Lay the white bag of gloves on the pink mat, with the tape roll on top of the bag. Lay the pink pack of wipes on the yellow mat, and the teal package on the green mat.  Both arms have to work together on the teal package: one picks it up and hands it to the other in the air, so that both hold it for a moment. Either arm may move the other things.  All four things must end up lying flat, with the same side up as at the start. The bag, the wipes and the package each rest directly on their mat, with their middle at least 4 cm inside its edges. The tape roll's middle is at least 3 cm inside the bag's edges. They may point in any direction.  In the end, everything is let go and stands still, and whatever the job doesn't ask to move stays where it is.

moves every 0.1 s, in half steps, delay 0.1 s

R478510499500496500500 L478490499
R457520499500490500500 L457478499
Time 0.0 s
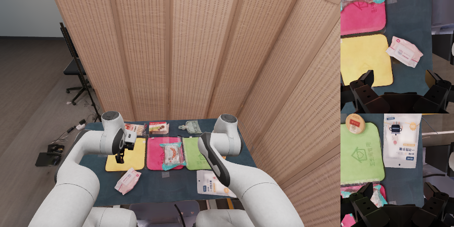C546 R568707361499600498497498400085e567620245 L444705363500600501496501400085e441621244

R429532497500484500500 L432466496
R410544495499480502500 L410458491
R401552496499480502500 L400452489
R423546497499486502500 L421462487
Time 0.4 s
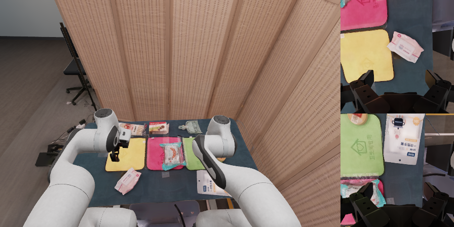C546 R559709361500600499505499400085e568620245 L436701364501600502497502400085e440621244

R425546497499486502500 L423462486
R420548498498486504500 L421462485
R411552498498484504500 L413458484
R425546497497488503500 L426464485
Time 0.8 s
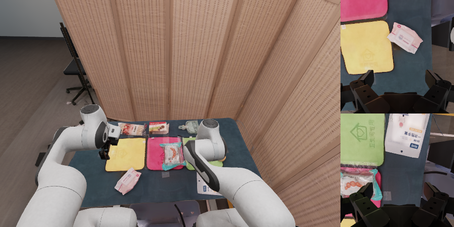C546 R548714361500600500514500401085e569619247 L425696363501600502497502400085e441622243

R423548497497488501500 L423462486
R420548498497488501500 L421462487
R409552497497484501500 L412460487
R425546496497488501500 L426468489
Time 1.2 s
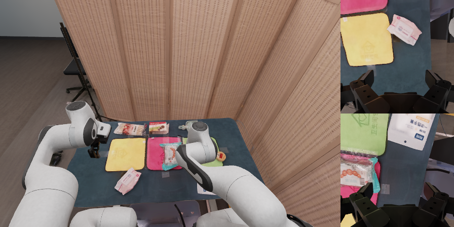C546 R537719360500600501523501403085e569618251 L414690362501600503497503400085e441622243

R423548497495488502500 L423470492495502502500
R418548497495488502500 L417470494493502501500
R409550499497486503500 L408466495493502501500
R421542500497488503500 L420474498491502500500
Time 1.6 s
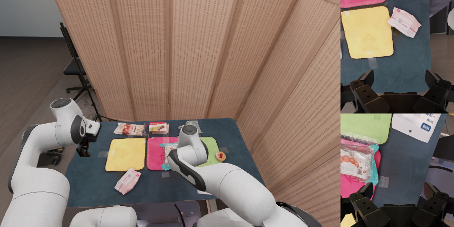C546 R527724360500600501531501405085e568616257 L404684361501600505497505400085e440622243

R417542500495488502500 L439484499491502500500
R412542501495486502500 L460494502490502502500
R403546501495486502500 L470498500490502502500
R419542499495488502500 L477502498490502502500
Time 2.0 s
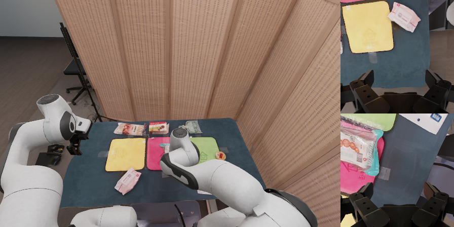C546 R516729359500600501539501408085e566614264 L397680361501600505497505400085e439620246

R416544498495488502500 L479502497492504503500
R413546499495488502500 L480504496493504501500
R404548499497486501500 L482504496493502501500
R419542499496488500500 L483504495493502501500
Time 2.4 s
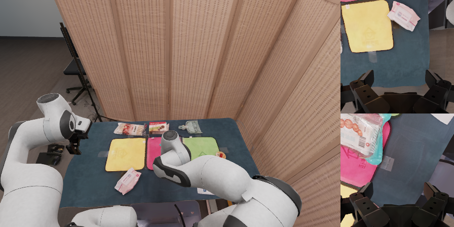C546 R505734359500600501547501412085e562613272 L396680361501600504497504400085e439620247

R417546500496488500500 L485504495493502501500
R418548503496486498500 L486504498493502501500
R410550506499484497500 L489504500
R424544504499486497500 L493502501
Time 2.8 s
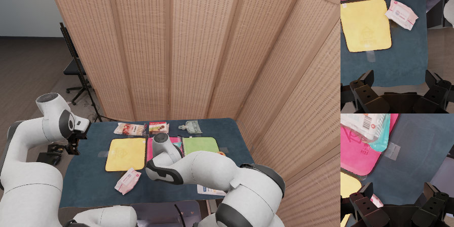C546 R493738358499600500554501416085e558613280 L395680360501600502496502400085e439619248

R419548501498486499500
R416548502498484499500
R409552504498482499500 L503498497
R422544503498486499500 L503498497
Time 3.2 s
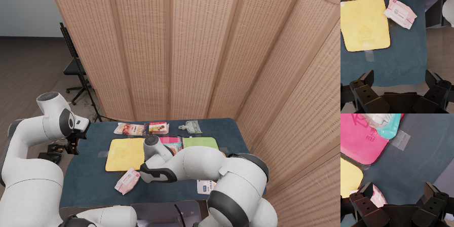C546 R483743358500600501561501421085e553614289 L394681361500600500496500400085e439619250

R419548501496488498500 L503498497
R416550502498486499500 L503498497
R407552503498484499500 L503498497
R420546502498486499500 L503498497
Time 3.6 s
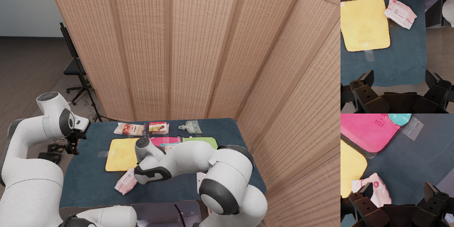C546 R472748357500600501567501426085e548617299 L394681361500600500496500400085e439619250

R417550500498486499500 L503498497
R414550501498486499500 L503498497
R405554502498484499500 L503498497
R420546502498488499500 L503498497
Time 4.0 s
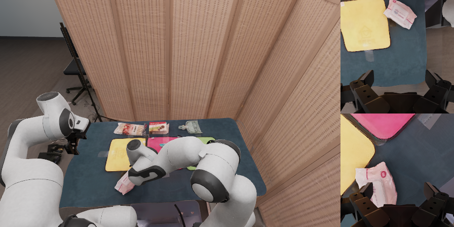C546 R461753357500600501573501432085e543621307 L394681361500600500496500400085e439619250

R427546503498488499500 L503498497
R437544505499488497500
R442540507501490498500
R449536506502492496500
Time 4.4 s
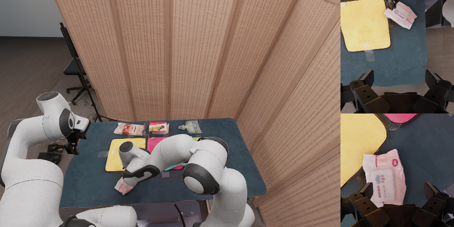C546 R450757356499600500578501438085e537626313 L394680361500600500496500400085e439619249

R456534505500494496500 L501504498
R464530506500494496500 L501504498
R473526506500496496500 L500506500
R477524507500496496500 L500506500
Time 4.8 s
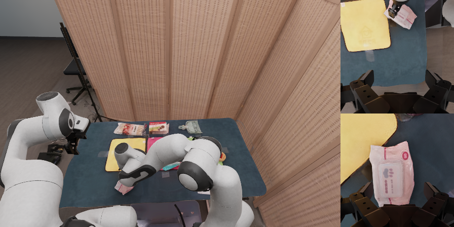C546 R444760356498600500581502441085e533630316 L394680361500600501496501400085e439619249

R486520507501498494500 L500504500
R487520505501496494500
R487520505501496494500
R483522504502496495500
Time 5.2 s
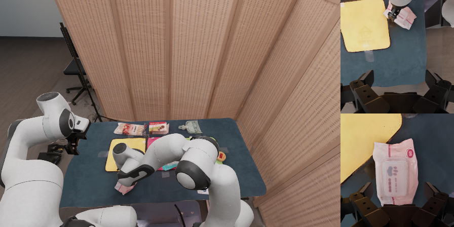C546 R441761356498600500581501442085e531631318 L394680360500600500495500400085e439619249

R487520505502496495500
R491520505
R496518505
R499516506
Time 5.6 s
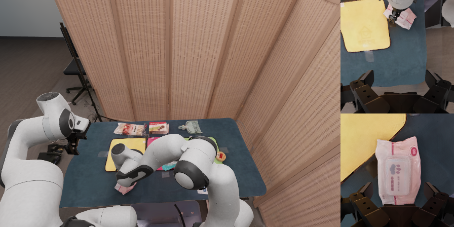C546 R440762356498600500582502443085e530632318 L394680360500600500496500400085e439619249

R500514504
R500514504
R498512504
R497510501
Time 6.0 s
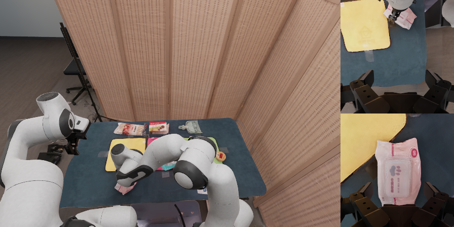C546 R440763356499600501583501444085e530633319 L394680360500600500496500400085e440619249

R497506501
hold
hold
R502496501
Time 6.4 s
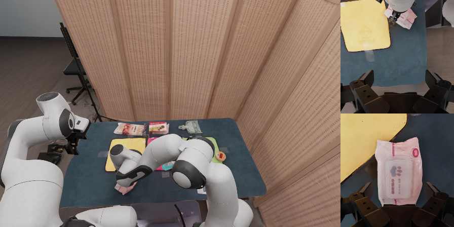C546 R439764357500600500583500444085e529634319 L394680361500600501496501400085e440619249

R503496499
R503496499
R503496499
R503496499
R503496499
R503496499
R503496499
R503496499
R503496499
R503496499
R503496499
R503496499
R503496499
R503504499
R503514497
R502530495
R501546494
R498558495
R493568495
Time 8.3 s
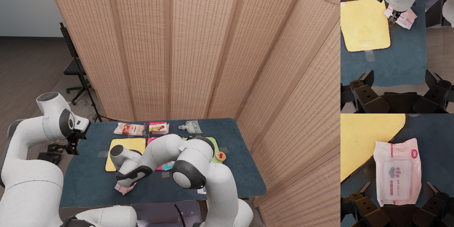C546 R440765356502600501583499444085e528635320 L394680360500600501496501400085e440619249

R488574497
R486574498
R485574500
R484572502
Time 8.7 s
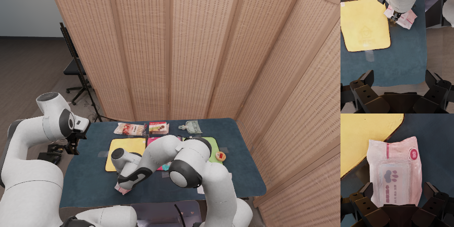C546 R441772356503600501583498444085e526637321 L394680360500600501496501400085e440619249

R483560504
R483552504
R485546500
R487544501
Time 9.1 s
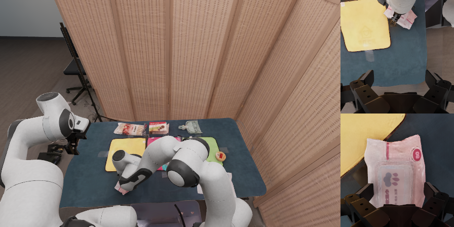C546 R441776356501600502583500444085e525639322 L394680360500600501496501400085e440619249

R487542499
R487540499
R487540499497500503460
R487540499497500503460
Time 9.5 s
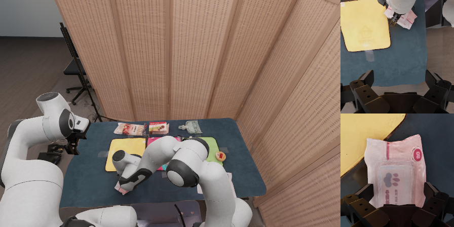C546 R441776356501600502583500444084e524640323 L394680360500600501496501400085e440619249

R490538498497500503460
R493536497496500500460
R495536496496500500460
R495536496496500500460
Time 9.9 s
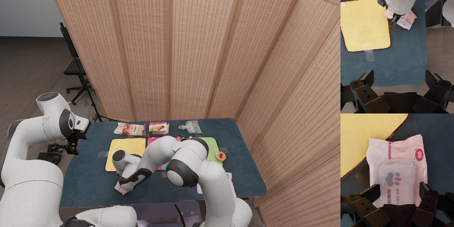C546 R440777356500600502583501444065e524640323 L394680360500600501496501400085e440619249

R495536496496500500460
R495536496
R495536496
R495536496
R495536496
R495536496
R495536496
R495510496
R495482496
R495450496
R495418496
R497420497
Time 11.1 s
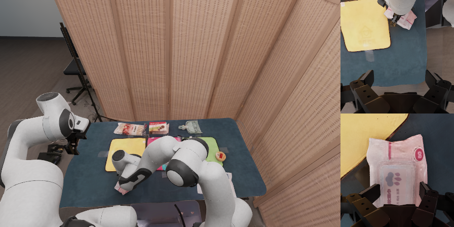C546 R439776356501600502582500443065e524640323 L394680360500600501496501400085e440619249

R499432497
R503452497
R507472494
R508484491495498502490
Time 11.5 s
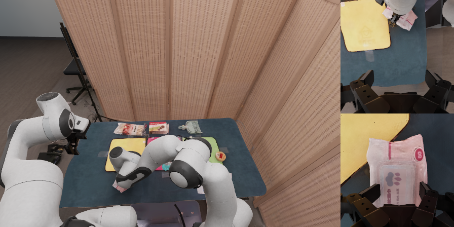C546 R438768357501600503582501443065e526637321 L394680360500600501496501400085e440619249

R508486491495496502490
R508486492
R506486496
R505488498
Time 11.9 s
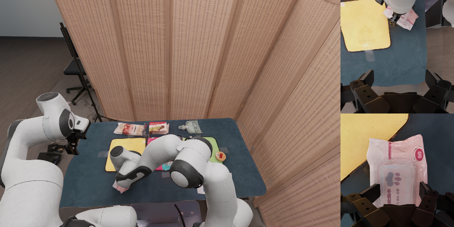C546 R439767356500600500583500444065e527636321 L394680360500600501496501400085e440619249

R503492497
R502496496
hold
hold
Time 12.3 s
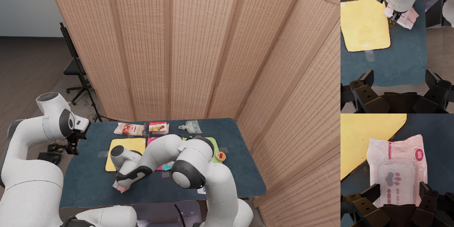C546 R439766356500600500583500444065e528635320 L394680360500600501496501400085e440619249

R497504501
R497504503
R497502503
R497502503
R497502503
R497502503
R497502503
R497502503
R497502503
R497502503
R497502503
R497502503
R497502503
R497504501
R497504501
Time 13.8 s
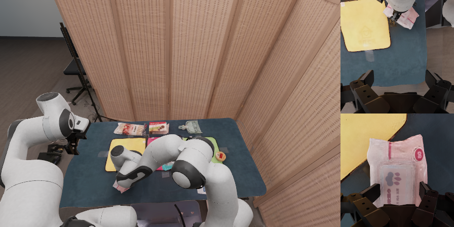C546 R440766356500600500583500444065e528635320 L394680360500600501496501400085e440619249

R498504499
R496504498
R492504523
R489502545
R483502573
R479502591
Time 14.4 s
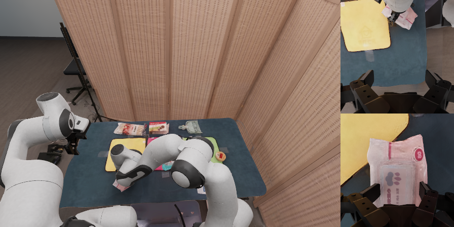C546 R439765359500600501582500443065e528636321 L394680360500600501496501400085e440619249

R478504600
R481506579
R480506576
R479506578
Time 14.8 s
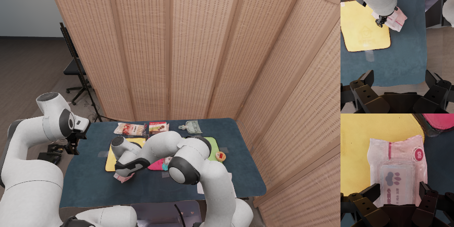C546 R437765372500600502582501443065e526640325 L394680360500600501496501400085e440619249

R477502588
R480502574
R479502578
R479502583
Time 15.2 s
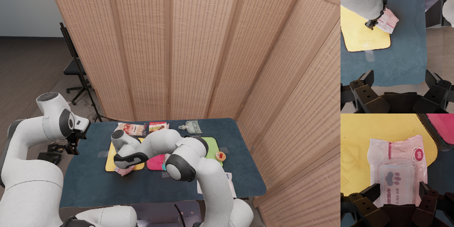C546 R435765384501600501582500443065e524646330 L394680360500600501496501400085e440619249

R477502592
R479502578
R479504583
R477504586
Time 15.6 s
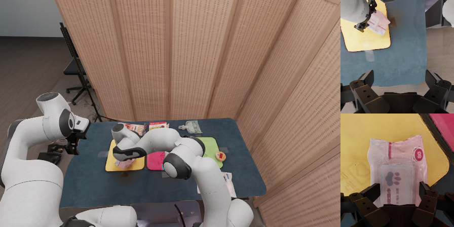C546 R433765394501600501583500444065e523652333 L394680360500600501496501400085e440619249

R477504592
R477516588
R477528577
R482544551499500502460
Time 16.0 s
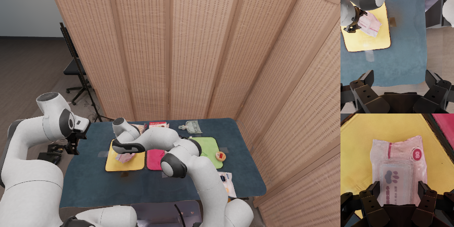C546 R431765407501600501583500444057e520661337 L394680361500600501496501400085e439619249

R485554528499500502460
R490552513498500499460
R493542506500498500471
R493532506500498500487
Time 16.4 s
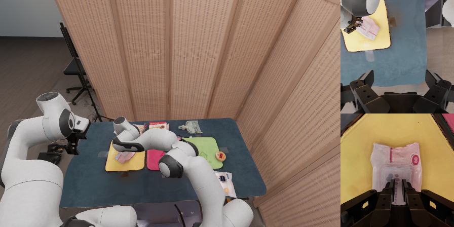C546 R429770411500600500582500443008e518669340 L394680361500600501496501400085e439619249

R498530505
R498530505
R498530505
R498520505500498500540
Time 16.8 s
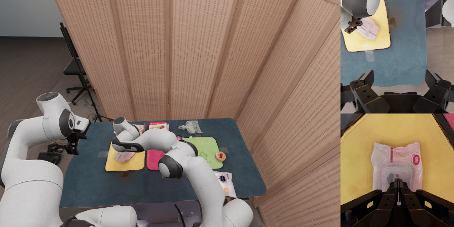C546 R429770411501600500582499443002e517670340 L394680361500600501496501400085e439619249

R498512505500498500540
R501482503499498502540
R505454502500498500540
R536444494497498501540
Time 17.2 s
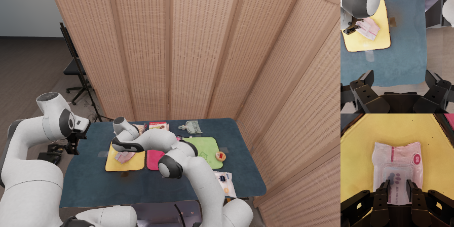C546 R429769411500600500582500443036e518669339 L394680361500600501496501400085e439619249

R563440482497496501540
R569454478496496500530
R591472468496496500517
R600486461495496502500
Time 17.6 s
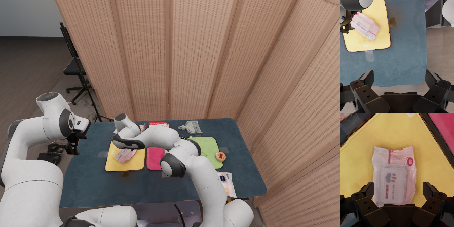C546 R433762411500600499583499444083e521663339 L394680360500600501496501400085e439619249

R608496454495494502500
R591498457497494503500
R594496454497494503500
R595494452498494504500
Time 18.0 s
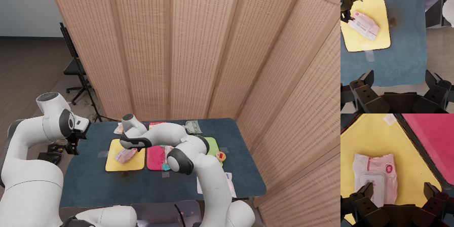C546 R445762408500600496584498445085e528653338 L394680361500600501496501400085e439619249

R603492449498494504500
R589492456498496504500
R592490455498496504500
R594490454498494504500
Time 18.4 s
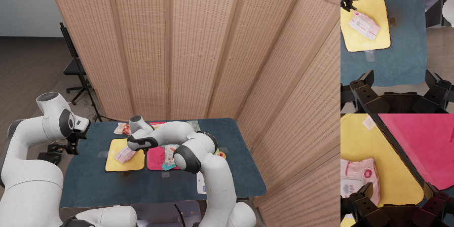C546 R456762404500600494585497447085e535645336 L394680360500600501496501400085e439619249

R602492451498494504500
R587492455498494504500
R590492454498496504495
R593492453498494504495
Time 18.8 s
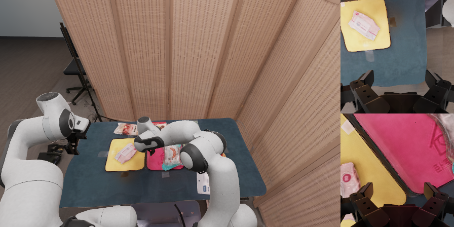C546 R468762401499600492586497448085e541639334 L394680360500600501496501400085e439619249

R601492450498494504495
R585492456500496504500
R589492456500496504500
R593492453500494504500
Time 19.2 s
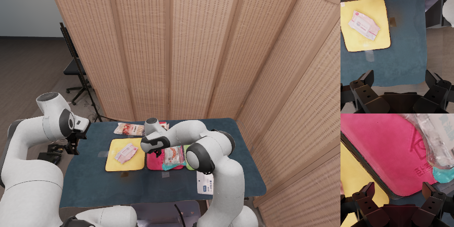C546 R479762397498599490587497450080e547634331 L394680360500600501496501400085e439619249

R601492450500494504500
R585492456
R589492456501496503500
R591492453
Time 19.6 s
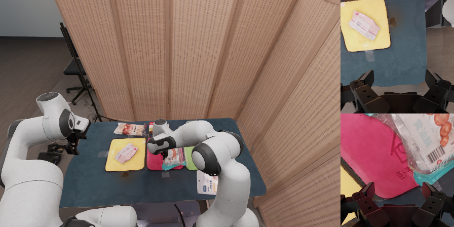C546 R489762394496599488587497452080e551630327 L394680360500600501496501400085e439619249

R599494450501494503500
R585494456
R589492456502494501494
R592492455502494501494
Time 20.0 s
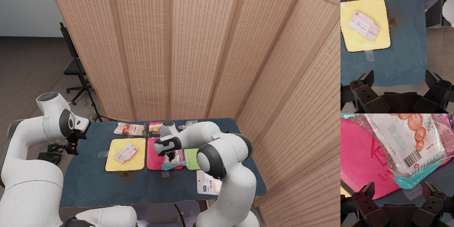C546 R502762389496599485588497453080e556626323 L394680360500600501496501400085e439619249

R598492451501494503494
R584494458
R587494455
R590494454502496501500
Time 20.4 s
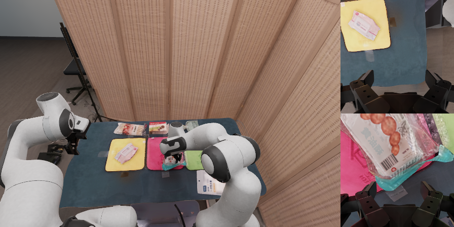C546 R514762386494598483589497455074e559623318 L394680360500600501496501400085e439619249

R599496450
R585494456
R591494457503496499500
R594494456503494499500
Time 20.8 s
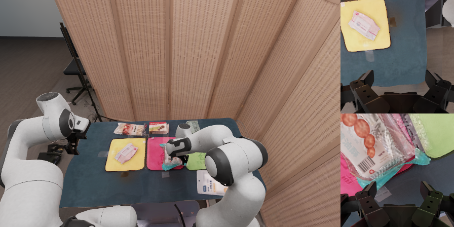C546 R523762382493598481590498456074e561621314 L394680360500600501496501400085e439619249

R603496454502494501500
R588496458
R592496455503496499494
R593496453503496499494
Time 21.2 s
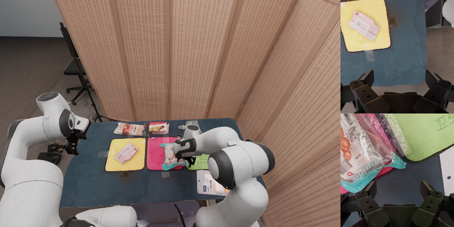C546 R536762378492598480591499459073e564619310 L394680360500600501496501400085e439619249

R601496450501496498495
R586494455
R588494454501496498500
R590494450500496500500
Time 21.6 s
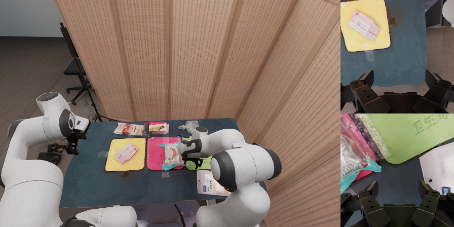C546 R548763375492598479592499460068e565617307 L394680360500600501496501400085e439619249

R599494445497494501500
R584494449
R586492448
R586492448498496499500
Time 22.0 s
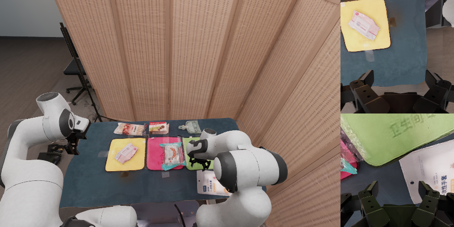C546 R558763372491597478592500462068e567616304 L394680360500600501496501400085e439619249

R595492443496494498500
R580492448496494498500
R584494448497494497500
R587494447497494497500
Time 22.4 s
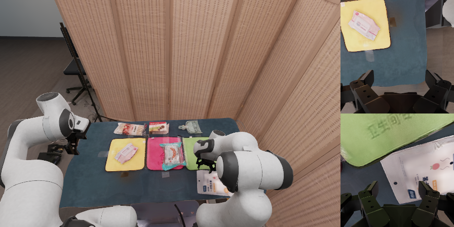C546 R571763368489597477593502462068e570616302 L394680360500600501496501400085e439619249

R588494445497492497500
R582494447497492497500
R573494449497494497500
R560494454497494497500
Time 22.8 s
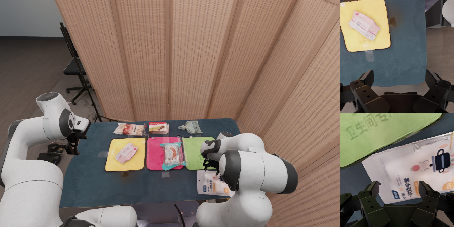C546 R582763365488596476593502464068e572616302 L394680360500600501496501400085e439619249

R548492456498494495500
R540492459498494495500
R535492461498494495500
R532492462498494495500
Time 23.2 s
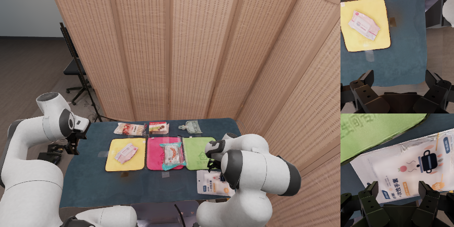C546 R588763363488596475593502464068e573616301 L394680360500600501496501400085e439619249

R530494463497494497500
R530494463497494497500
R530494463497494497500
R525494467498494495500
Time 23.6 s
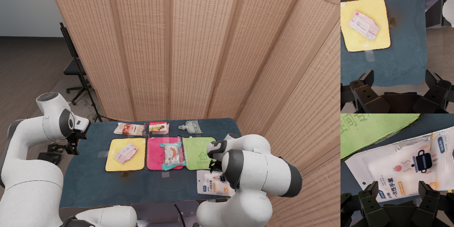C546 R590763362488596475594503465068e574616301 L394680360500600501496501400085e439619249

R520492469498494495500
R515492472498494495500
R512492473498496495500
R512492473498496495500
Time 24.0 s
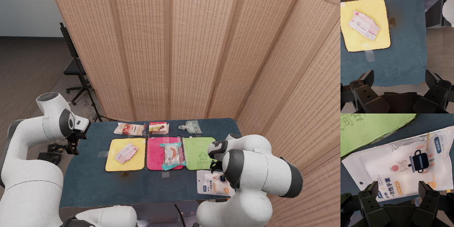C546 R592763361488596474594502465068e574616301 L394680360500600501496501400085e439619249

R512492473498496495500
R509494474
R505496478
R501496487
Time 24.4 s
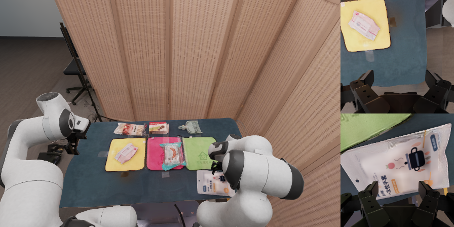C546 R593762359490596473594501467068e574615299 L394680360500600501496501400085e439619249

R498498495
hold
R498502505
R498504505
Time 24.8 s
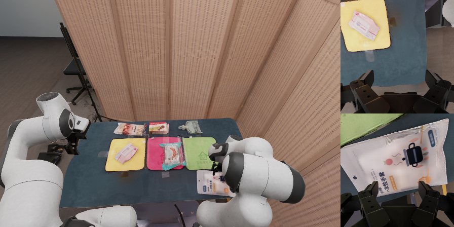C546 R593761357491596473594500467068e573615297 L394680360500600501496501400085e439619249

R498504505
R500504504
R500504504
R500504504
R500504504
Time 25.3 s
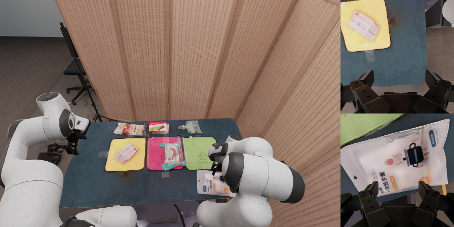C546 R593761357491596473594500467068e573615297 L394680360500600501496501400085e439619249

R500504504
R500504504
R502504505
R502504505
R502504505
R502504505
R501504503
R501506503
R501506503
R499504502
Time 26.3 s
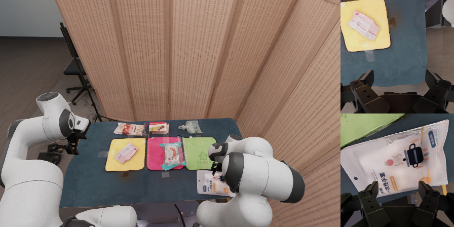C546 R593761357491596473594500467068e573615297 L394680360500600501496501400085e439619249

hold
hold
hold
hold
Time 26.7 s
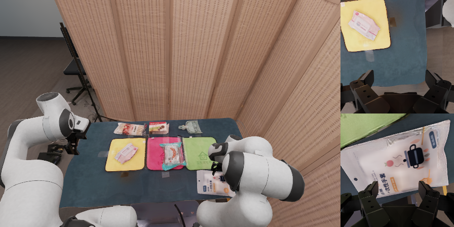C546 R593762358491596473594500467068e573615299 L394680360500600501496501400085e439619249

hold
R500512500
R500524500
R498550499
R499570497
R498576495
R499574493
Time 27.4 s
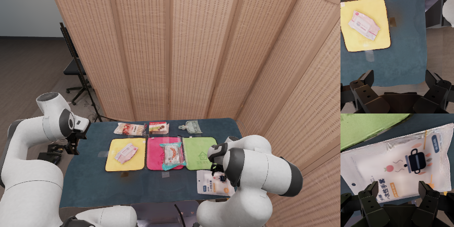C546 R593768359491596474594500467068e575617303 L394680360500600501496501400085e439619249

R501562494
R503550497
R506540501
R508534501
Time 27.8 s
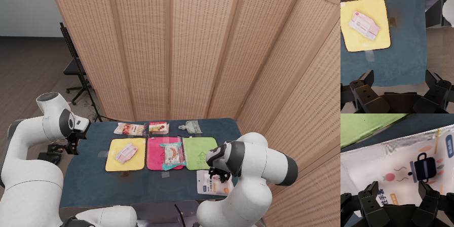C546 R592777357490596473594500467068e579620311 L394680360500600501496501400085e439619249

R508524501
R507522499
R506520481
R504520462
R502520442
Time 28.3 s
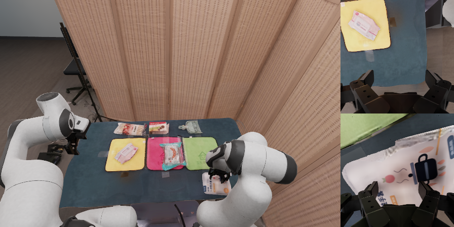C546 R592779357491596473594500467068e580621313 L394680360500600501496501400085e439619249

R499520423
R497518403
R494518384
R493518368492500503500
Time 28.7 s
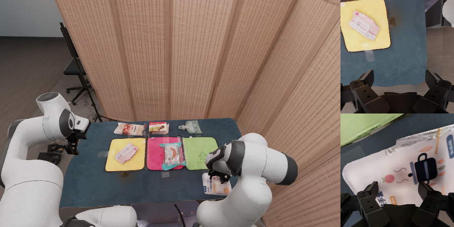C546 R592779356492597477594500466068e580620312 L394680360500600501496501400085e439619249

R490516364492498503500
R488512374492498503500
R488506392494496504500
R492496424
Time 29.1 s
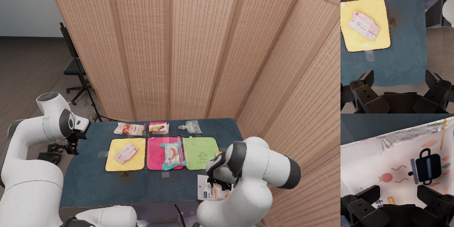C546 R591782342491596474594499465068e580619309 L394680360500600501496501400085e439619249

R499488454
R502456475
R504428480
R495408496504494500500
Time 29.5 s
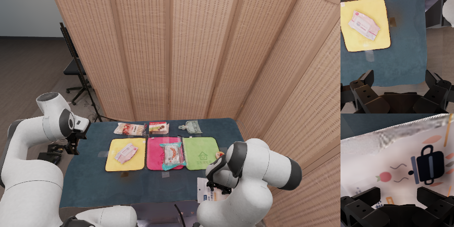C546 R590782337490595472594500466068e579619307 L394680360500600501496501400085e439619249

R483396510506494501500
R463412534511492500500
R447432551511490500500
R436452561510488502500
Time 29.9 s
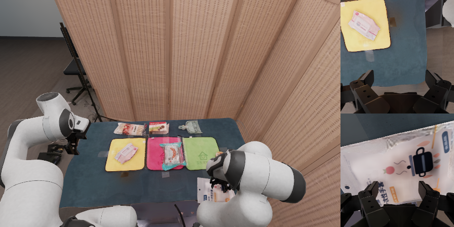C546 R590772342492596474595499468068e573615298 L394680360500600501496501400085e439619249

R433468567507488503494
R435474572507490503494
R436478575505492502494
R449486556503496503500
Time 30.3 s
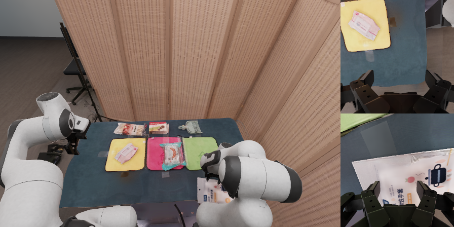C546 R582767353495598480597500475062e570614296 L394680360500600501496501400085e439619249

R449490556502496505489
R447494560501494507490
R443494571502494505490
R448496558500496504500
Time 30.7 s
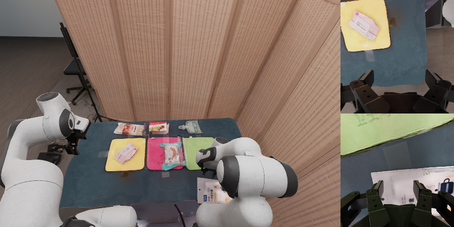C546 R576765363496599484598501480051e569615298 L394680360500600501496501400085e439619249

R447498562500496504489
R446498564500494504489
R444494572501492503490
R454496559501494503500
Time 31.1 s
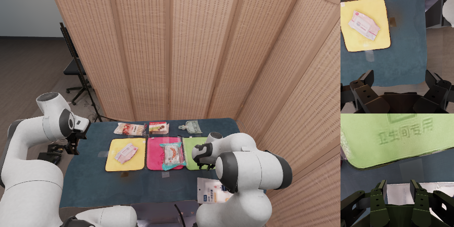C546 R569764373496599487599502483040e569616303 L394680360500600501496501400085e439619249

R454494560500494500490
R455494563500492500490
R451494570501490498490
R460494557500492500500
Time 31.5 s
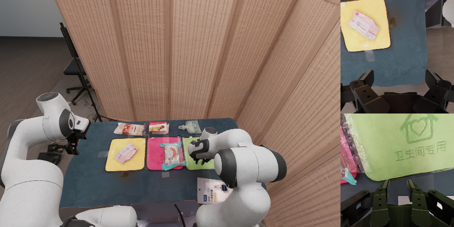C546 R562763384496599490599503487030e569618308 L394680360500600501496501400085e439619249

R456496559500492500489
R457494564501492498489
R453492573501490498491
R459494558501492498500
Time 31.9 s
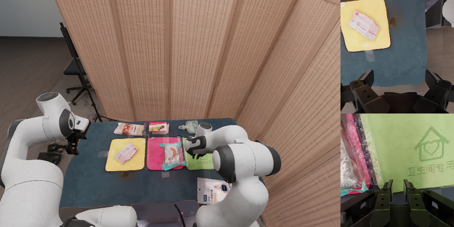C546 R556762394496600493600503491019e568620313 L394680360500600501496501400085e439619249

R457494562501492498490
R457494564502492496489
R453492573502490496490
R461494559499492497500
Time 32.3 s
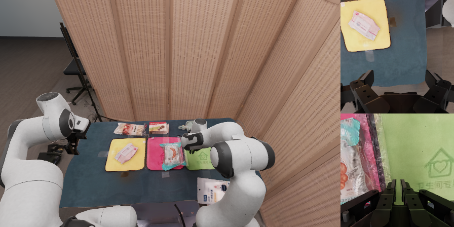C546 R550761404497600496600503496009e568623319 L394680360500600501496501400085e439619249

R461494559499492497492
R464494556500492496491
R467494555500492496492
R467494549500494496500
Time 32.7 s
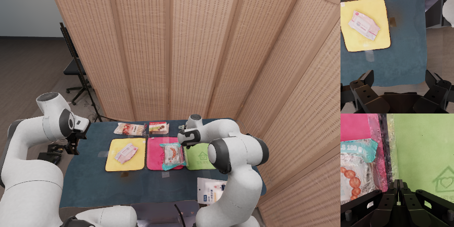C546 R544761413498600498600502500001e567626324 L394680360500600501496501400085e439619249

R473494541500494496500
R480494531
R485494524
R489492519497496497499
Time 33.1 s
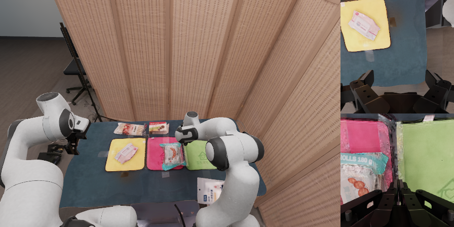C546 R540760420498600500600502503002e566629328 L394680360500600501496501400085e439619249

R492492518
R491492516500496496499
R491492516
R489494515
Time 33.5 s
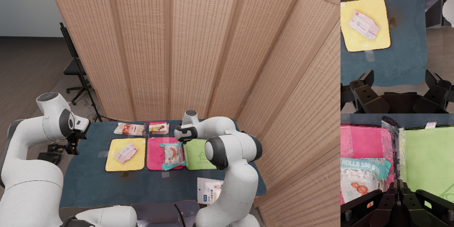C546 R539760423498600501600502504002e566630330 L394680360500600501496501400085e439619249

R492494509
R495494507
R499494502
R502494501
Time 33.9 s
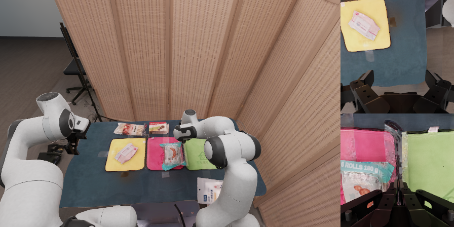C546 R537760424498600501600502504002e566631331 L394680360500600501496501400085e439619249

R503494499
R501494498
R501494498
R500494500
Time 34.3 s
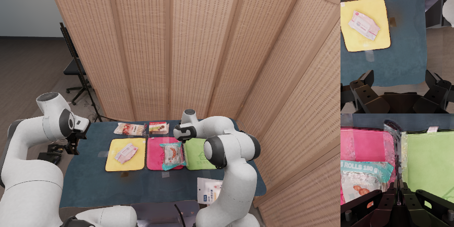C546 R537760424499600500600501504002e565631331 L394680360500600501496501400085e439619249

R501496498
hold
hold
hold
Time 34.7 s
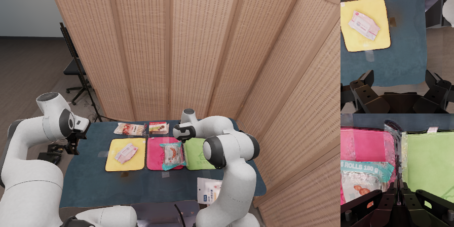C546 R537759425500600500600500505002e565631331 L394680360500600501496501400085e439619249

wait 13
R514500478
R527500457497500501499
R542500435496500500499
R552496422496498500499
R555494415495498502499
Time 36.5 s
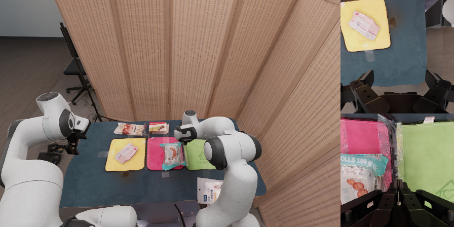C546 R541761419501600497600499504002e565629329 L394680360500600501496501400085e439619249

R541490433
R538490434498498505514
R537492431499498506500
R540494424499498508500
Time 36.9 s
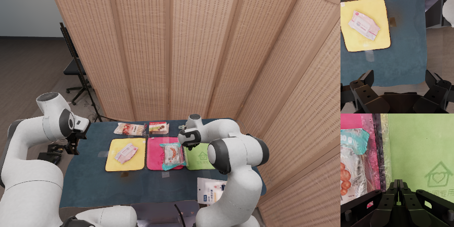C546 R549761408503600493600497504008e567625322 L394680360500600501496501400085e439619249

R531496439499498506491
R535494437499498506504
R535494435499498506500
R539494427499498506511
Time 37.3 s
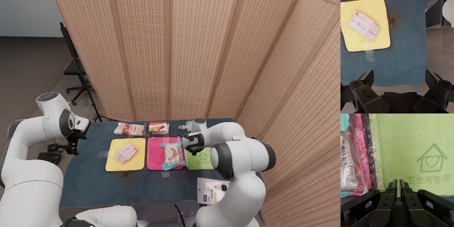C546 R556761398503599490600497504012e568621316 L394680360500600501496501400085e439619249

R532494442501498507500
R536492439499500506509
R539492436499500506511
R544492430499498506510
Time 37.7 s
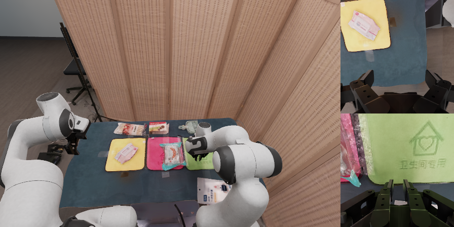C546 R562762387503599486600498504023e568619311 L394680360500600501496501400085e439619249

R538492444
R539492441500498504511
R541492437500500504511
R546494431500500504510
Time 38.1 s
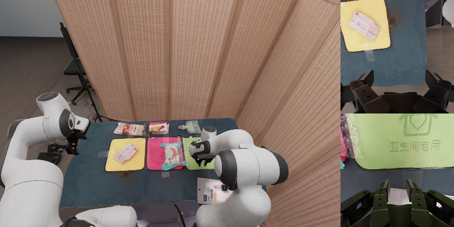C546 R568762377503598483600498505034e568617305 L394680360500600501496501400085e439619249

R538492444
R540492443502500505512
R541492442502500505512
R545492432500498504511
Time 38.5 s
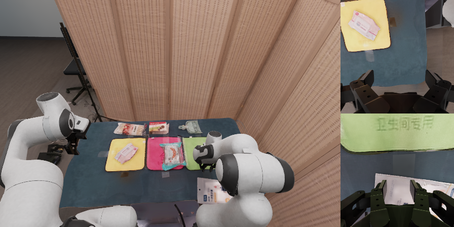C546 R575762367503598480600498504046e568615299 L394680360500600501496501400085e439619249

R537492446
R540492443502498505511
R542490444501498503511
R543492442501498503511
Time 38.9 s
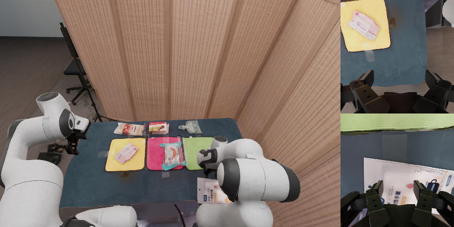C546 R581763357502597477600499504057e568614294 L394680360500600501496501400085e439619249

R541490446
R531490464
R528490471502496501500
R525490478
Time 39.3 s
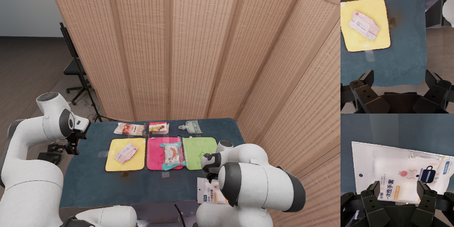C546 R586763348501597475600500503062e568613289 L394680360500600501496501400085e439619249

R526490481
R525490483
R524490484
R522490486
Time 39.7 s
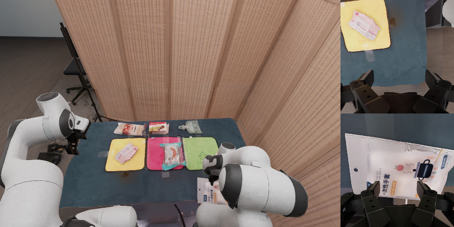C546 R588763345501597475600500503062e568613287 L394680360500600501496501400085e439619249

R521490487502496501500
R521490487
R517490490
R516490494
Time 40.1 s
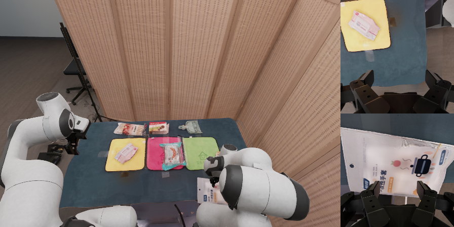C546 R590763342501597474600500503062e568613286 L394680360500600501496501400085e439619249

R512488497
R511488500
R510488502
R510488502
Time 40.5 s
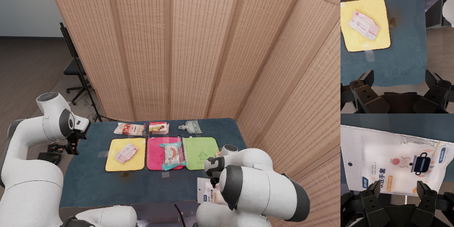C546 R590763341501596474600500503062e567613286 L394680360500600501496501400085e439619249

R510488502
R510490502
R506492501
R503496499
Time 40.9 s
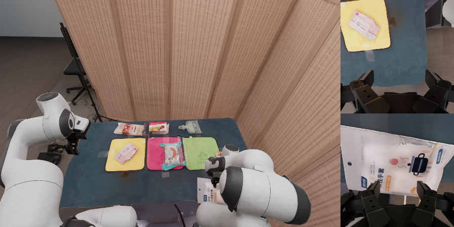C546 R591762342501597475600500505062e567613284 L394680360500600501496501400085e439619249

hold
hold
hold
hold
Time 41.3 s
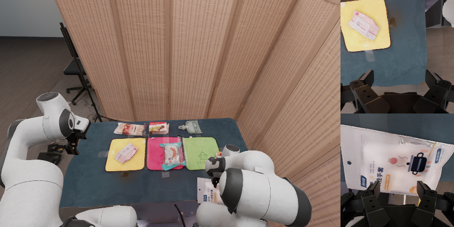C546 R592762342501597476600500505062e567613283 L394680360500600501496501400085e439619249

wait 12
R498516504
R498528504
R500554504
R499576506
R499588506
R500590504
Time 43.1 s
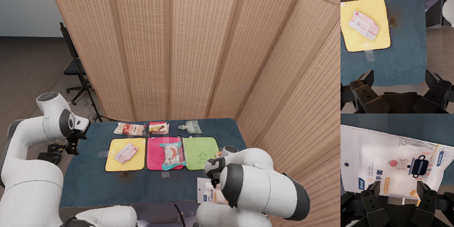C546 R592766342502597476600500507062e569613288 L394680360500600501496501400085e439619249

R502578505
R505566509
R507554514
R507548514
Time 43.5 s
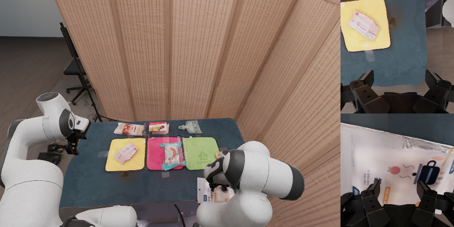C546 R591776341501597474600501507062e574616300 L394680360500600501496501400085e439619249

R507538514
R507530514
R522526505
R537526496
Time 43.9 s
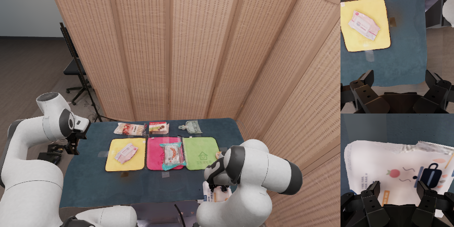C546 R591778341502597474600500507062e576617304 L394680360500600501496501400085e439619249

R552526486
R563526475
R552526477
R539526480
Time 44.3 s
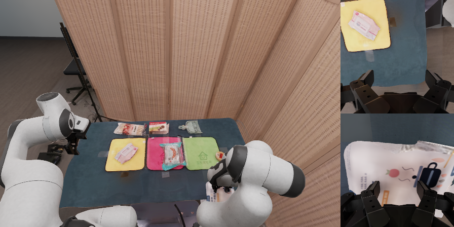C546 R597778339503597475600499506062e578617303 L394680360500600501496501400085e439619249

R521516487
R510508491
R503478497
R500448500
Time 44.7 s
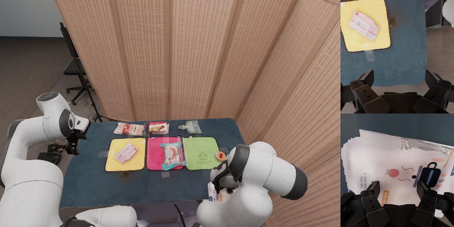C546 R600778338502597475600499506062e579617302 L394680360500600501496501400085e439619249

R483436523502506501500
R467432545505510498500
R463444549508510497500
R451458561508512497500
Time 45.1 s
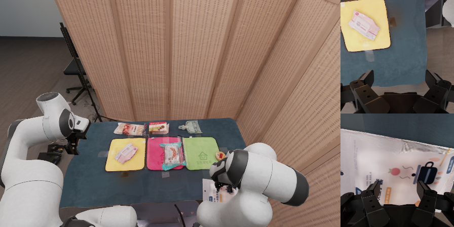C546 R599772341501597475600500504062e575615297 L394680360500600501496501400085e439619249

R444472567508516497500
R437480577507518499500
R448486564504514500500
R447488566504516500495
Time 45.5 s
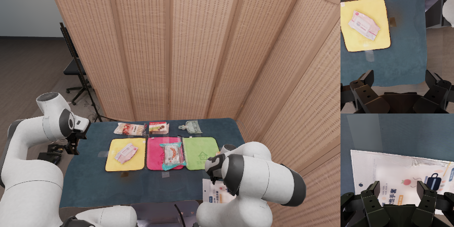C546 R592768350502598479600498500062e572614295 L394680360500600501496501400085e439619249

R445492570504518500495
R439494580504520500495
R447500566504516502500
R443504569504516502489
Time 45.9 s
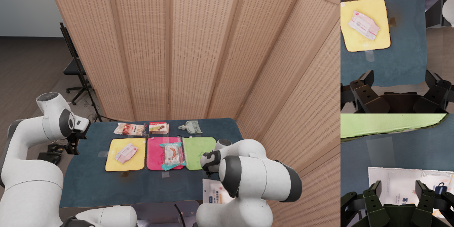C546 R585765359503598483600496494057e570614296 L394680360500600501496501400085e439619249

R442506573504518502490
R436506581504520502490
R445506570501518503500
R442506573501518503489
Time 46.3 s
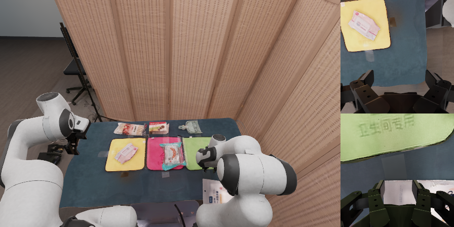C546 R578764369503599486599495488047e569615300 L394680360500600501496501400085e439619249

R438506576503518503490
R433506582503520503491
R442506568503516503500
R441506570503516503490
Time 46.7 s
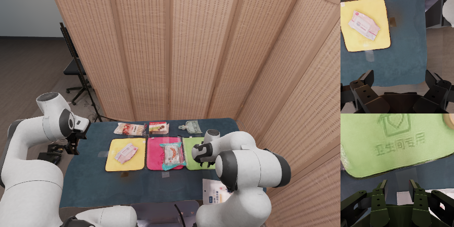C546 R571763379503599489598495482037e569617305 L394680360500600501496501400085e439619249

R439506574503518503490
R435504583503520503490
R443506569501516503500
R443506571501516503489
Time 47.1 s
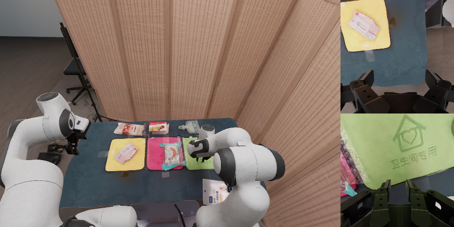C546 R564762388502600492597496476026e568618309 L394680360500600501496501400085e439619249

R441506575501518503490
R438506582504518502491
R447506571502516501500
R444508572502514501490
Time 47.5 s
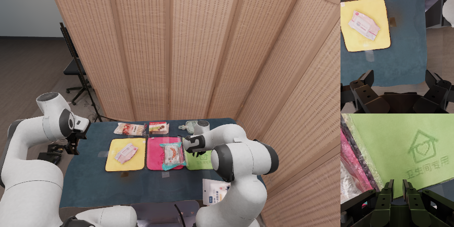C546 R556761398501600494595497470016e567621315 L394680360500600501496501400085e439619249

R445506576502516501490
R441506585504516500490
R449506571503514499500
R450508568503514499494
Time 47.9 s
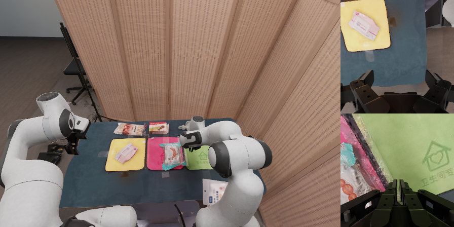C546 R549760407500600497593499464006e566623320 L394680360500600501496501400085e439619249

R456508561502512501494
R461508559502512501495
R465508555503512499500
R469508550501510498500
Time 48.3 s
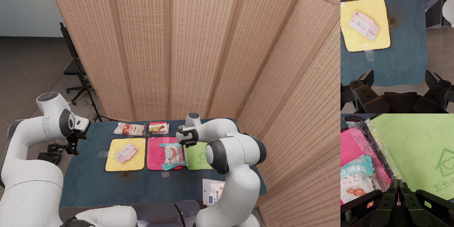C546 R543759415500600498592500460001e565626324 L394680360500600501496501400085e439619249

R473508543501510498500
R478508536501508498499
R485510528501506498499
R489510526501506498499
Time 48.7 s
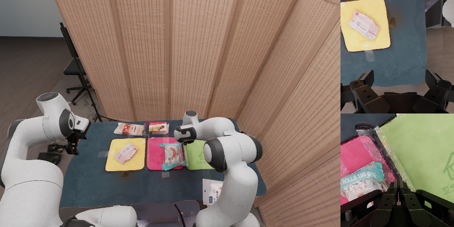C546 R539759419499600500591500458001e564628327 L394680360500600501496501400085e439619249

R489510526501506498499
R486508527501508498499
R483508528501508498499
R486508522498506499499
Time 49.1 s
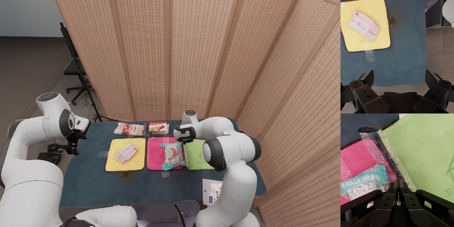C546 R538759421499600500590501456002e564629328 L394680360500600501496501400085e439619249

R490510517
R494510515
R494510513
R494510513
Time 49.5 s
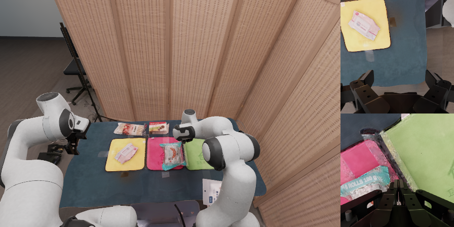C546 R537759423499600500590500456002e563629329 L394680360500600501496501400085e439619249

R495508511
R495508511
R496506509
R498504505
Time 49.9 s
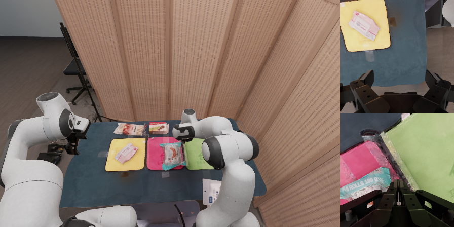C546 R537759424499600499589500455002e563630330 L394680360500600501496501400085e439619249

hold
hold
R501496498
R502496496
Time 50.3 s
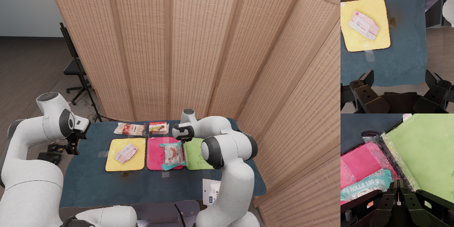C546 R536760424500600499589500454002e563631331 L394680360500600501496501400085e439619249

R502496496
R502496496
R502496496
R502496496
R502496496
R502496496
R502496496
R502496496
R502496496
R502496496
R502496496
R502498496
R502498496
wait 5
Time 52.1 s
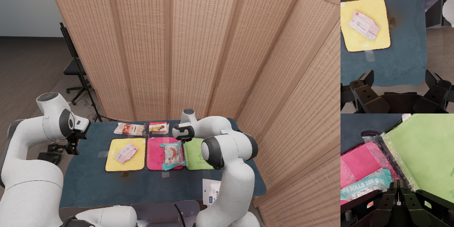C546 R537760424500600499589500454002e563631331 L394680360500600501496501400085e439619249

hold
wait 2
R501502498501496507499 L516514507501492498500
R501504494501490513499 L533526515501484494500
R502506490501484522499 L555544524501474492500
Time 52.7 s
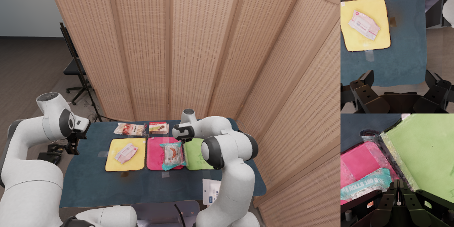C546 R537760424500600499589500455002e563631330 L394681361501600500498500400085e440619249

R499506488500480530499 L571560533501470487500
R497506488500480535499 L573566539501468487500
R497506488502478536514 L573570539501466487495
R494506489504478537505 L571572542499464487495
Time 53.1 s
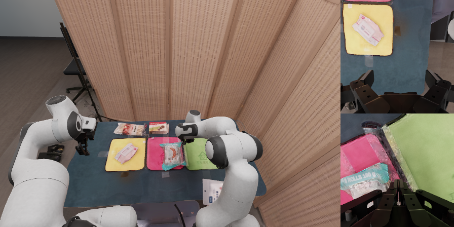C546 R538761421488599497592510463002e568630330 L404687364506600502512501401085e440619250

R491506490504478535505 L567570542499464488500
R491508492506480536505 L568572545497464488491
R490510493507480538512 L569572546495464487491
R489510495507480538511 L568570545495466487491
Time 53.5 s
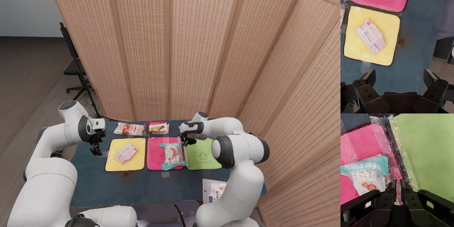C546 R539761418473596495593524474013e574630329 L414695368512599503530499405075e441618251

R490514498507480538513 L568572545495466487490
R489516500507480538513 L569574548493464486490
R487518501506482540512 L566572544493464486491
R484518502508482541513 L568574545493464486490
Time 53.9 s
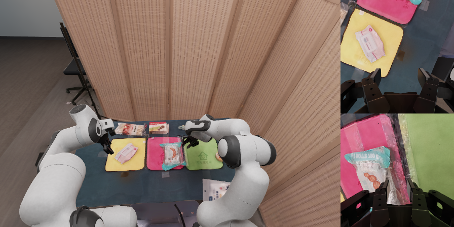C546 R540761415460592494591539485031e580630329 L425704373519598504546495411061e441616256

R484516502507482543513 L568574545493464486491
R486514502507482543512 L566572544492466488491
R486512502509484543513 L568574543490466487490
R484510506511484544513 L570576544490464487490
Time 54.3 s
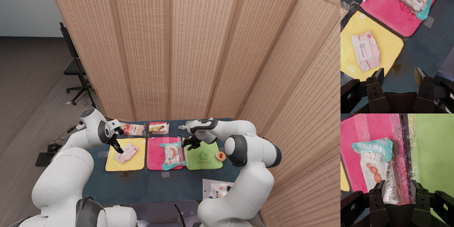C546 R541763412447585491585552495044e587633329 L435712377525597505560488421051e441615262

R483510510512486542512 L568574543490466487491
R479510513511488540507 L568576543489466486490
R475512517510490537506 L568578543489466486491
R473510521511492535506 L566576544488466488491
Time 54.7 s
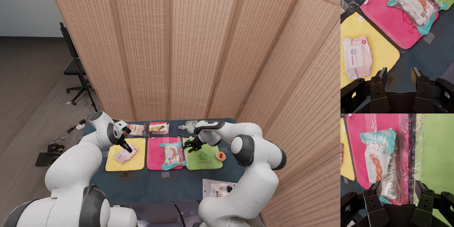C546 R541765409437577489577564504060e594636330 L446720382531595505572480433037e441613270

R467512525509496530500 L566578544488466488491
R464514528508500526500 L568578543486464487491
R461516529506502520500 L567576542486466487491
R460516531507502518500 L566576544486466487490
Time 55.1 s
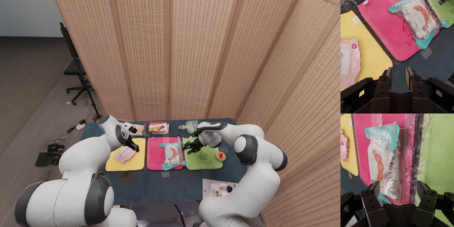C546 R539768407431572488571570508063e598640332 L456729386537593506580471448024e441613280

R463518534506504516500 L568576550486466487490
R465520535507506514500 L565574551486468487491
R470516537508506512500 L569576552484468486490
R475512537509506510500 L571578553484466486490
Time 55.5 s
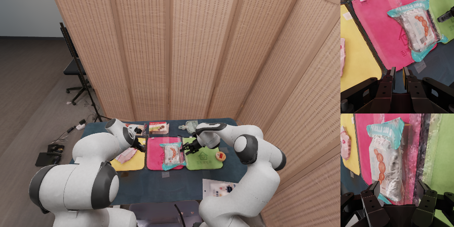C546 R536769406430570487569572508063e599642333 L466737390543590507585462463013e442613290

R479508537507506510500 L566578553483468488491
R482506536507506510500 L568580554483468488500
R484504537507506510500 L568582554481468487500
R484504537507506510500 L569580552481468487500
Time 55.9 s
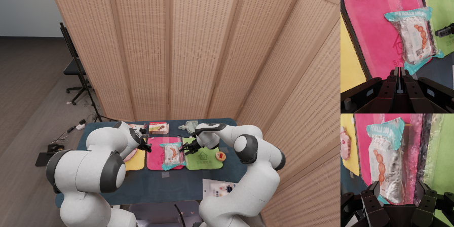C546 R535770407429569487569572509063e599643334 L477745395549587507586453480004e445615302

R486506531505504509500 L563578550483470490490
R488506521503502508500 L554572546484474491496
R494506513 L545564542488478493496
R498504505 L537554536490480493500
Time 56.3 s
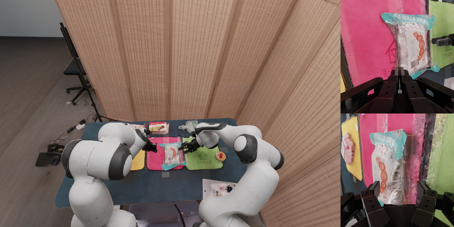C546 R533771410426567490566574509063e600645335 L486753399554584506584446496001e448619312

L529548533493484497500
R503496499 L525542528493486497500
R503494497 L520538524495488498499
R504494495 L514532522496490498499
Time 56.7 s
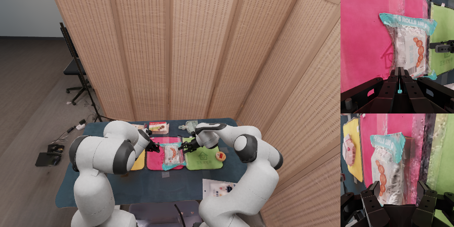C546 R533771411425566491565575509063e601647337 L490757402556583507583444504001e449622318

R502494495 L513532519496490498499
R502494495 L513532519496490500499
R502494495 L515534520496490500499
R504494495 L515536520496492500499
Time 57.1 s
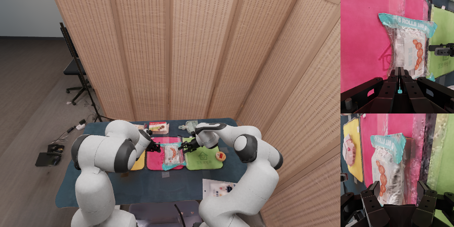C546 R533771412425566491565575509063e601647337 L492758403557582507582443507001e450623320

R505496493 L513534519497492501499
R505496493 L510530517497494501499
R505496493 L506528516
R503496493 L505526513
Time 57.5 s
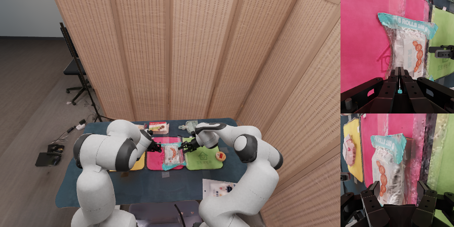C546 R533771412425566491565575509063e601646336 L493760404557582507581442509001e450624321

R503498493 L503524512
R501500492 L503524512
R501500494 L504522511
R502500496 L503518508
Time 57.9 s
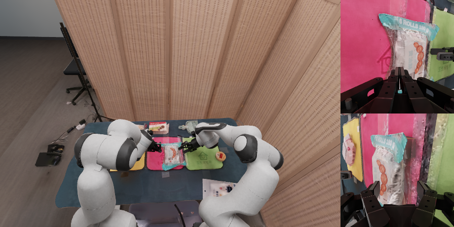C546 R533771411426567491566575510063e600646336 L493761404557582507581443510001e450624322

L502510505
L500502504
L499496502
L498492499
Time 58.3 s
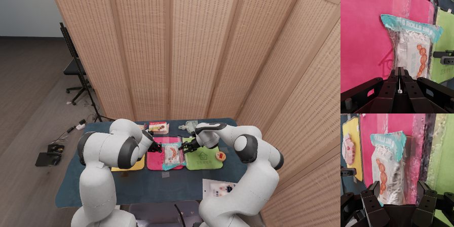C546 R533771411426567491566575509063e600645336 L494763406557582507581443511001e451626325

L497494497
L497494497
L497494497
L497494497
L497494497
L497494497
L497494497
L498494495
L498494495
L498496495
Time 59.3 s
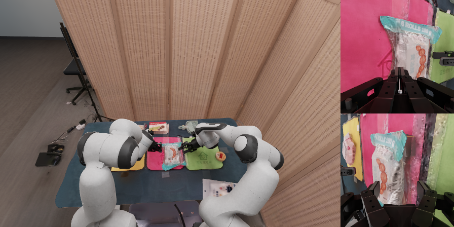C546 R533771411426566490566575509063e600645336 L494763406557582507581443511001e451626325

L496498494
L497500492
L498502495
L497502497
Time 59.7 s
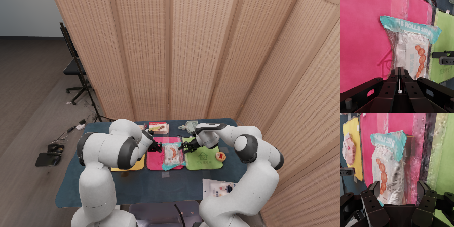C546 R533771411426566490566575509063e600645336 L494763406557582508581443511001e451626324

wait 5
R494502499 L504508502
R490502498 L506516501
R482504496 L510534502
R474504495 L514552502
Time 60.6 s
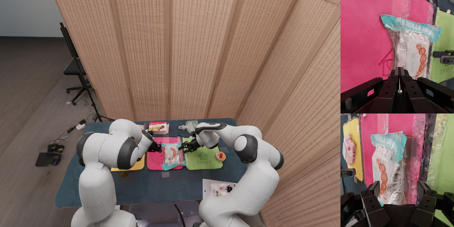C546 R533770411426566491566575509063e600645336 L494763405557582508581443512001e451626324

R466504492 L518566504
R462506492 L522578505
R463508490 L522576510
R463512490 L523570517
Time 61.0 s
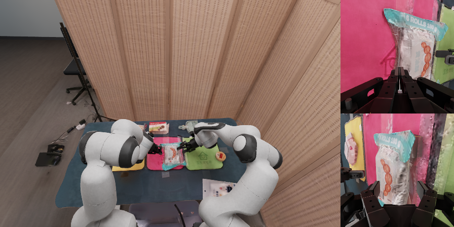C546 R530770410425566489565576509063e599645336 L494768403557582507581443512001e451627327

R464512493 L522560520
R464514493 L520552524
R461512494502504496500 L518540523
R461512494 L516532522
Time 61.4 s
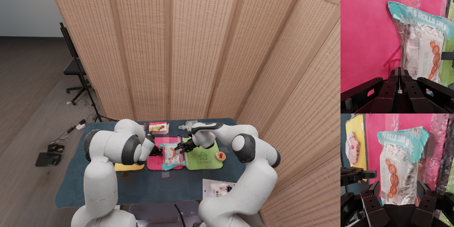C546 R525770409425565489565576509063e598645337 L496774403557582507581443512001e452631331

R461512494 L515526520
R461514494 L513524519
R460514496 L512524516
R459512495 L512522516
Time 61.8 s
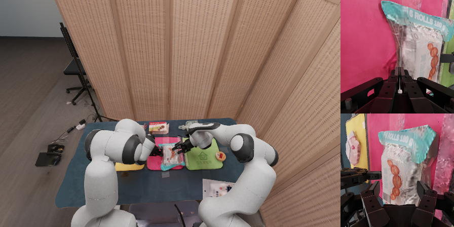C546 R520770409426566489565575508063e596645338 L496775404557582507581443512001e453632332

R457514494 L511520514
R454514495 L509514510
R449514493 L508508508
R443514490 L507504503
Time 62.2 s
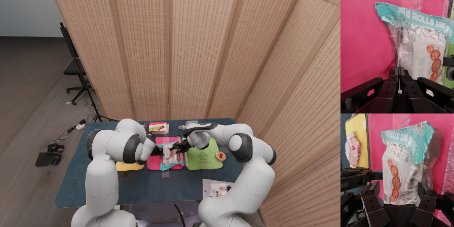C546 R517770409426567490566574508063e594645339 L497776405556582508581443511001e453633333

R439514489 L508502501
R436514487 L511500500
R438512486 L513498499
R437512485 L516498498
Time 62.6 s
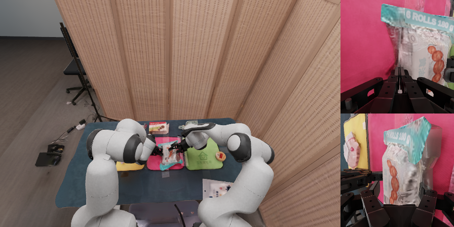C546 R514770409427568491568573509063e593645339 L496777406555583509582444511001e453633334

R433510484 L519498497
R436510483 L519498497
R446512485 L519498497
R466510494 L512498499
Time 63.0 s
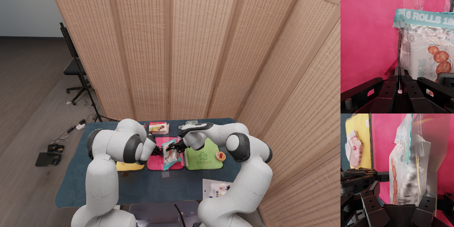C546 R509770407427567490567574509063e591645340 L497777406556583508582444511001e453633334

R480506500
R485502500
R485498500 L498496499
R485498500 L498496499
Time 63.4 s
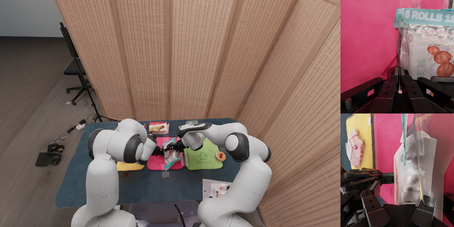C546 R507770407427567490567574509063e590645340 L498777406556582508582443510001e454633334

R487500501 L498496499
R487500499 L498496499
R489502500 L498496499
R491502500
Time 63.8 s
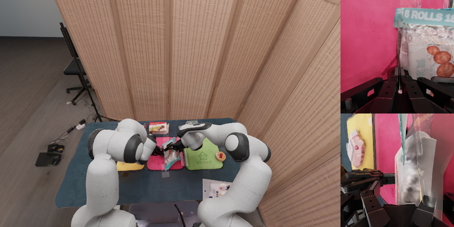C546 R506769407427567490567574509063e590645340 L498777406557582507581443511001e453633334

R494504499
R495504498
R496506498
R496504498
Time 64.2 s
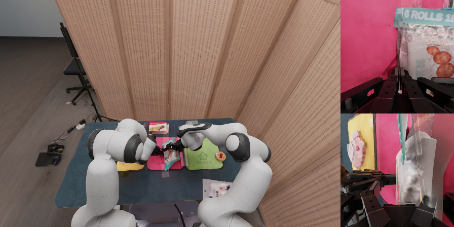C546 R505769407426567491567574508063e591645340 L498777406557582507581443511001e453633334

R496504498
R496502498
hold
hold
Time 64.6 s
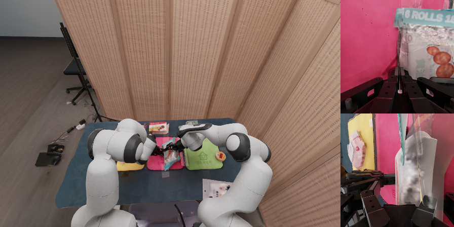C546 R505770407426567491566575508063e592646341 L497777406557582507581443511001e453633334

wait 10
R504502502 L498494499
R506504501499498502500 L495490498
R513506501499498506500 L488486497
R518508504499498508500 L480480496
R524508504497500512495 L483484495
R528508506498500514495 L483488495
R530506507497500516484 L485496494
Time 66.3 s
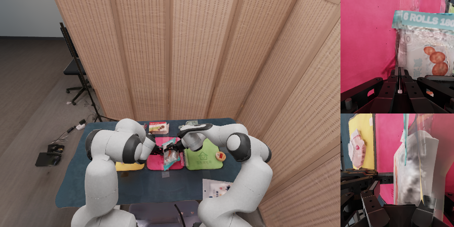C546 R506771406425565491564576509060e593647341 L497774406557582508581442511001e453632333

R532504507497500516489 L486504492
R526500509497502512478 L484506493
R520496509498502510488 L482508492
R517492510499500506478 L465482491
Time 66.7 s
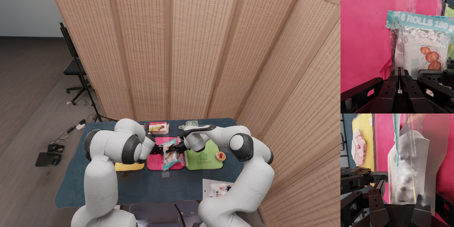C546 R508773406421560490560580508040e597651342 L497773406558581508581442511001e452631331

R514488508500500504489 L448458488501500503499
R516488509500500504490 L444456488
R525478509500502509475 L440442482501500492499
R529466508499502517476 L441438476500500485499
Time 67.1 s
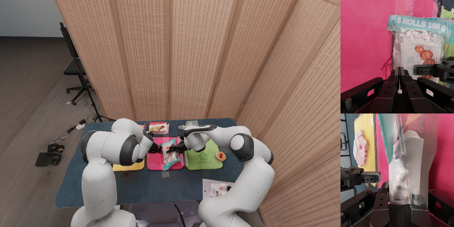C546 R508772406420559489558581508024e598652342 L494767406559581508580441511001e450628328

R528448506498502525476 L448438470502502470499
R520434504496504529490 L453440468506506461499
R504422500496508533490 L459444469509506454514
R493414495497508536490 L465446471511502450508
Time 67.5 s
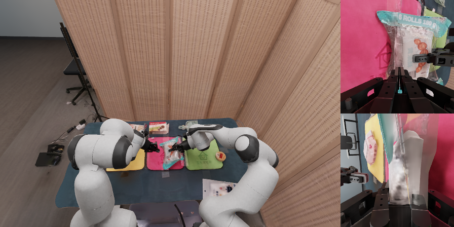C546 R512766407414550489550586507024e603652339 L489756402571570505569429510001e445624322

R486410487497508536490 L469448476511500450524
R483412479497508536490 L475448478512500448512
R484412476495508535490 L476448481512500448531
R486412472495508535490 L474448484512498448518
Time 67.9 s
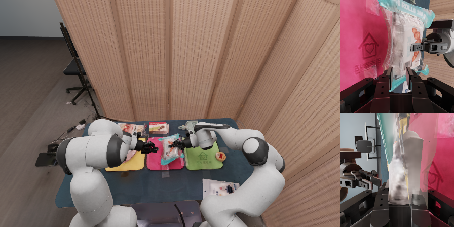C546 R510753407406534492534594505024e610652335 L487745397588547504547412507025e439623320

R486412472495508535490 L475454487511496450531
R486412472495508535490 L478460490511494450518
R488424473494506533490 L489476495510494457528
R489436475494506528490 L499490502510494463514
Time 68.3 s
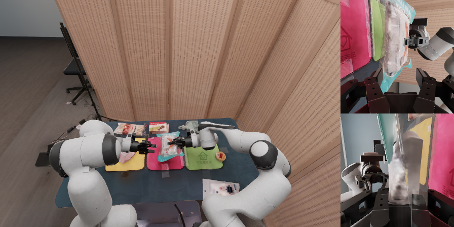C546 R507739405402517494517598503024e615652330 L485733392597522503522403504057e435623320

R494460480496504520490 L517506510509492474512
R496478483497502512490 L532518516508492482500
R498490486497502507490 L547526518507492490500
R499496488 L553530519504492495500
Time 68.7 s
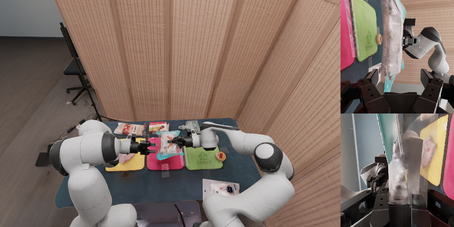C546 R506733403400509495509600502024e618653328 L488729391600508503508400502070e433624322

R499496488 L540532518505492498500
R499496488 L536536518504492502500
R500496489 L529540519505492502500
R501498492 L526540520505492504500
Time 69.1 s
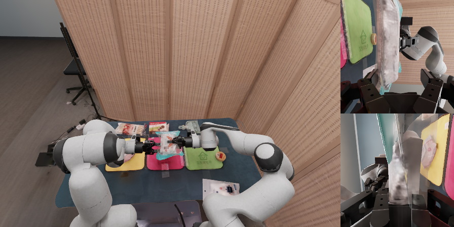C546 R506733403400507496507600501024e618653328 L495728391600505503505400502070e435625323

R502498495 L522540519505492504500
L516542518505492504500
L515540520505492504500
L513540519505490502500
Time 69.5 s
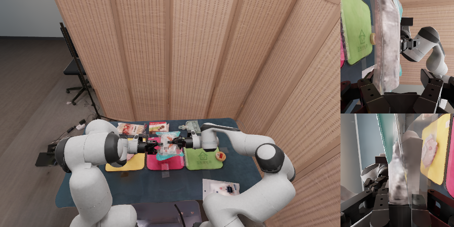C546 R506733402400506496506600500024e619653327 L499728391600506502506400502070e436625323

L515542520505490502500
L518542519505492504500
L512542518505492504500
L507542518505492504500
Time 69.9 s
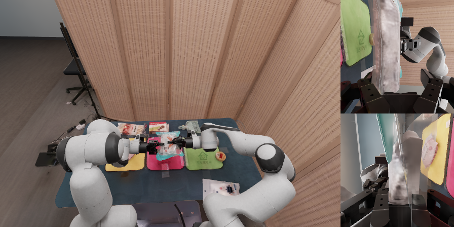C546 R506733402400506496506600500024e619653327 L501729391600505503505400502070e437625324

L503540519503490503500
L500540520503490503500
L498540519503492503460
L498540519505492504460
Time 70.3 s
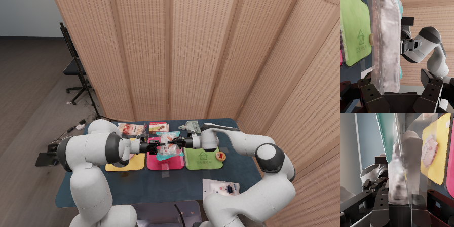C546 R506733402400506496506600500024e619653327 L502729391600506503506400502069e437625324

L500534515504494502460
L500524511502496501460
L499512508502498501463
L497508507502500501472
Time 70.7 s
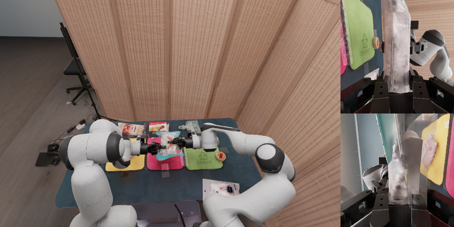C546 R506733402400507496507600501024e619653327 L502733392600506506506400501025e437626326

L497504507501500503478
R496498500 L497504507501500503478
R496498500 L497504507501500503478
R496498498 L497504507
R496498498 L497506507
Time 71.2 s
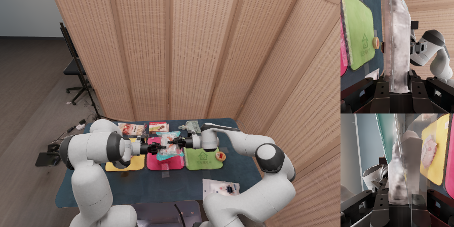C546 R507733402400507497507600501024e619653327 L503733393600506506506400500022e437627326

R496498498 L495506507
R496498498 L496506505
R497498497 L496506505
R497500497 L498506505
R497500497 L498506504
R497500497 L498506504
R497500497 L498506504
R497500497 L498506504
R497500497 L498506504
R497500497 L498506504
R497500497 L498506504
R497500497 L498506504
R497500497 L498506504
R497500497 L498506504
R498500495 L498506504
R498500495 L498506504
R498500495 L498506504
R498500495 L498506504
R498500495 L498506504
R498500495 L498506504
R498500495 L498506504
R498500495498498499540 L498506504
R498500495498498499540 L498506504
R498500495498498499540 L498506504
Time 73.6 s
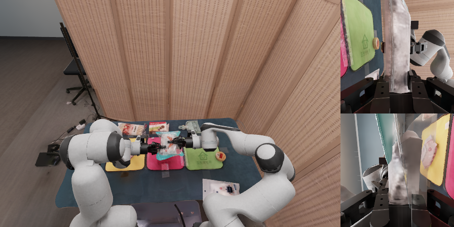C546 R506733402400507496507600501029e619653327 L502733393600507507507400500022e437627327

R501502498498500499531
R506504501499500497518 L502496501
R507508503499502497505 L503492497
R509508504 L504490495
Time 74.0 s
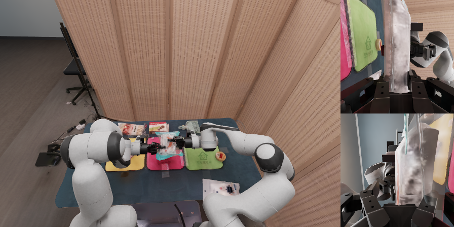C546 R505732401400506495506600501065e619653328 L502735394599508507508400500022e437627327

R509508504 L502490495
R509508504 L502490495
R507508503 L501490494
R507506503 L500490496
R505504502 L500490496
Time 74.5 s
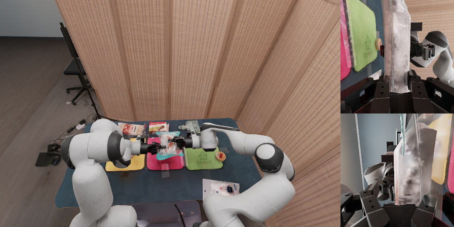C546 R505732402400506495506600500065e619653328 L502735394599508507508400500022e437627327

R504502502 L500492496
R504502502 L497494497
R504502500 L497494497
R533498499 L497496497
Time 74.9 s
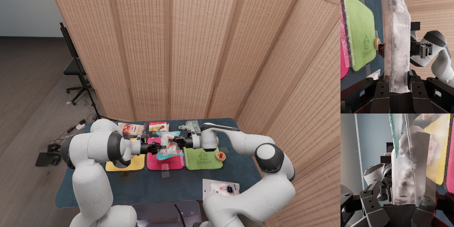C546 R506733402400506496506600500065e619653327 L502734394600507507507400500022e437627327

R563496501 L497496497
R568494499 L497496497
R582492497 L497498497
R589490496499496497500 L497498497
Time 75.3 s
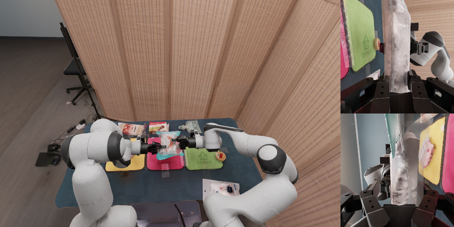C546 R513733403400507498507600500065e620652325 L502734394600507507507400500022e437627327

R574492495499494497500 L497500497
R579496495496494489500 L497502497
R581502494492494483500 L497502497
R562502492494494484500 L497502497
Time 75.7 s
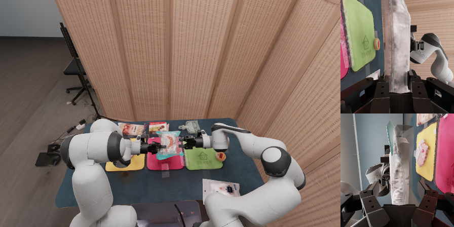C546 R525733404400509499509600499065e622650320 L502733394600507506507400499022e437627327

R567508492491496476500 L518512504498500504490
R574516491486496468500 L541520511499500508490
R573520488483496464500 L566530518499500513490
R570520489486498463500 L587538525498500514490
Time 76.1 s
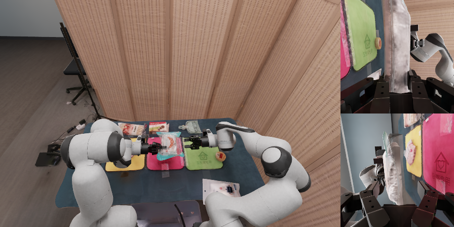C546 R536735404402521499521598494065e619644317 L504735393599509506509400500022e438627327

R564518489485498465500 L600540535498498514490
R545514487488498473500 L584534537498498510490
R544516489488498473500 L585538540498498510490
R544520489488498473500 L585544544498496510490
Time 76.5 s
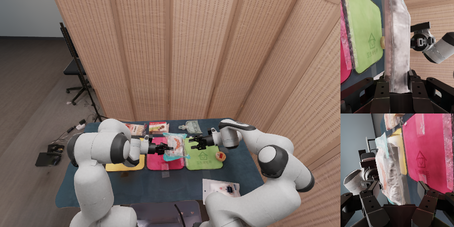C546 R546738404407537499536592487065e614637314 L515738394598517504517402499022e442627327

R549526489488500468500 L594554550497496512490
R539522491490500474500 L581550544497496507490
R540522494491502472506 L588552543497496507490
R542526494490502469506 L590556544496496509490
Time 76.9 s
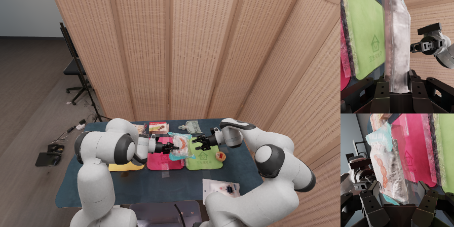C546 R553740404412548498547586481065e609633313 L525742397597524504524403499022e447629329

R548530495489504467506 L597560547495496511490
R538526493491502472500 L586552542496496509490
R540524494491502472500 L591552542496496509490
R543526493489504471500 L593556543496496509490
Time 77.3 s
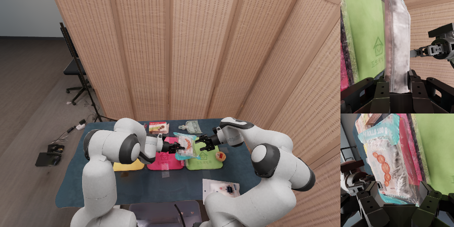C546 R560743404419559499557578476071e605630312 L536747400595531504531405499022e452632332

R550530491489506467500 L601560544495496511490
R539526491490504474500 L587554541497496507490
R543528491491504472505 L592558540497496507490
R548530491490506467505 L593564541496494509490
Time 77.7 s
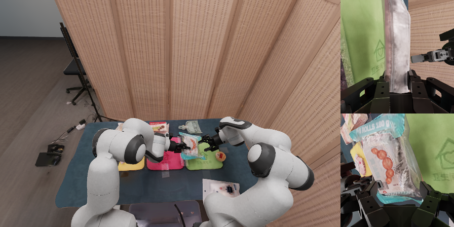C546 R567745405428569499566569470072e601628312 L546751403593537503537407499022e457636336

R552534490489508465500 L593566541496494509490
R564536489487510459500 L590574538496494509490
R574540487487512455500 L586582533496496509490
R583542486487516450505 L564588528497496507490
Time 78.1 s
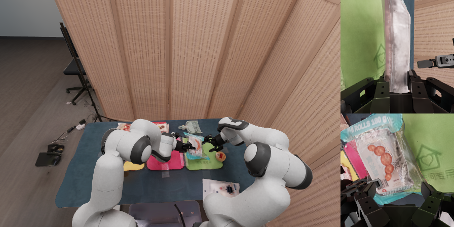C546 R577749405440580499575555464076e598626312 L556757406590543503543410500022e462641339

R584544487488518449505 L544590524498496505490
R585544485490518448507 L532580521498496505490
R583546484490518448500 L529566519499496508490
R582546483492520448500 L532548516500496511490
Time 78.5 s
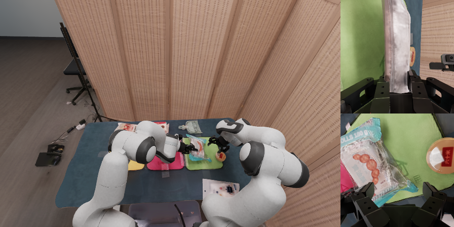C546 R591754406463593500582532453082e594625313 L561765407589546503546411501022e467647342

R582546483494520449500 L536536512500498515490
R577544484495520452500 L540530509499498517514
R574544485496520455500 L539528506497500516514
R546534485496512470500 L526528505497500521525
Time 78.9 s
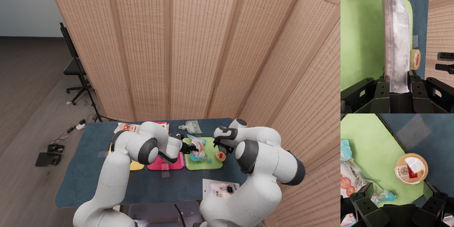C546 R605759406490599501581509443084e591625315 L563767408586551504551414501025e469648342

R522526486498506484500 L515530506498500523518
R501522487498500495500 L501530507499498528521
R496520485 L494528504498498530511
R494520484 L485522500497500527513
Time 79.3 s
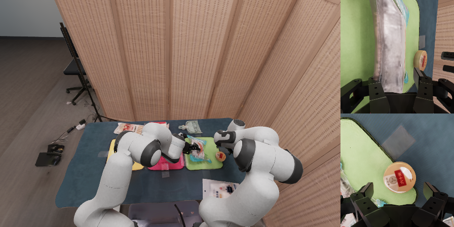C546 R610760406499600502579502439084e590625316 L564769409580560504560420502052e472648341

R494520484 L477518498498500523500
R493518486 L463516495500500515500
R495514491 L451518492500500511500
R496508498 L444514484499500508500
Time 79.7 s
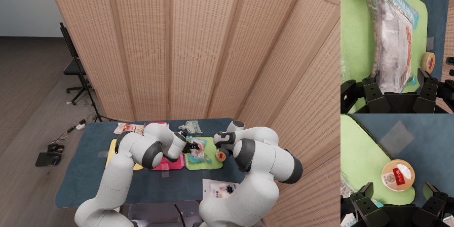C546 R610762404500600501580500439084e590625316 L560769411574567504567426502060e474646339

R499504502 L442508483
R500502504 L450480480
R502502505 L460454478
R503502503 L479448449497506497500
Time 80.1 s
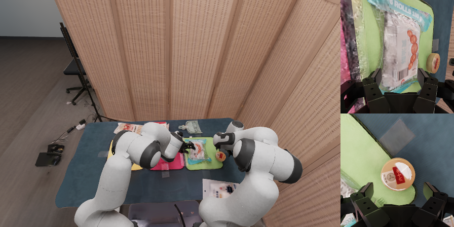C546 R609762403500600500580500440084e590625316 L553769411572570505569428504060e472644338

R501502503 L493454421497506492500
R500502504 L500472417496506494500
R500502504 L509490406497504492500
R500502504 L516500400499504488500
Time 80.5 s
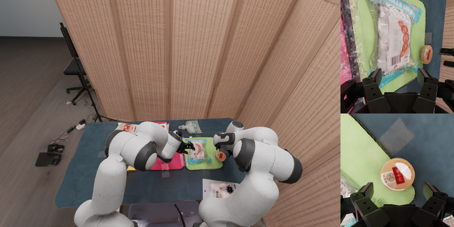C546 R610762403500600500580500440084e590625316 L550760404573568503568427502060e468636331

R500502504 L518506394499504487500
R500502504 L516508415499504488500
R500502504 L513508416499504488500
R500502504 L516504415499504487500
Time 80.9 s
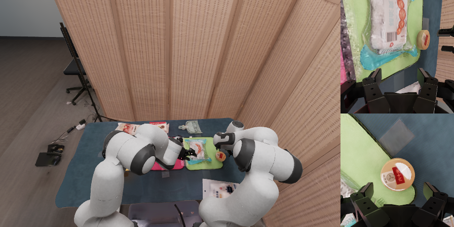C546 R610762403500600500580500440084e590625316 L553760390576565501565424502060e468632327

R499502502 L519504408502504486500
R499504502 L515504421500504489500
L516504420500502489500
L517504418501502487500
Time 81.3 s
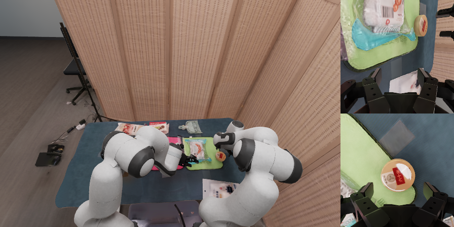C546 R610762404500600500580500440084e590625316 L555761378579561499561421501060e467630324

L519504408502502486500
L515506421500502489500
L517508418500502489495
L519508417502502490495
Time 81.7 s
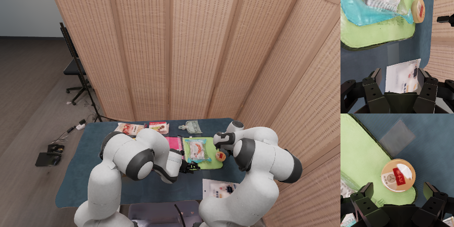C546 R610763404500600500580500440084e590625317 L557761366582557498557418500060e467628322

L523510408503502488495
L519508421502502490500
L520510419502502490500
L521510417503502488500
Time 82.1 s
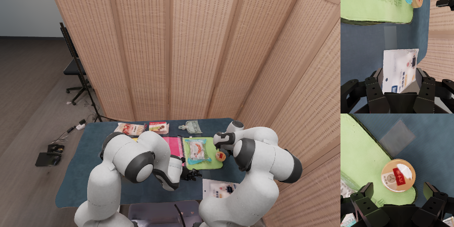C546 R610763404500600500580500440084e590625317 L559763355584553497553415500055e468628320

L522512409503502488500
L520512424502502490500
L519516421502500490500
L521516422502500490500
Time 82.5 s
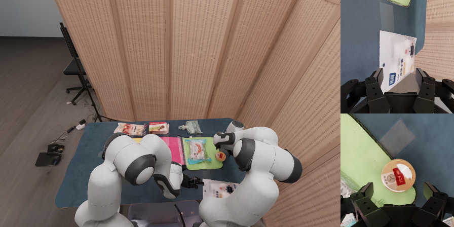C546 R610763404500600500580500440084e590625317 L561764343587549495549413499055e470627319

L523520418502500490500
L522522425501500492500
L520524435501500492495
L519524447501500492495
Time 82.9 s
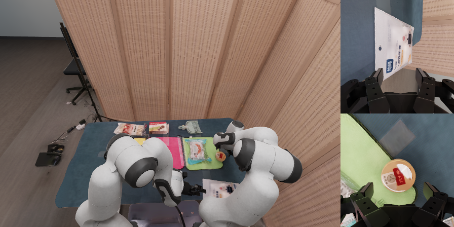C546 R610763404500600500580500440084e590625317 L563764332589545494545411498054e471627318

L519526458501498494500
L517528466
L517530470502498496500
L518530473
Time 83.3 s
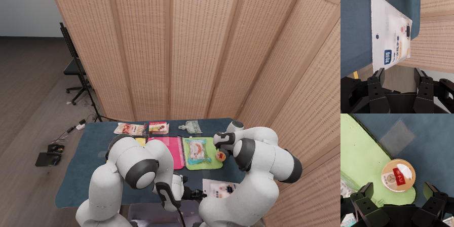C546 R610763404500600500580500440084e590625317 L563765326590543494543410497050e472628317

L518530473
L518530475502498496500
L517528472
L516528479
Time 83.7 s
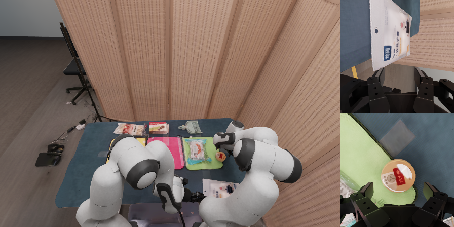C546 R610763404500600500580500440084e590625317 L564765323591542493542409497050e473628317

L514526484
L514524489
L512524492
L512524492
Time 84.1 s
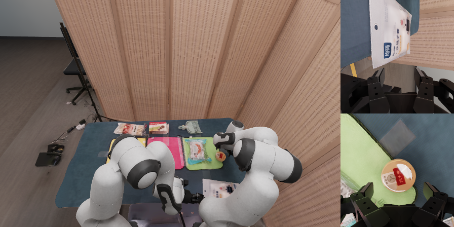C546 R610763404500600500580500440084e590625317 L564766321591541493541409496050e474629318

L512524492
L512522492
L511518496
L509512504
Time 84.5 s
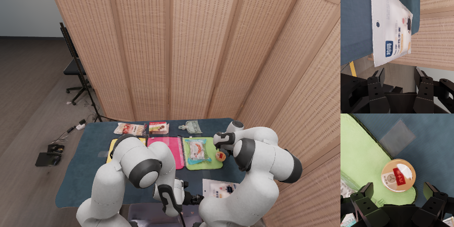C546 R610763404500600500580500440084e590625317 L565768320591541494541409497050e475630319

L509504508
L506500511
L501498507
L498498504
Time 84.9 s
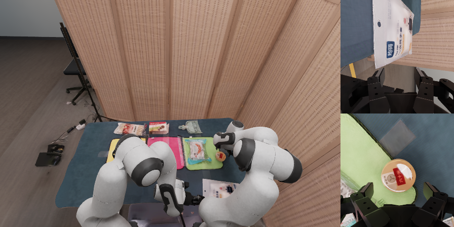C546 R610763404500600500580500440084e590625317 L566769320591541495540409497050e477632320

L496498498
L497498497
L497498497
L496498498
L496498498
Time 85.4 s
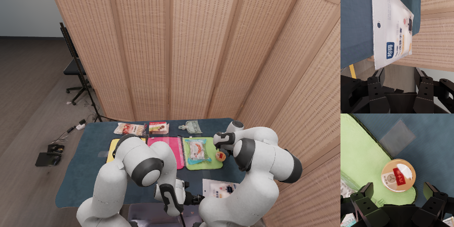C546 R610763404500600500580500440084e590625317 L566769321591541495541409497050e477632320

L496498500
R501506498 L502506501
R501514498 L506514501
R501530498 L518530499
R502546501 L530546500
R502560501 L540558503
R501570507 L547566503
R500574509 L550562505498498499500
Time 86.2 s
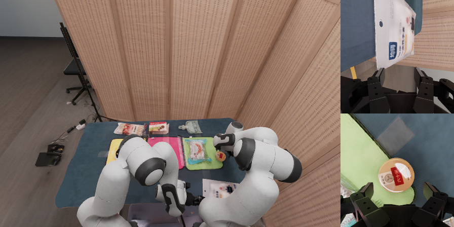C546 R610765403501600499580499440084e591626317 L568772320591541494541409496050e479634322

R500574511 L551558507
R499572513 L552552506
R500568515 L556544507
R501556518 L558536508
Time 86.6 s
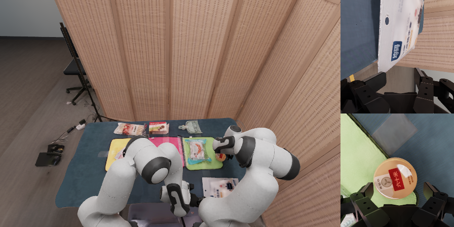C546 R610774402500600499580499440084e594630321 L576777320592540494539408497050e484640325

R503544519 L560528509
R505534518 L557524510
R507530514 L554524511
R507528514 L540524509
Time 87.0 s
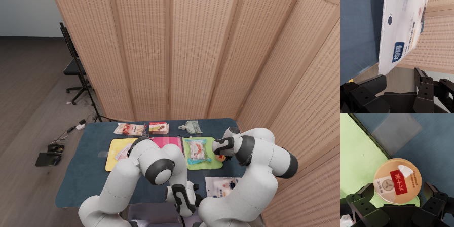C546 R609776402500600499580500440084e595631324 L583778320592540494540408496050e488643325

R508528512 L525522509
R508528512501504498460 L514522508
R505524513500502500460 L508522508497496503500
R501516513502502501460 L506520507497496503500
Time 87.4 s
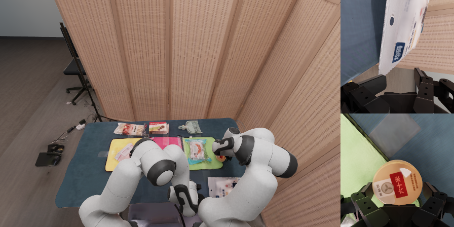C546 R610778403501600500580499440079e595632325 L586778321592540494540408495050e489645325

R499512508502500501460 L506520507
R498512505500500500460 L506520507
R498512504500500500460 L506520507
R497512503 L506520507
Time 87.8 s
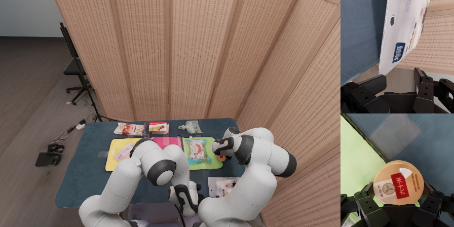C546 R610778403501600500580499440076e595633325 L587778321592540495540408496050e489645325

R497512503 L506520507
R497512503 L506520507
R497512503 L506520507
R497512503 L506520507497498503460
R497512503 L506520507497498503460
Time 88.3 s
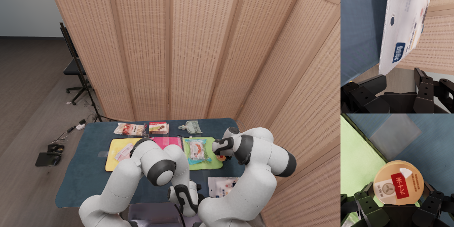C546 R610778404501600500580499440076e595633325 L587778321592540495540408496050e489645325

R497482503 L506516507497498503460
R497452503 L508508506496498500468
R497424503 L507500505498498499484
R495396498 L505492504498498499493
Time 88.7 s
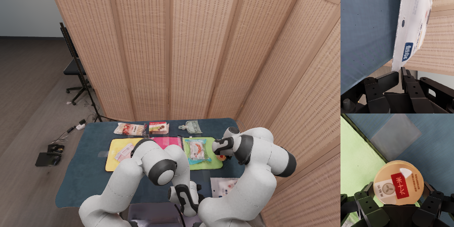C546 R611778405502600500580499440076e595632325 L587781321591541495541409497005e490646326

R495404491 L503490503
R496420483 L502484505
R494446478 L502476510497500497500
R492468474 L502448521498500490497
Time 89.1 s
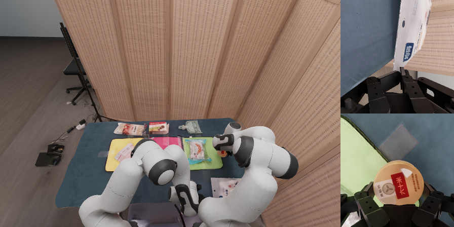C546 R611768407503600501579499438076e592629322 L587781321591541495541409497003e490647327

R491478472498498505490 L501422533498500484497
R491480472498498505490 L498420530496500483497
R493478475 L495400535497502481497
R496478483 L493382545499502478497
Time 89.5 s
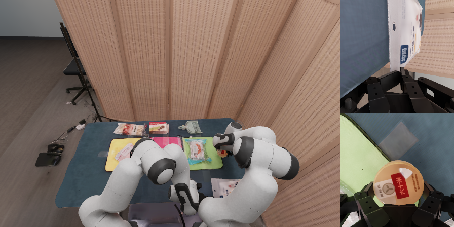C546 R610767406501600500579500439076e592628320 L588778323592539495539408499003e489646327

R496482489 L490382548503502479497
R500500500 L500500500500500500497
R500500500 L500500500
R501506503 L500504500
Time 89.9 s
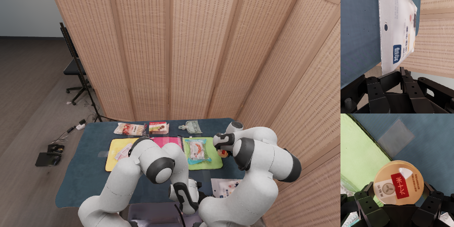C546 R610764404501600500579499439076e590626317 L589776323593536494536407501003e488645327

R503506503
R502506505 L502496501
R502506505 L502494501
R502506505 L502494501
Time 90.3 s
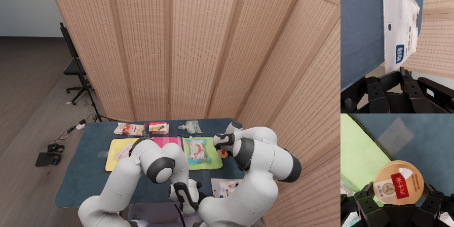C546 R610765403501600500579499439076e590626317 L588777323593537494537407501003e488646328

R502506505 L502494501
R502506505 L500494500
R502506505 L493494497
R502506505 L483492495
R502506505 L465492491
R502506505 L447492486
R502506505 L438494488500496500497
R502506505 L434492491502492501497
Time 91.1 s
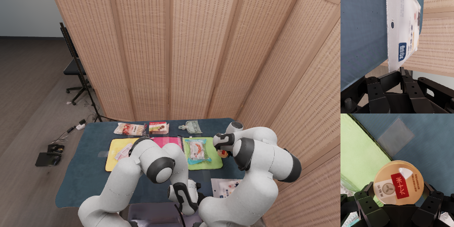C546 R610765403501600500579499439076e590626317 L586778322592538494538407500003e488646328

R502506505 L439488495502490501497
R501504507 L446484498504490502497
R501504507 L459480499503492499497
R499504506 L462480501503494499514
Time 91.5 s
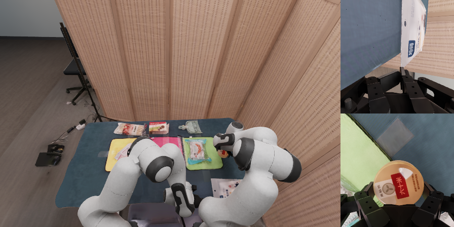C546 R610765403501600500579499439076e590626317 L580780321592540498540408501003e487645328

R499504506 L464480502503494499511
R499504506 L463484504503492499511
R500502504 L466482503503494499500
R500500504 L467482501503494499514
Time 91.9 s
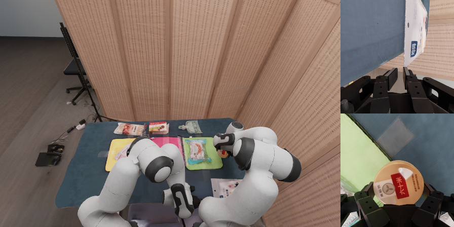C546 R610765404500600500579500439076e591626318 L578781321591541501541409501014e486644328

L467482501503494499514
L471480502503494497527e479480497
L473478501502496496515e479480497
L478478501502498496513
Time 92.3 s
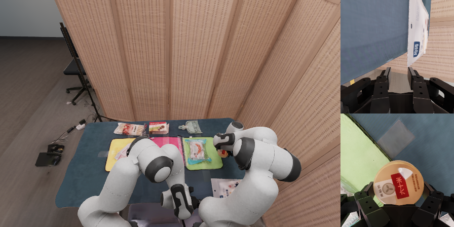C546 R610765404500600500579500439076e591626318 L576782321591542504542409501035e486644328

L482476501
L486476498
L486476496
L486478498
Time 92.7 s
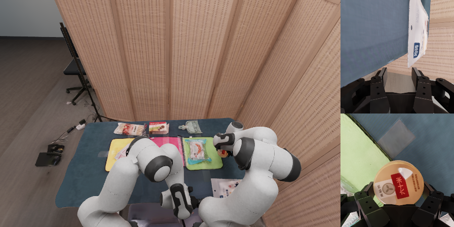C546 R610765404500600500579500439076e591626318 L575781321591541504541409501042e485644328

L487482499
L492488499
L498494499
L503500499498500499508
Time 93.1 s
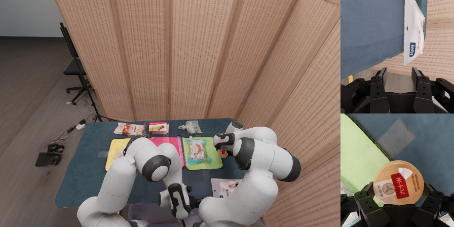C546 R610765404500600500579500439076e591626318 L573779321591540505540409500042e483641327

L504504500498500499508
L504506500497500501507
L503506499
L503506499
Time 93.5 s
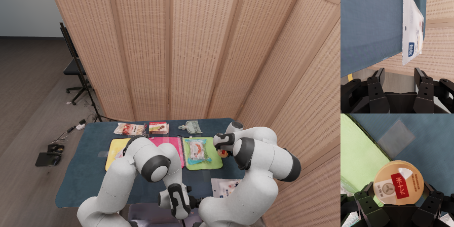C546 R610765404500600500579500439076e591626318 L573778321591540505540408500050e483641327

L503506499
L503506499
L503506499
L503506499
L503506499
L503506499
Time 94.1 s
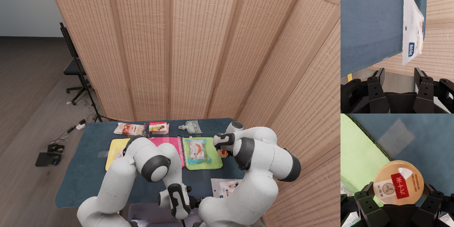C546 R610765404500600500579500439076e591626318 L573778321591540505540408501050e483641327

L504506500
L504504500
L504504500
L505504498
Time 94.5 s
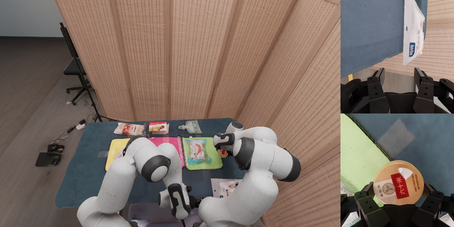C546 R610765404500600500579500439076e591626318 L573778321591541505541409501050e483641327

L503504497
L502504496
L502504496
hold
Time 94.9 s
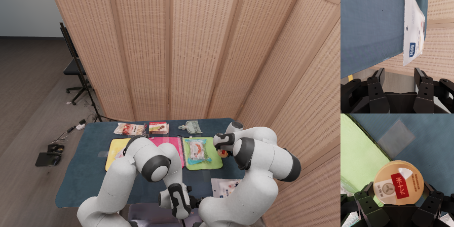C546 R610765404500600500579500439076e591626318 L573779321591541505541409501050e483641327

hold
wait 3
L505502502
L513504506
L527508508
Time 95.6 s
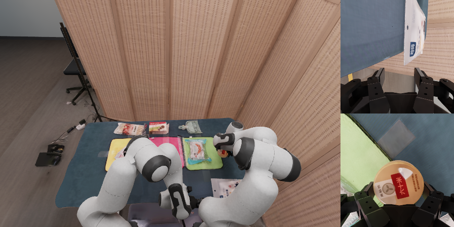C546 R610765404500600500579500439076e591626318 L574779321591541505541409501050e484642327

L539514511
L546516509
L549516508
L550514507
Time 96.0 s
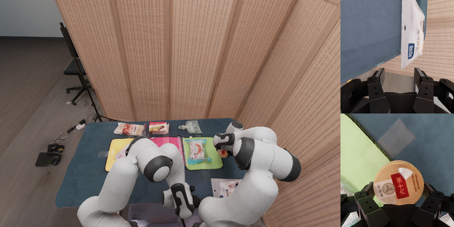C546 R610765404500600500579500439076e591626318 L579779322591540504540409501050e486644328

L550510507
L549506508e516524509
L549504508e514522508
L542504508
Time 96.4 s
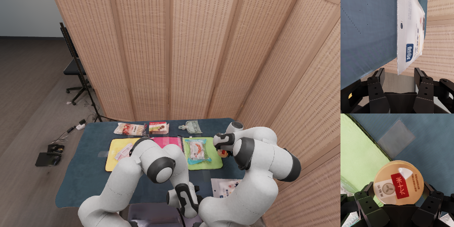C546 R610765404500600500579500439076e591626318 L586780322591540502540408500050e489647328

L538504508498494499500
L524504506
L514504504
L505504502
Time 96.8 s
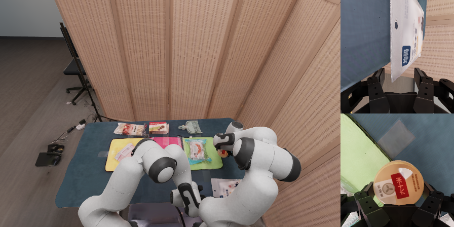C546 R610765404501600500579500439076e591626318 L591781323592540502540408501050e490649329

L503502503
L503500503501496503460
L503498503501496503460
L503498503502496501460
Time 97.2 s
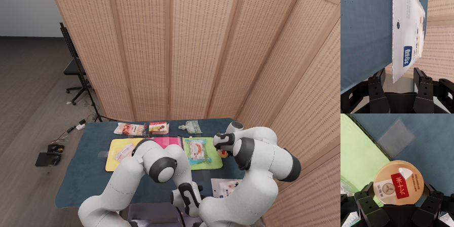C546 R610765404501600500579500439076e591626318 L591781323592540503540408502040e490650329

L502498501502498501467
L499498502502498501484
L497502501502500501485
L495502502502500501486
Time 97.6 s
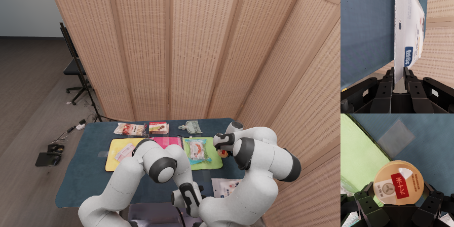C546 R610765404501600500579500439076e591626318 L592781323592540504540408502014e490650329

L495502502502500501486
L495502502
L495502502
L495502502
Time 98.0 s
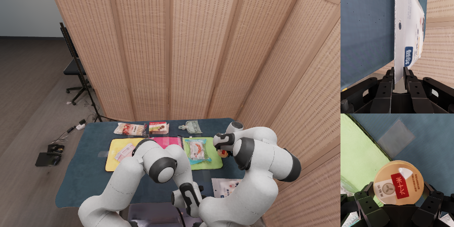C546 R610765404501600500579500439076e591626318 L592781323592540504540408501014e490649329

L495502502
L495500502
L495498502
L495496502
L495492502
L491482500
L488472501
L479446504
L471420507499500497490
L459398519500500491490
L450386530498500484490
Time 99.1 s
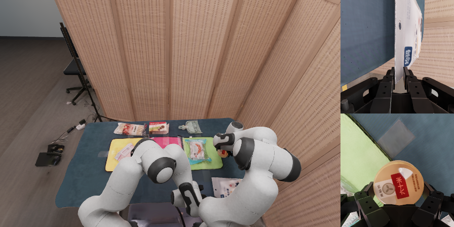C546 R610765404501600500579500439076e591626318 L591777324592540505540408500013e488646328

L441384540497500477488
L436386542497502472490
L437392540497504472492
L439394534497504472495
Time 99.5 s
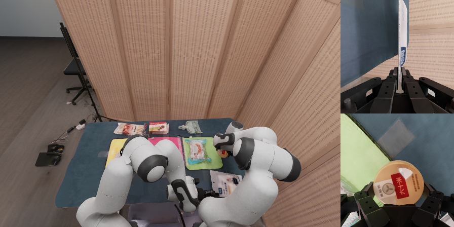C546 R610765404501600500579500439076e591626318 L585764331595531507532405499004e480638325

L458414516497506477500
L474432499495506482500e458466481
L489450484495508487500
L499460478496508489496
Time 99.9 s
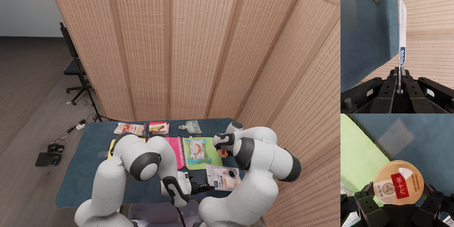C546 R610765404501600500579500439076e591626318 L578756337597524509525403499004e474633324

L501464478495508491496
L500466480495508491496
L498466484495508491496
L497470488496506494496
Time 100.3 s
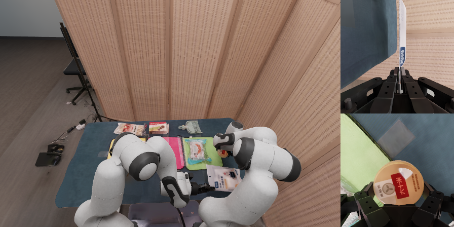C546 R610765404501600500579500439076e591626318 L579755336597523507523403500003e473632324

L496478494
L497486497
L499494497
hold
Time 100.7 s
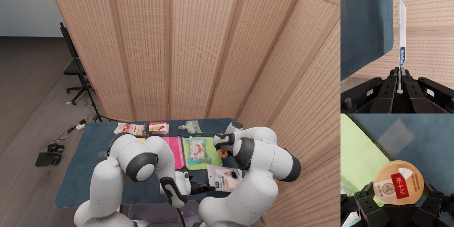C546 R610765404501600500579500439076e591626318 L578751335598521505521402501004e471631323

hold
L502504501
L504504502
L504504502
L504504502
L504504502
L504504502
L504504502
L504504502
L504504502
L504504502
L504504502
L504504502
L504504502
L504504502
L481502513
L461502524500496500496
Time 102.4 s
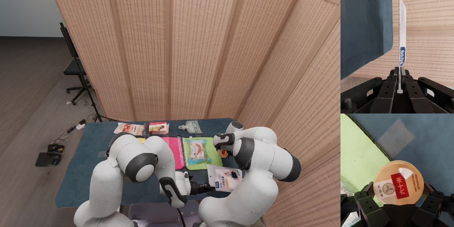C546 R610765404501600500579500439076e591626318 L578751335598521505521402501003e471630322

L435498539
L414496547499492502497
L399492550501492503497
L415486535501494503497
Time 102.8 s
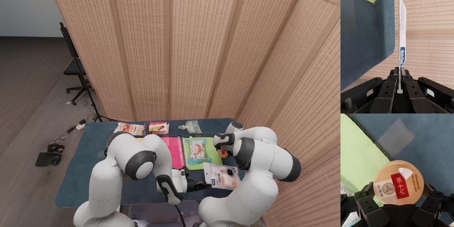C546 R610765404501600500579500439076e591626318 L572753340598521506521402502003e469630324

L414478532501494503497
L412472531501494503497
L404472534501494503497
L418472527504494502497
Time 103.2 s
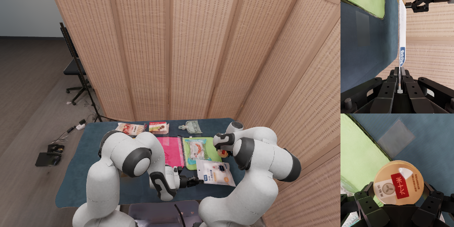C546 R610765404501600500579500439076e591626318 L561754347597522509522402503003e464629325

L415474530504494502497
L412476531502494501497
L403478536501494503497
L417478529501494503497
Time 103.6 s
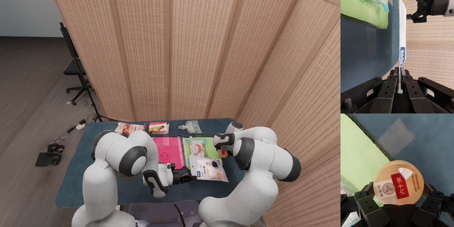C546 R610765404501600500579500439076e591626318 L551754353597523512523403503003e460627323

L416478531501492503497
L415478530502492501497
L409480534502492501497
L421480526502494501497
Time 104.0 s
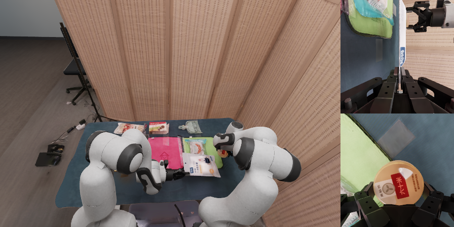C546 R610765404501600500579500439076e591626318 L540754359596524514523403504003e455626323

L419480530502494501497
L416480531502494501497
L410482535502492501497
L426480529502492501497
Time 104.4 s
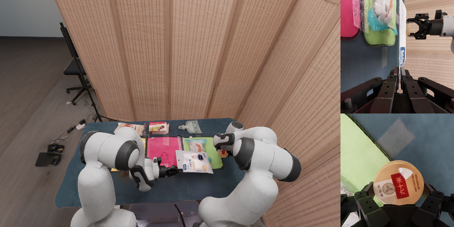C546 R610765404501600500579500439076e591626318 L529755365596524517524403505003e451626324

L424482530502492501497
L423482532500492500497
L414484536500492500497
L429484532502492501497
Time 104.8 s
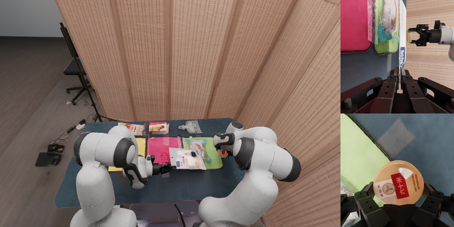C546 R610765404501600500579500439076e591626318 L518756370595525520524403505003e447626325

L428486538502492501497
L429488541502494501497
L423490547501494498497
L434492541501494498497
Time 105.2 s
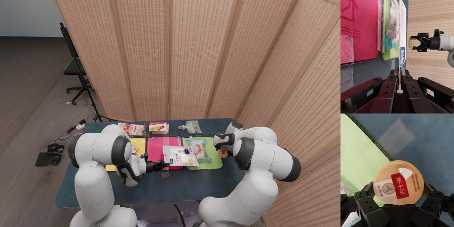C546 R610765404501600500579500439076e591626318 L507756376594526522525403506003e443626326

L431498542501492498497
L430506544501492498497
L424510548501492498497
L438508541499494497497
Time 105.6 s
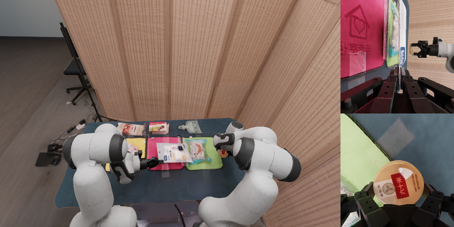C546 R610765404501600500579500439076e591626318 L497756381593527526526404506003e439627327

L440518541499494497497
L440528541500494500497
L457542533499496502497
L471554526498496504497
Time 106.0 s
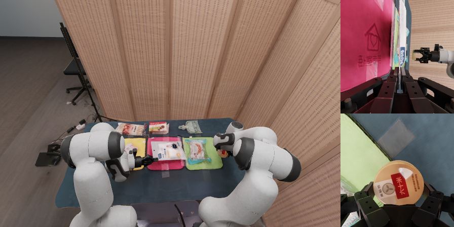C546 R610765404501600500579500439076e591626318 L487760387592528528526404508003e436629330

L488556517497498507497
L498556510498500510497
L500546509499500517497
L501546507494500524497
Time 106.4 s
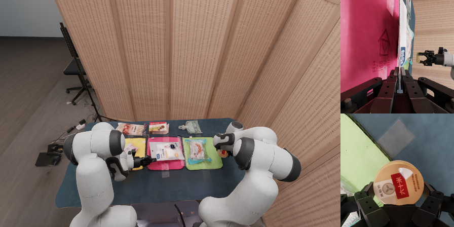C546 R610765404501600500579500439076e591626318 L485765389592528529527404509003e434633335

L505548504491498531514
L507550505489498535500
L502544501489498535507
L499526502492496529500
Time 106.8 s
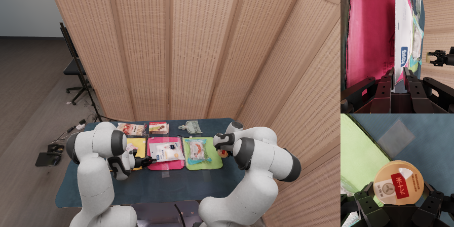C546 R610765404501600500579500439076e591626318 L485772389588539526538408511016e436634335

L483506504495494522504
L465496500496494518507
L449494493496492520512
L447484487495494515500
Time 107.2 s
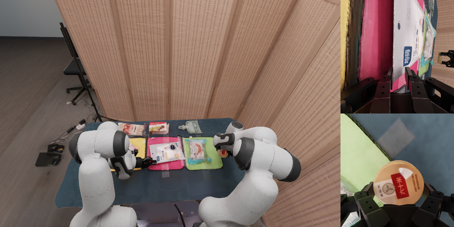C546 R610765404501600500579500439076e591626318 L483776389584548525546412514020e438633335

L451458483497496512505
L446442478497496512500
L454414480499496508500
L465394480501496507500
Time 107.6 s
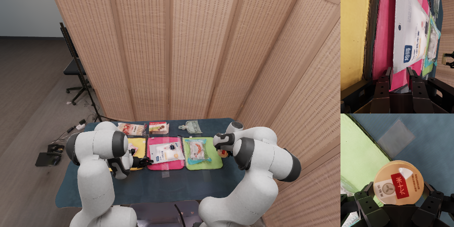C546 R610765404501600500579500439076e591626318 L477774388582552524550415516024e438631332

L477406483502496505515
L486428483502496505515
L491454481500496504535
L493474482501496503521
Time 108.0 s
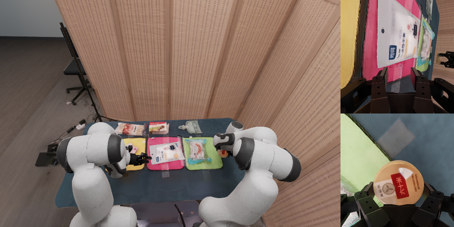C546 R610765404501600500579500439076e591626318 L474764388581553524551415515038e438624323

L492484483499496502519
L492486488501498503506
L491486490
L492484492
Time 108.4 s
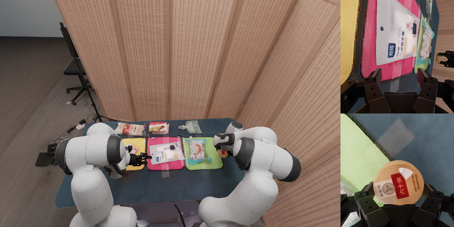C546 R610765404501600500579500439076e591626318 L474763387581553524551415516060e438623321

L494484493
L495488496
L499492497
hold
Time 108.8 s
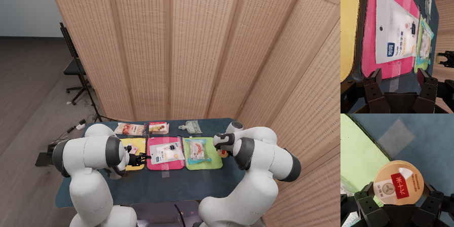C546 R610765404501600500579500439076e591626318 L473761386580554526552416515060e438622318

hold
L502506501
L501506503
L501506503
L501506503
L501506503
L501506503
L501506503
L501506503
L501506503
L501506503
L501506503
L501504503
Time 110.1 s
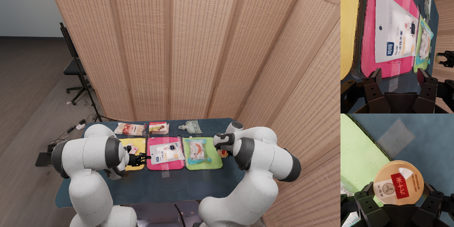C546 R610765404501600500579500439076e591626318 L473761385580554526552416516060e438621318

L500502504
L502502505
L500500504
hold
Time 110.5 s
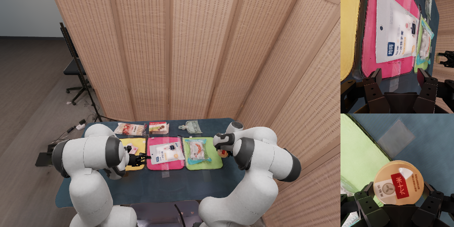C546 R610765404501600500579500439076e591626318 L473761386580554526552416516060e438622318

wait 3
R475500502
R452502505
R422502507
R404502506
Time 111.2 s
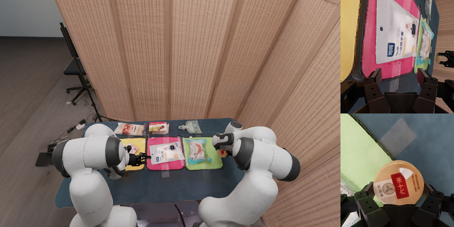C546 R608765405500600500579500439076e590626319 L473761386580554526552416516060e438622318

R395502504
R420500498
R425498497
R425496496
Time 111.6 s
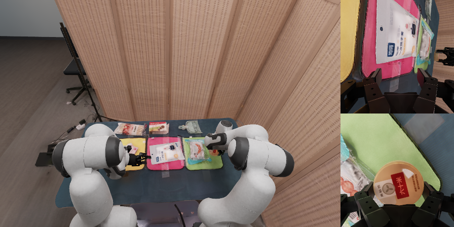C546 R593766407500600500579500439076e586626320 L473761386580554526552416516060e438622318

R418496497
R432496496
R425496496
R423496497
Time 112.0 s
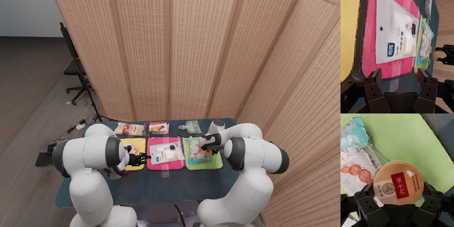C546 R581766408500600500579500439076e582626322 L473761386580554526552416516060e438622318

R413496499
R429496497
R426498498
R424498499
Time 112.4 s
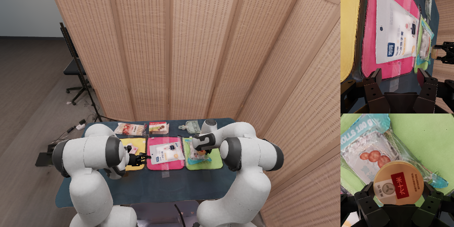C546 R569766409500600500579500439076e579626323 L473761386580554526552416516060e438622318

R416498502
R431500502
R426500505
R423500510
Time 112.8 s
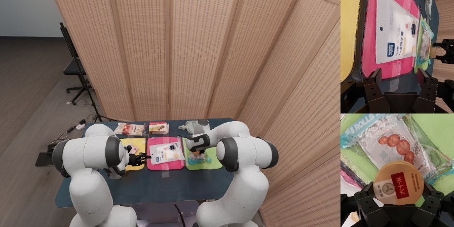C546 R557766409501600500579500439076e575626324 L473761386580554526552416516060e438622318

R414502512
R429504512
R423508512
R420512513
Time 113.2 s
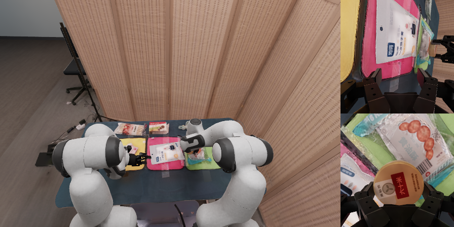C546 R546764410501600502579501439076e571626324 L473761386580554526552416516060e438622318

R411516513
R426518513493500501490
R422520514493500501490
R419520515493500501490
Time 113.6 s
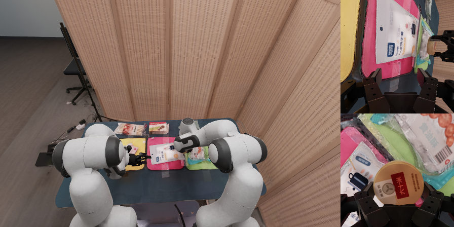C546 R534764410501600503579501439076e567627326 L473761386580554526552416516060e438622318

R409518517
R424518514
R419520515
R417522514
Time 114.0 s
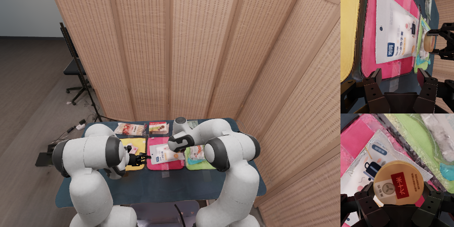C546 R522764412500600502579501439076e564629329 L473761386580554526552416516060e438622318

R415522515
R424536514
R437548514
R464560513
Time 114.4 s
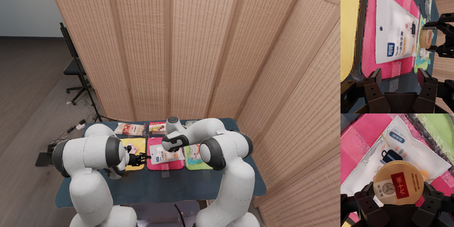C546 R510765412500600502579502439076e560632332 L473761386580554526552416516060e438622318

R484566511
R497560512
R499550513
R496536514
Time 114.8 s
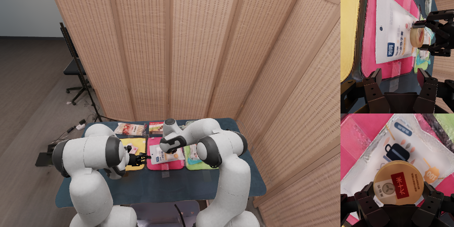C546 R508772412501600500579500439076e559636336 L473761386580554526552416516060e438622318

R493524512
R491518511
R492516509
R492504509500500500514
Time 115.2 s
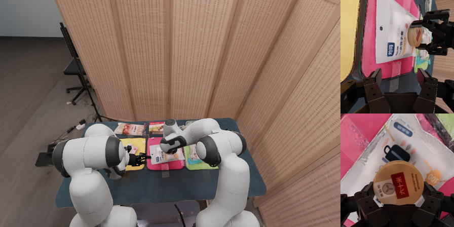C546 R508773413501600500579499439076e559637337 L473761386580554525552416515060e438622318

R492492508500500500509
R494462508499500502509
R496432505499500502506
R499404497
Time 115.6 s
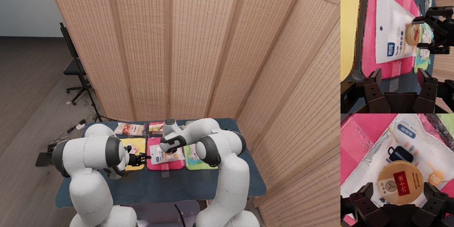C546 R507772415500600501579501439085e558637337 L473761386580554525552416515060e438622318

R502386490
R507404484
R510432483494496499500
R510466478493496501500
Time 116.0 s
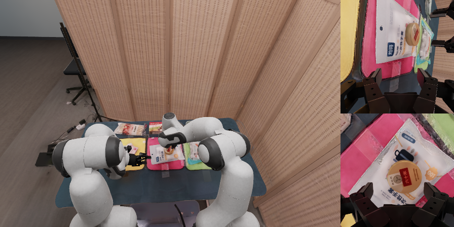C546 R506758417501600503578502438085e559632332 L473761386580554525552416515060e438622318

R508490477493496501500
R507502475490496502500
R507502475490496502500
R508502477492498503500
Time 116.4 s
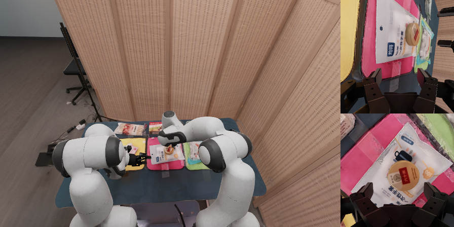C546 R506755417501600504579501438085e559630330 L473761386580554525552416515060e438622318

R507500479492498503500
R505500483495498502500
R504496486
R501494492
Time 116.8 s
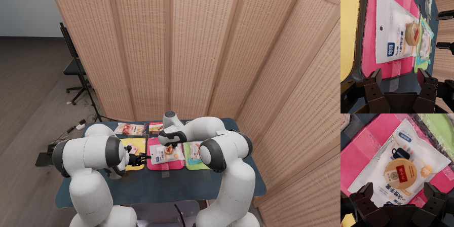C546 R507756415500600501579500439085e559630329 L473761386580554525552416515060e438622318

R500494496
R501494498
R503496499
hold
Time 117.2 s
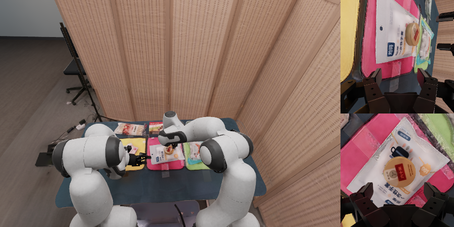C546 R507755414500600500579500439085e560630329 L473761386580554525552416515060e438622318

hold
hold
hold
hold
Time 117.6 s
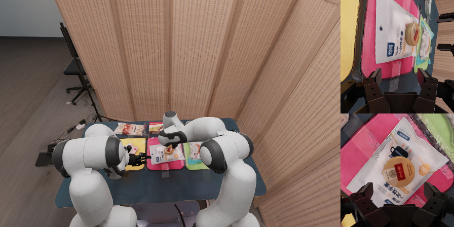C546 R507755414500600500579500439085e560629328 L473761386580554526552416515060e438622318

hold
hold
hold
hold
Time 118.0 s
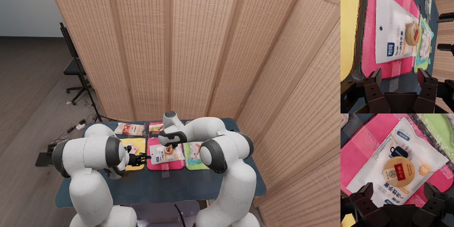C546 R507755414500600500579500439085e560629328 L473761386580554526552416515060e438622318

hold
hold
hold
hold
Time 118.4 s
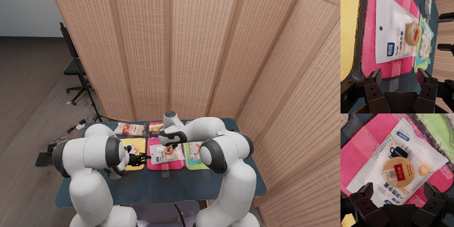C546 R508755414500600500579500439085e560629328 L473761386580554526552416515060e438622318

hold
hold
hold
hold
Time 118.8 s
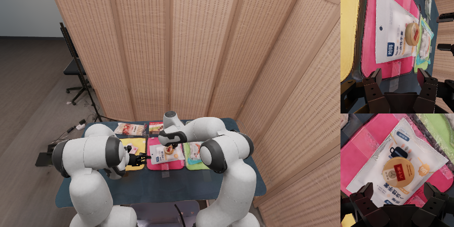C546 R508755414500600500579500439085e560629328 L473761386580554526552416515060e438622318

done
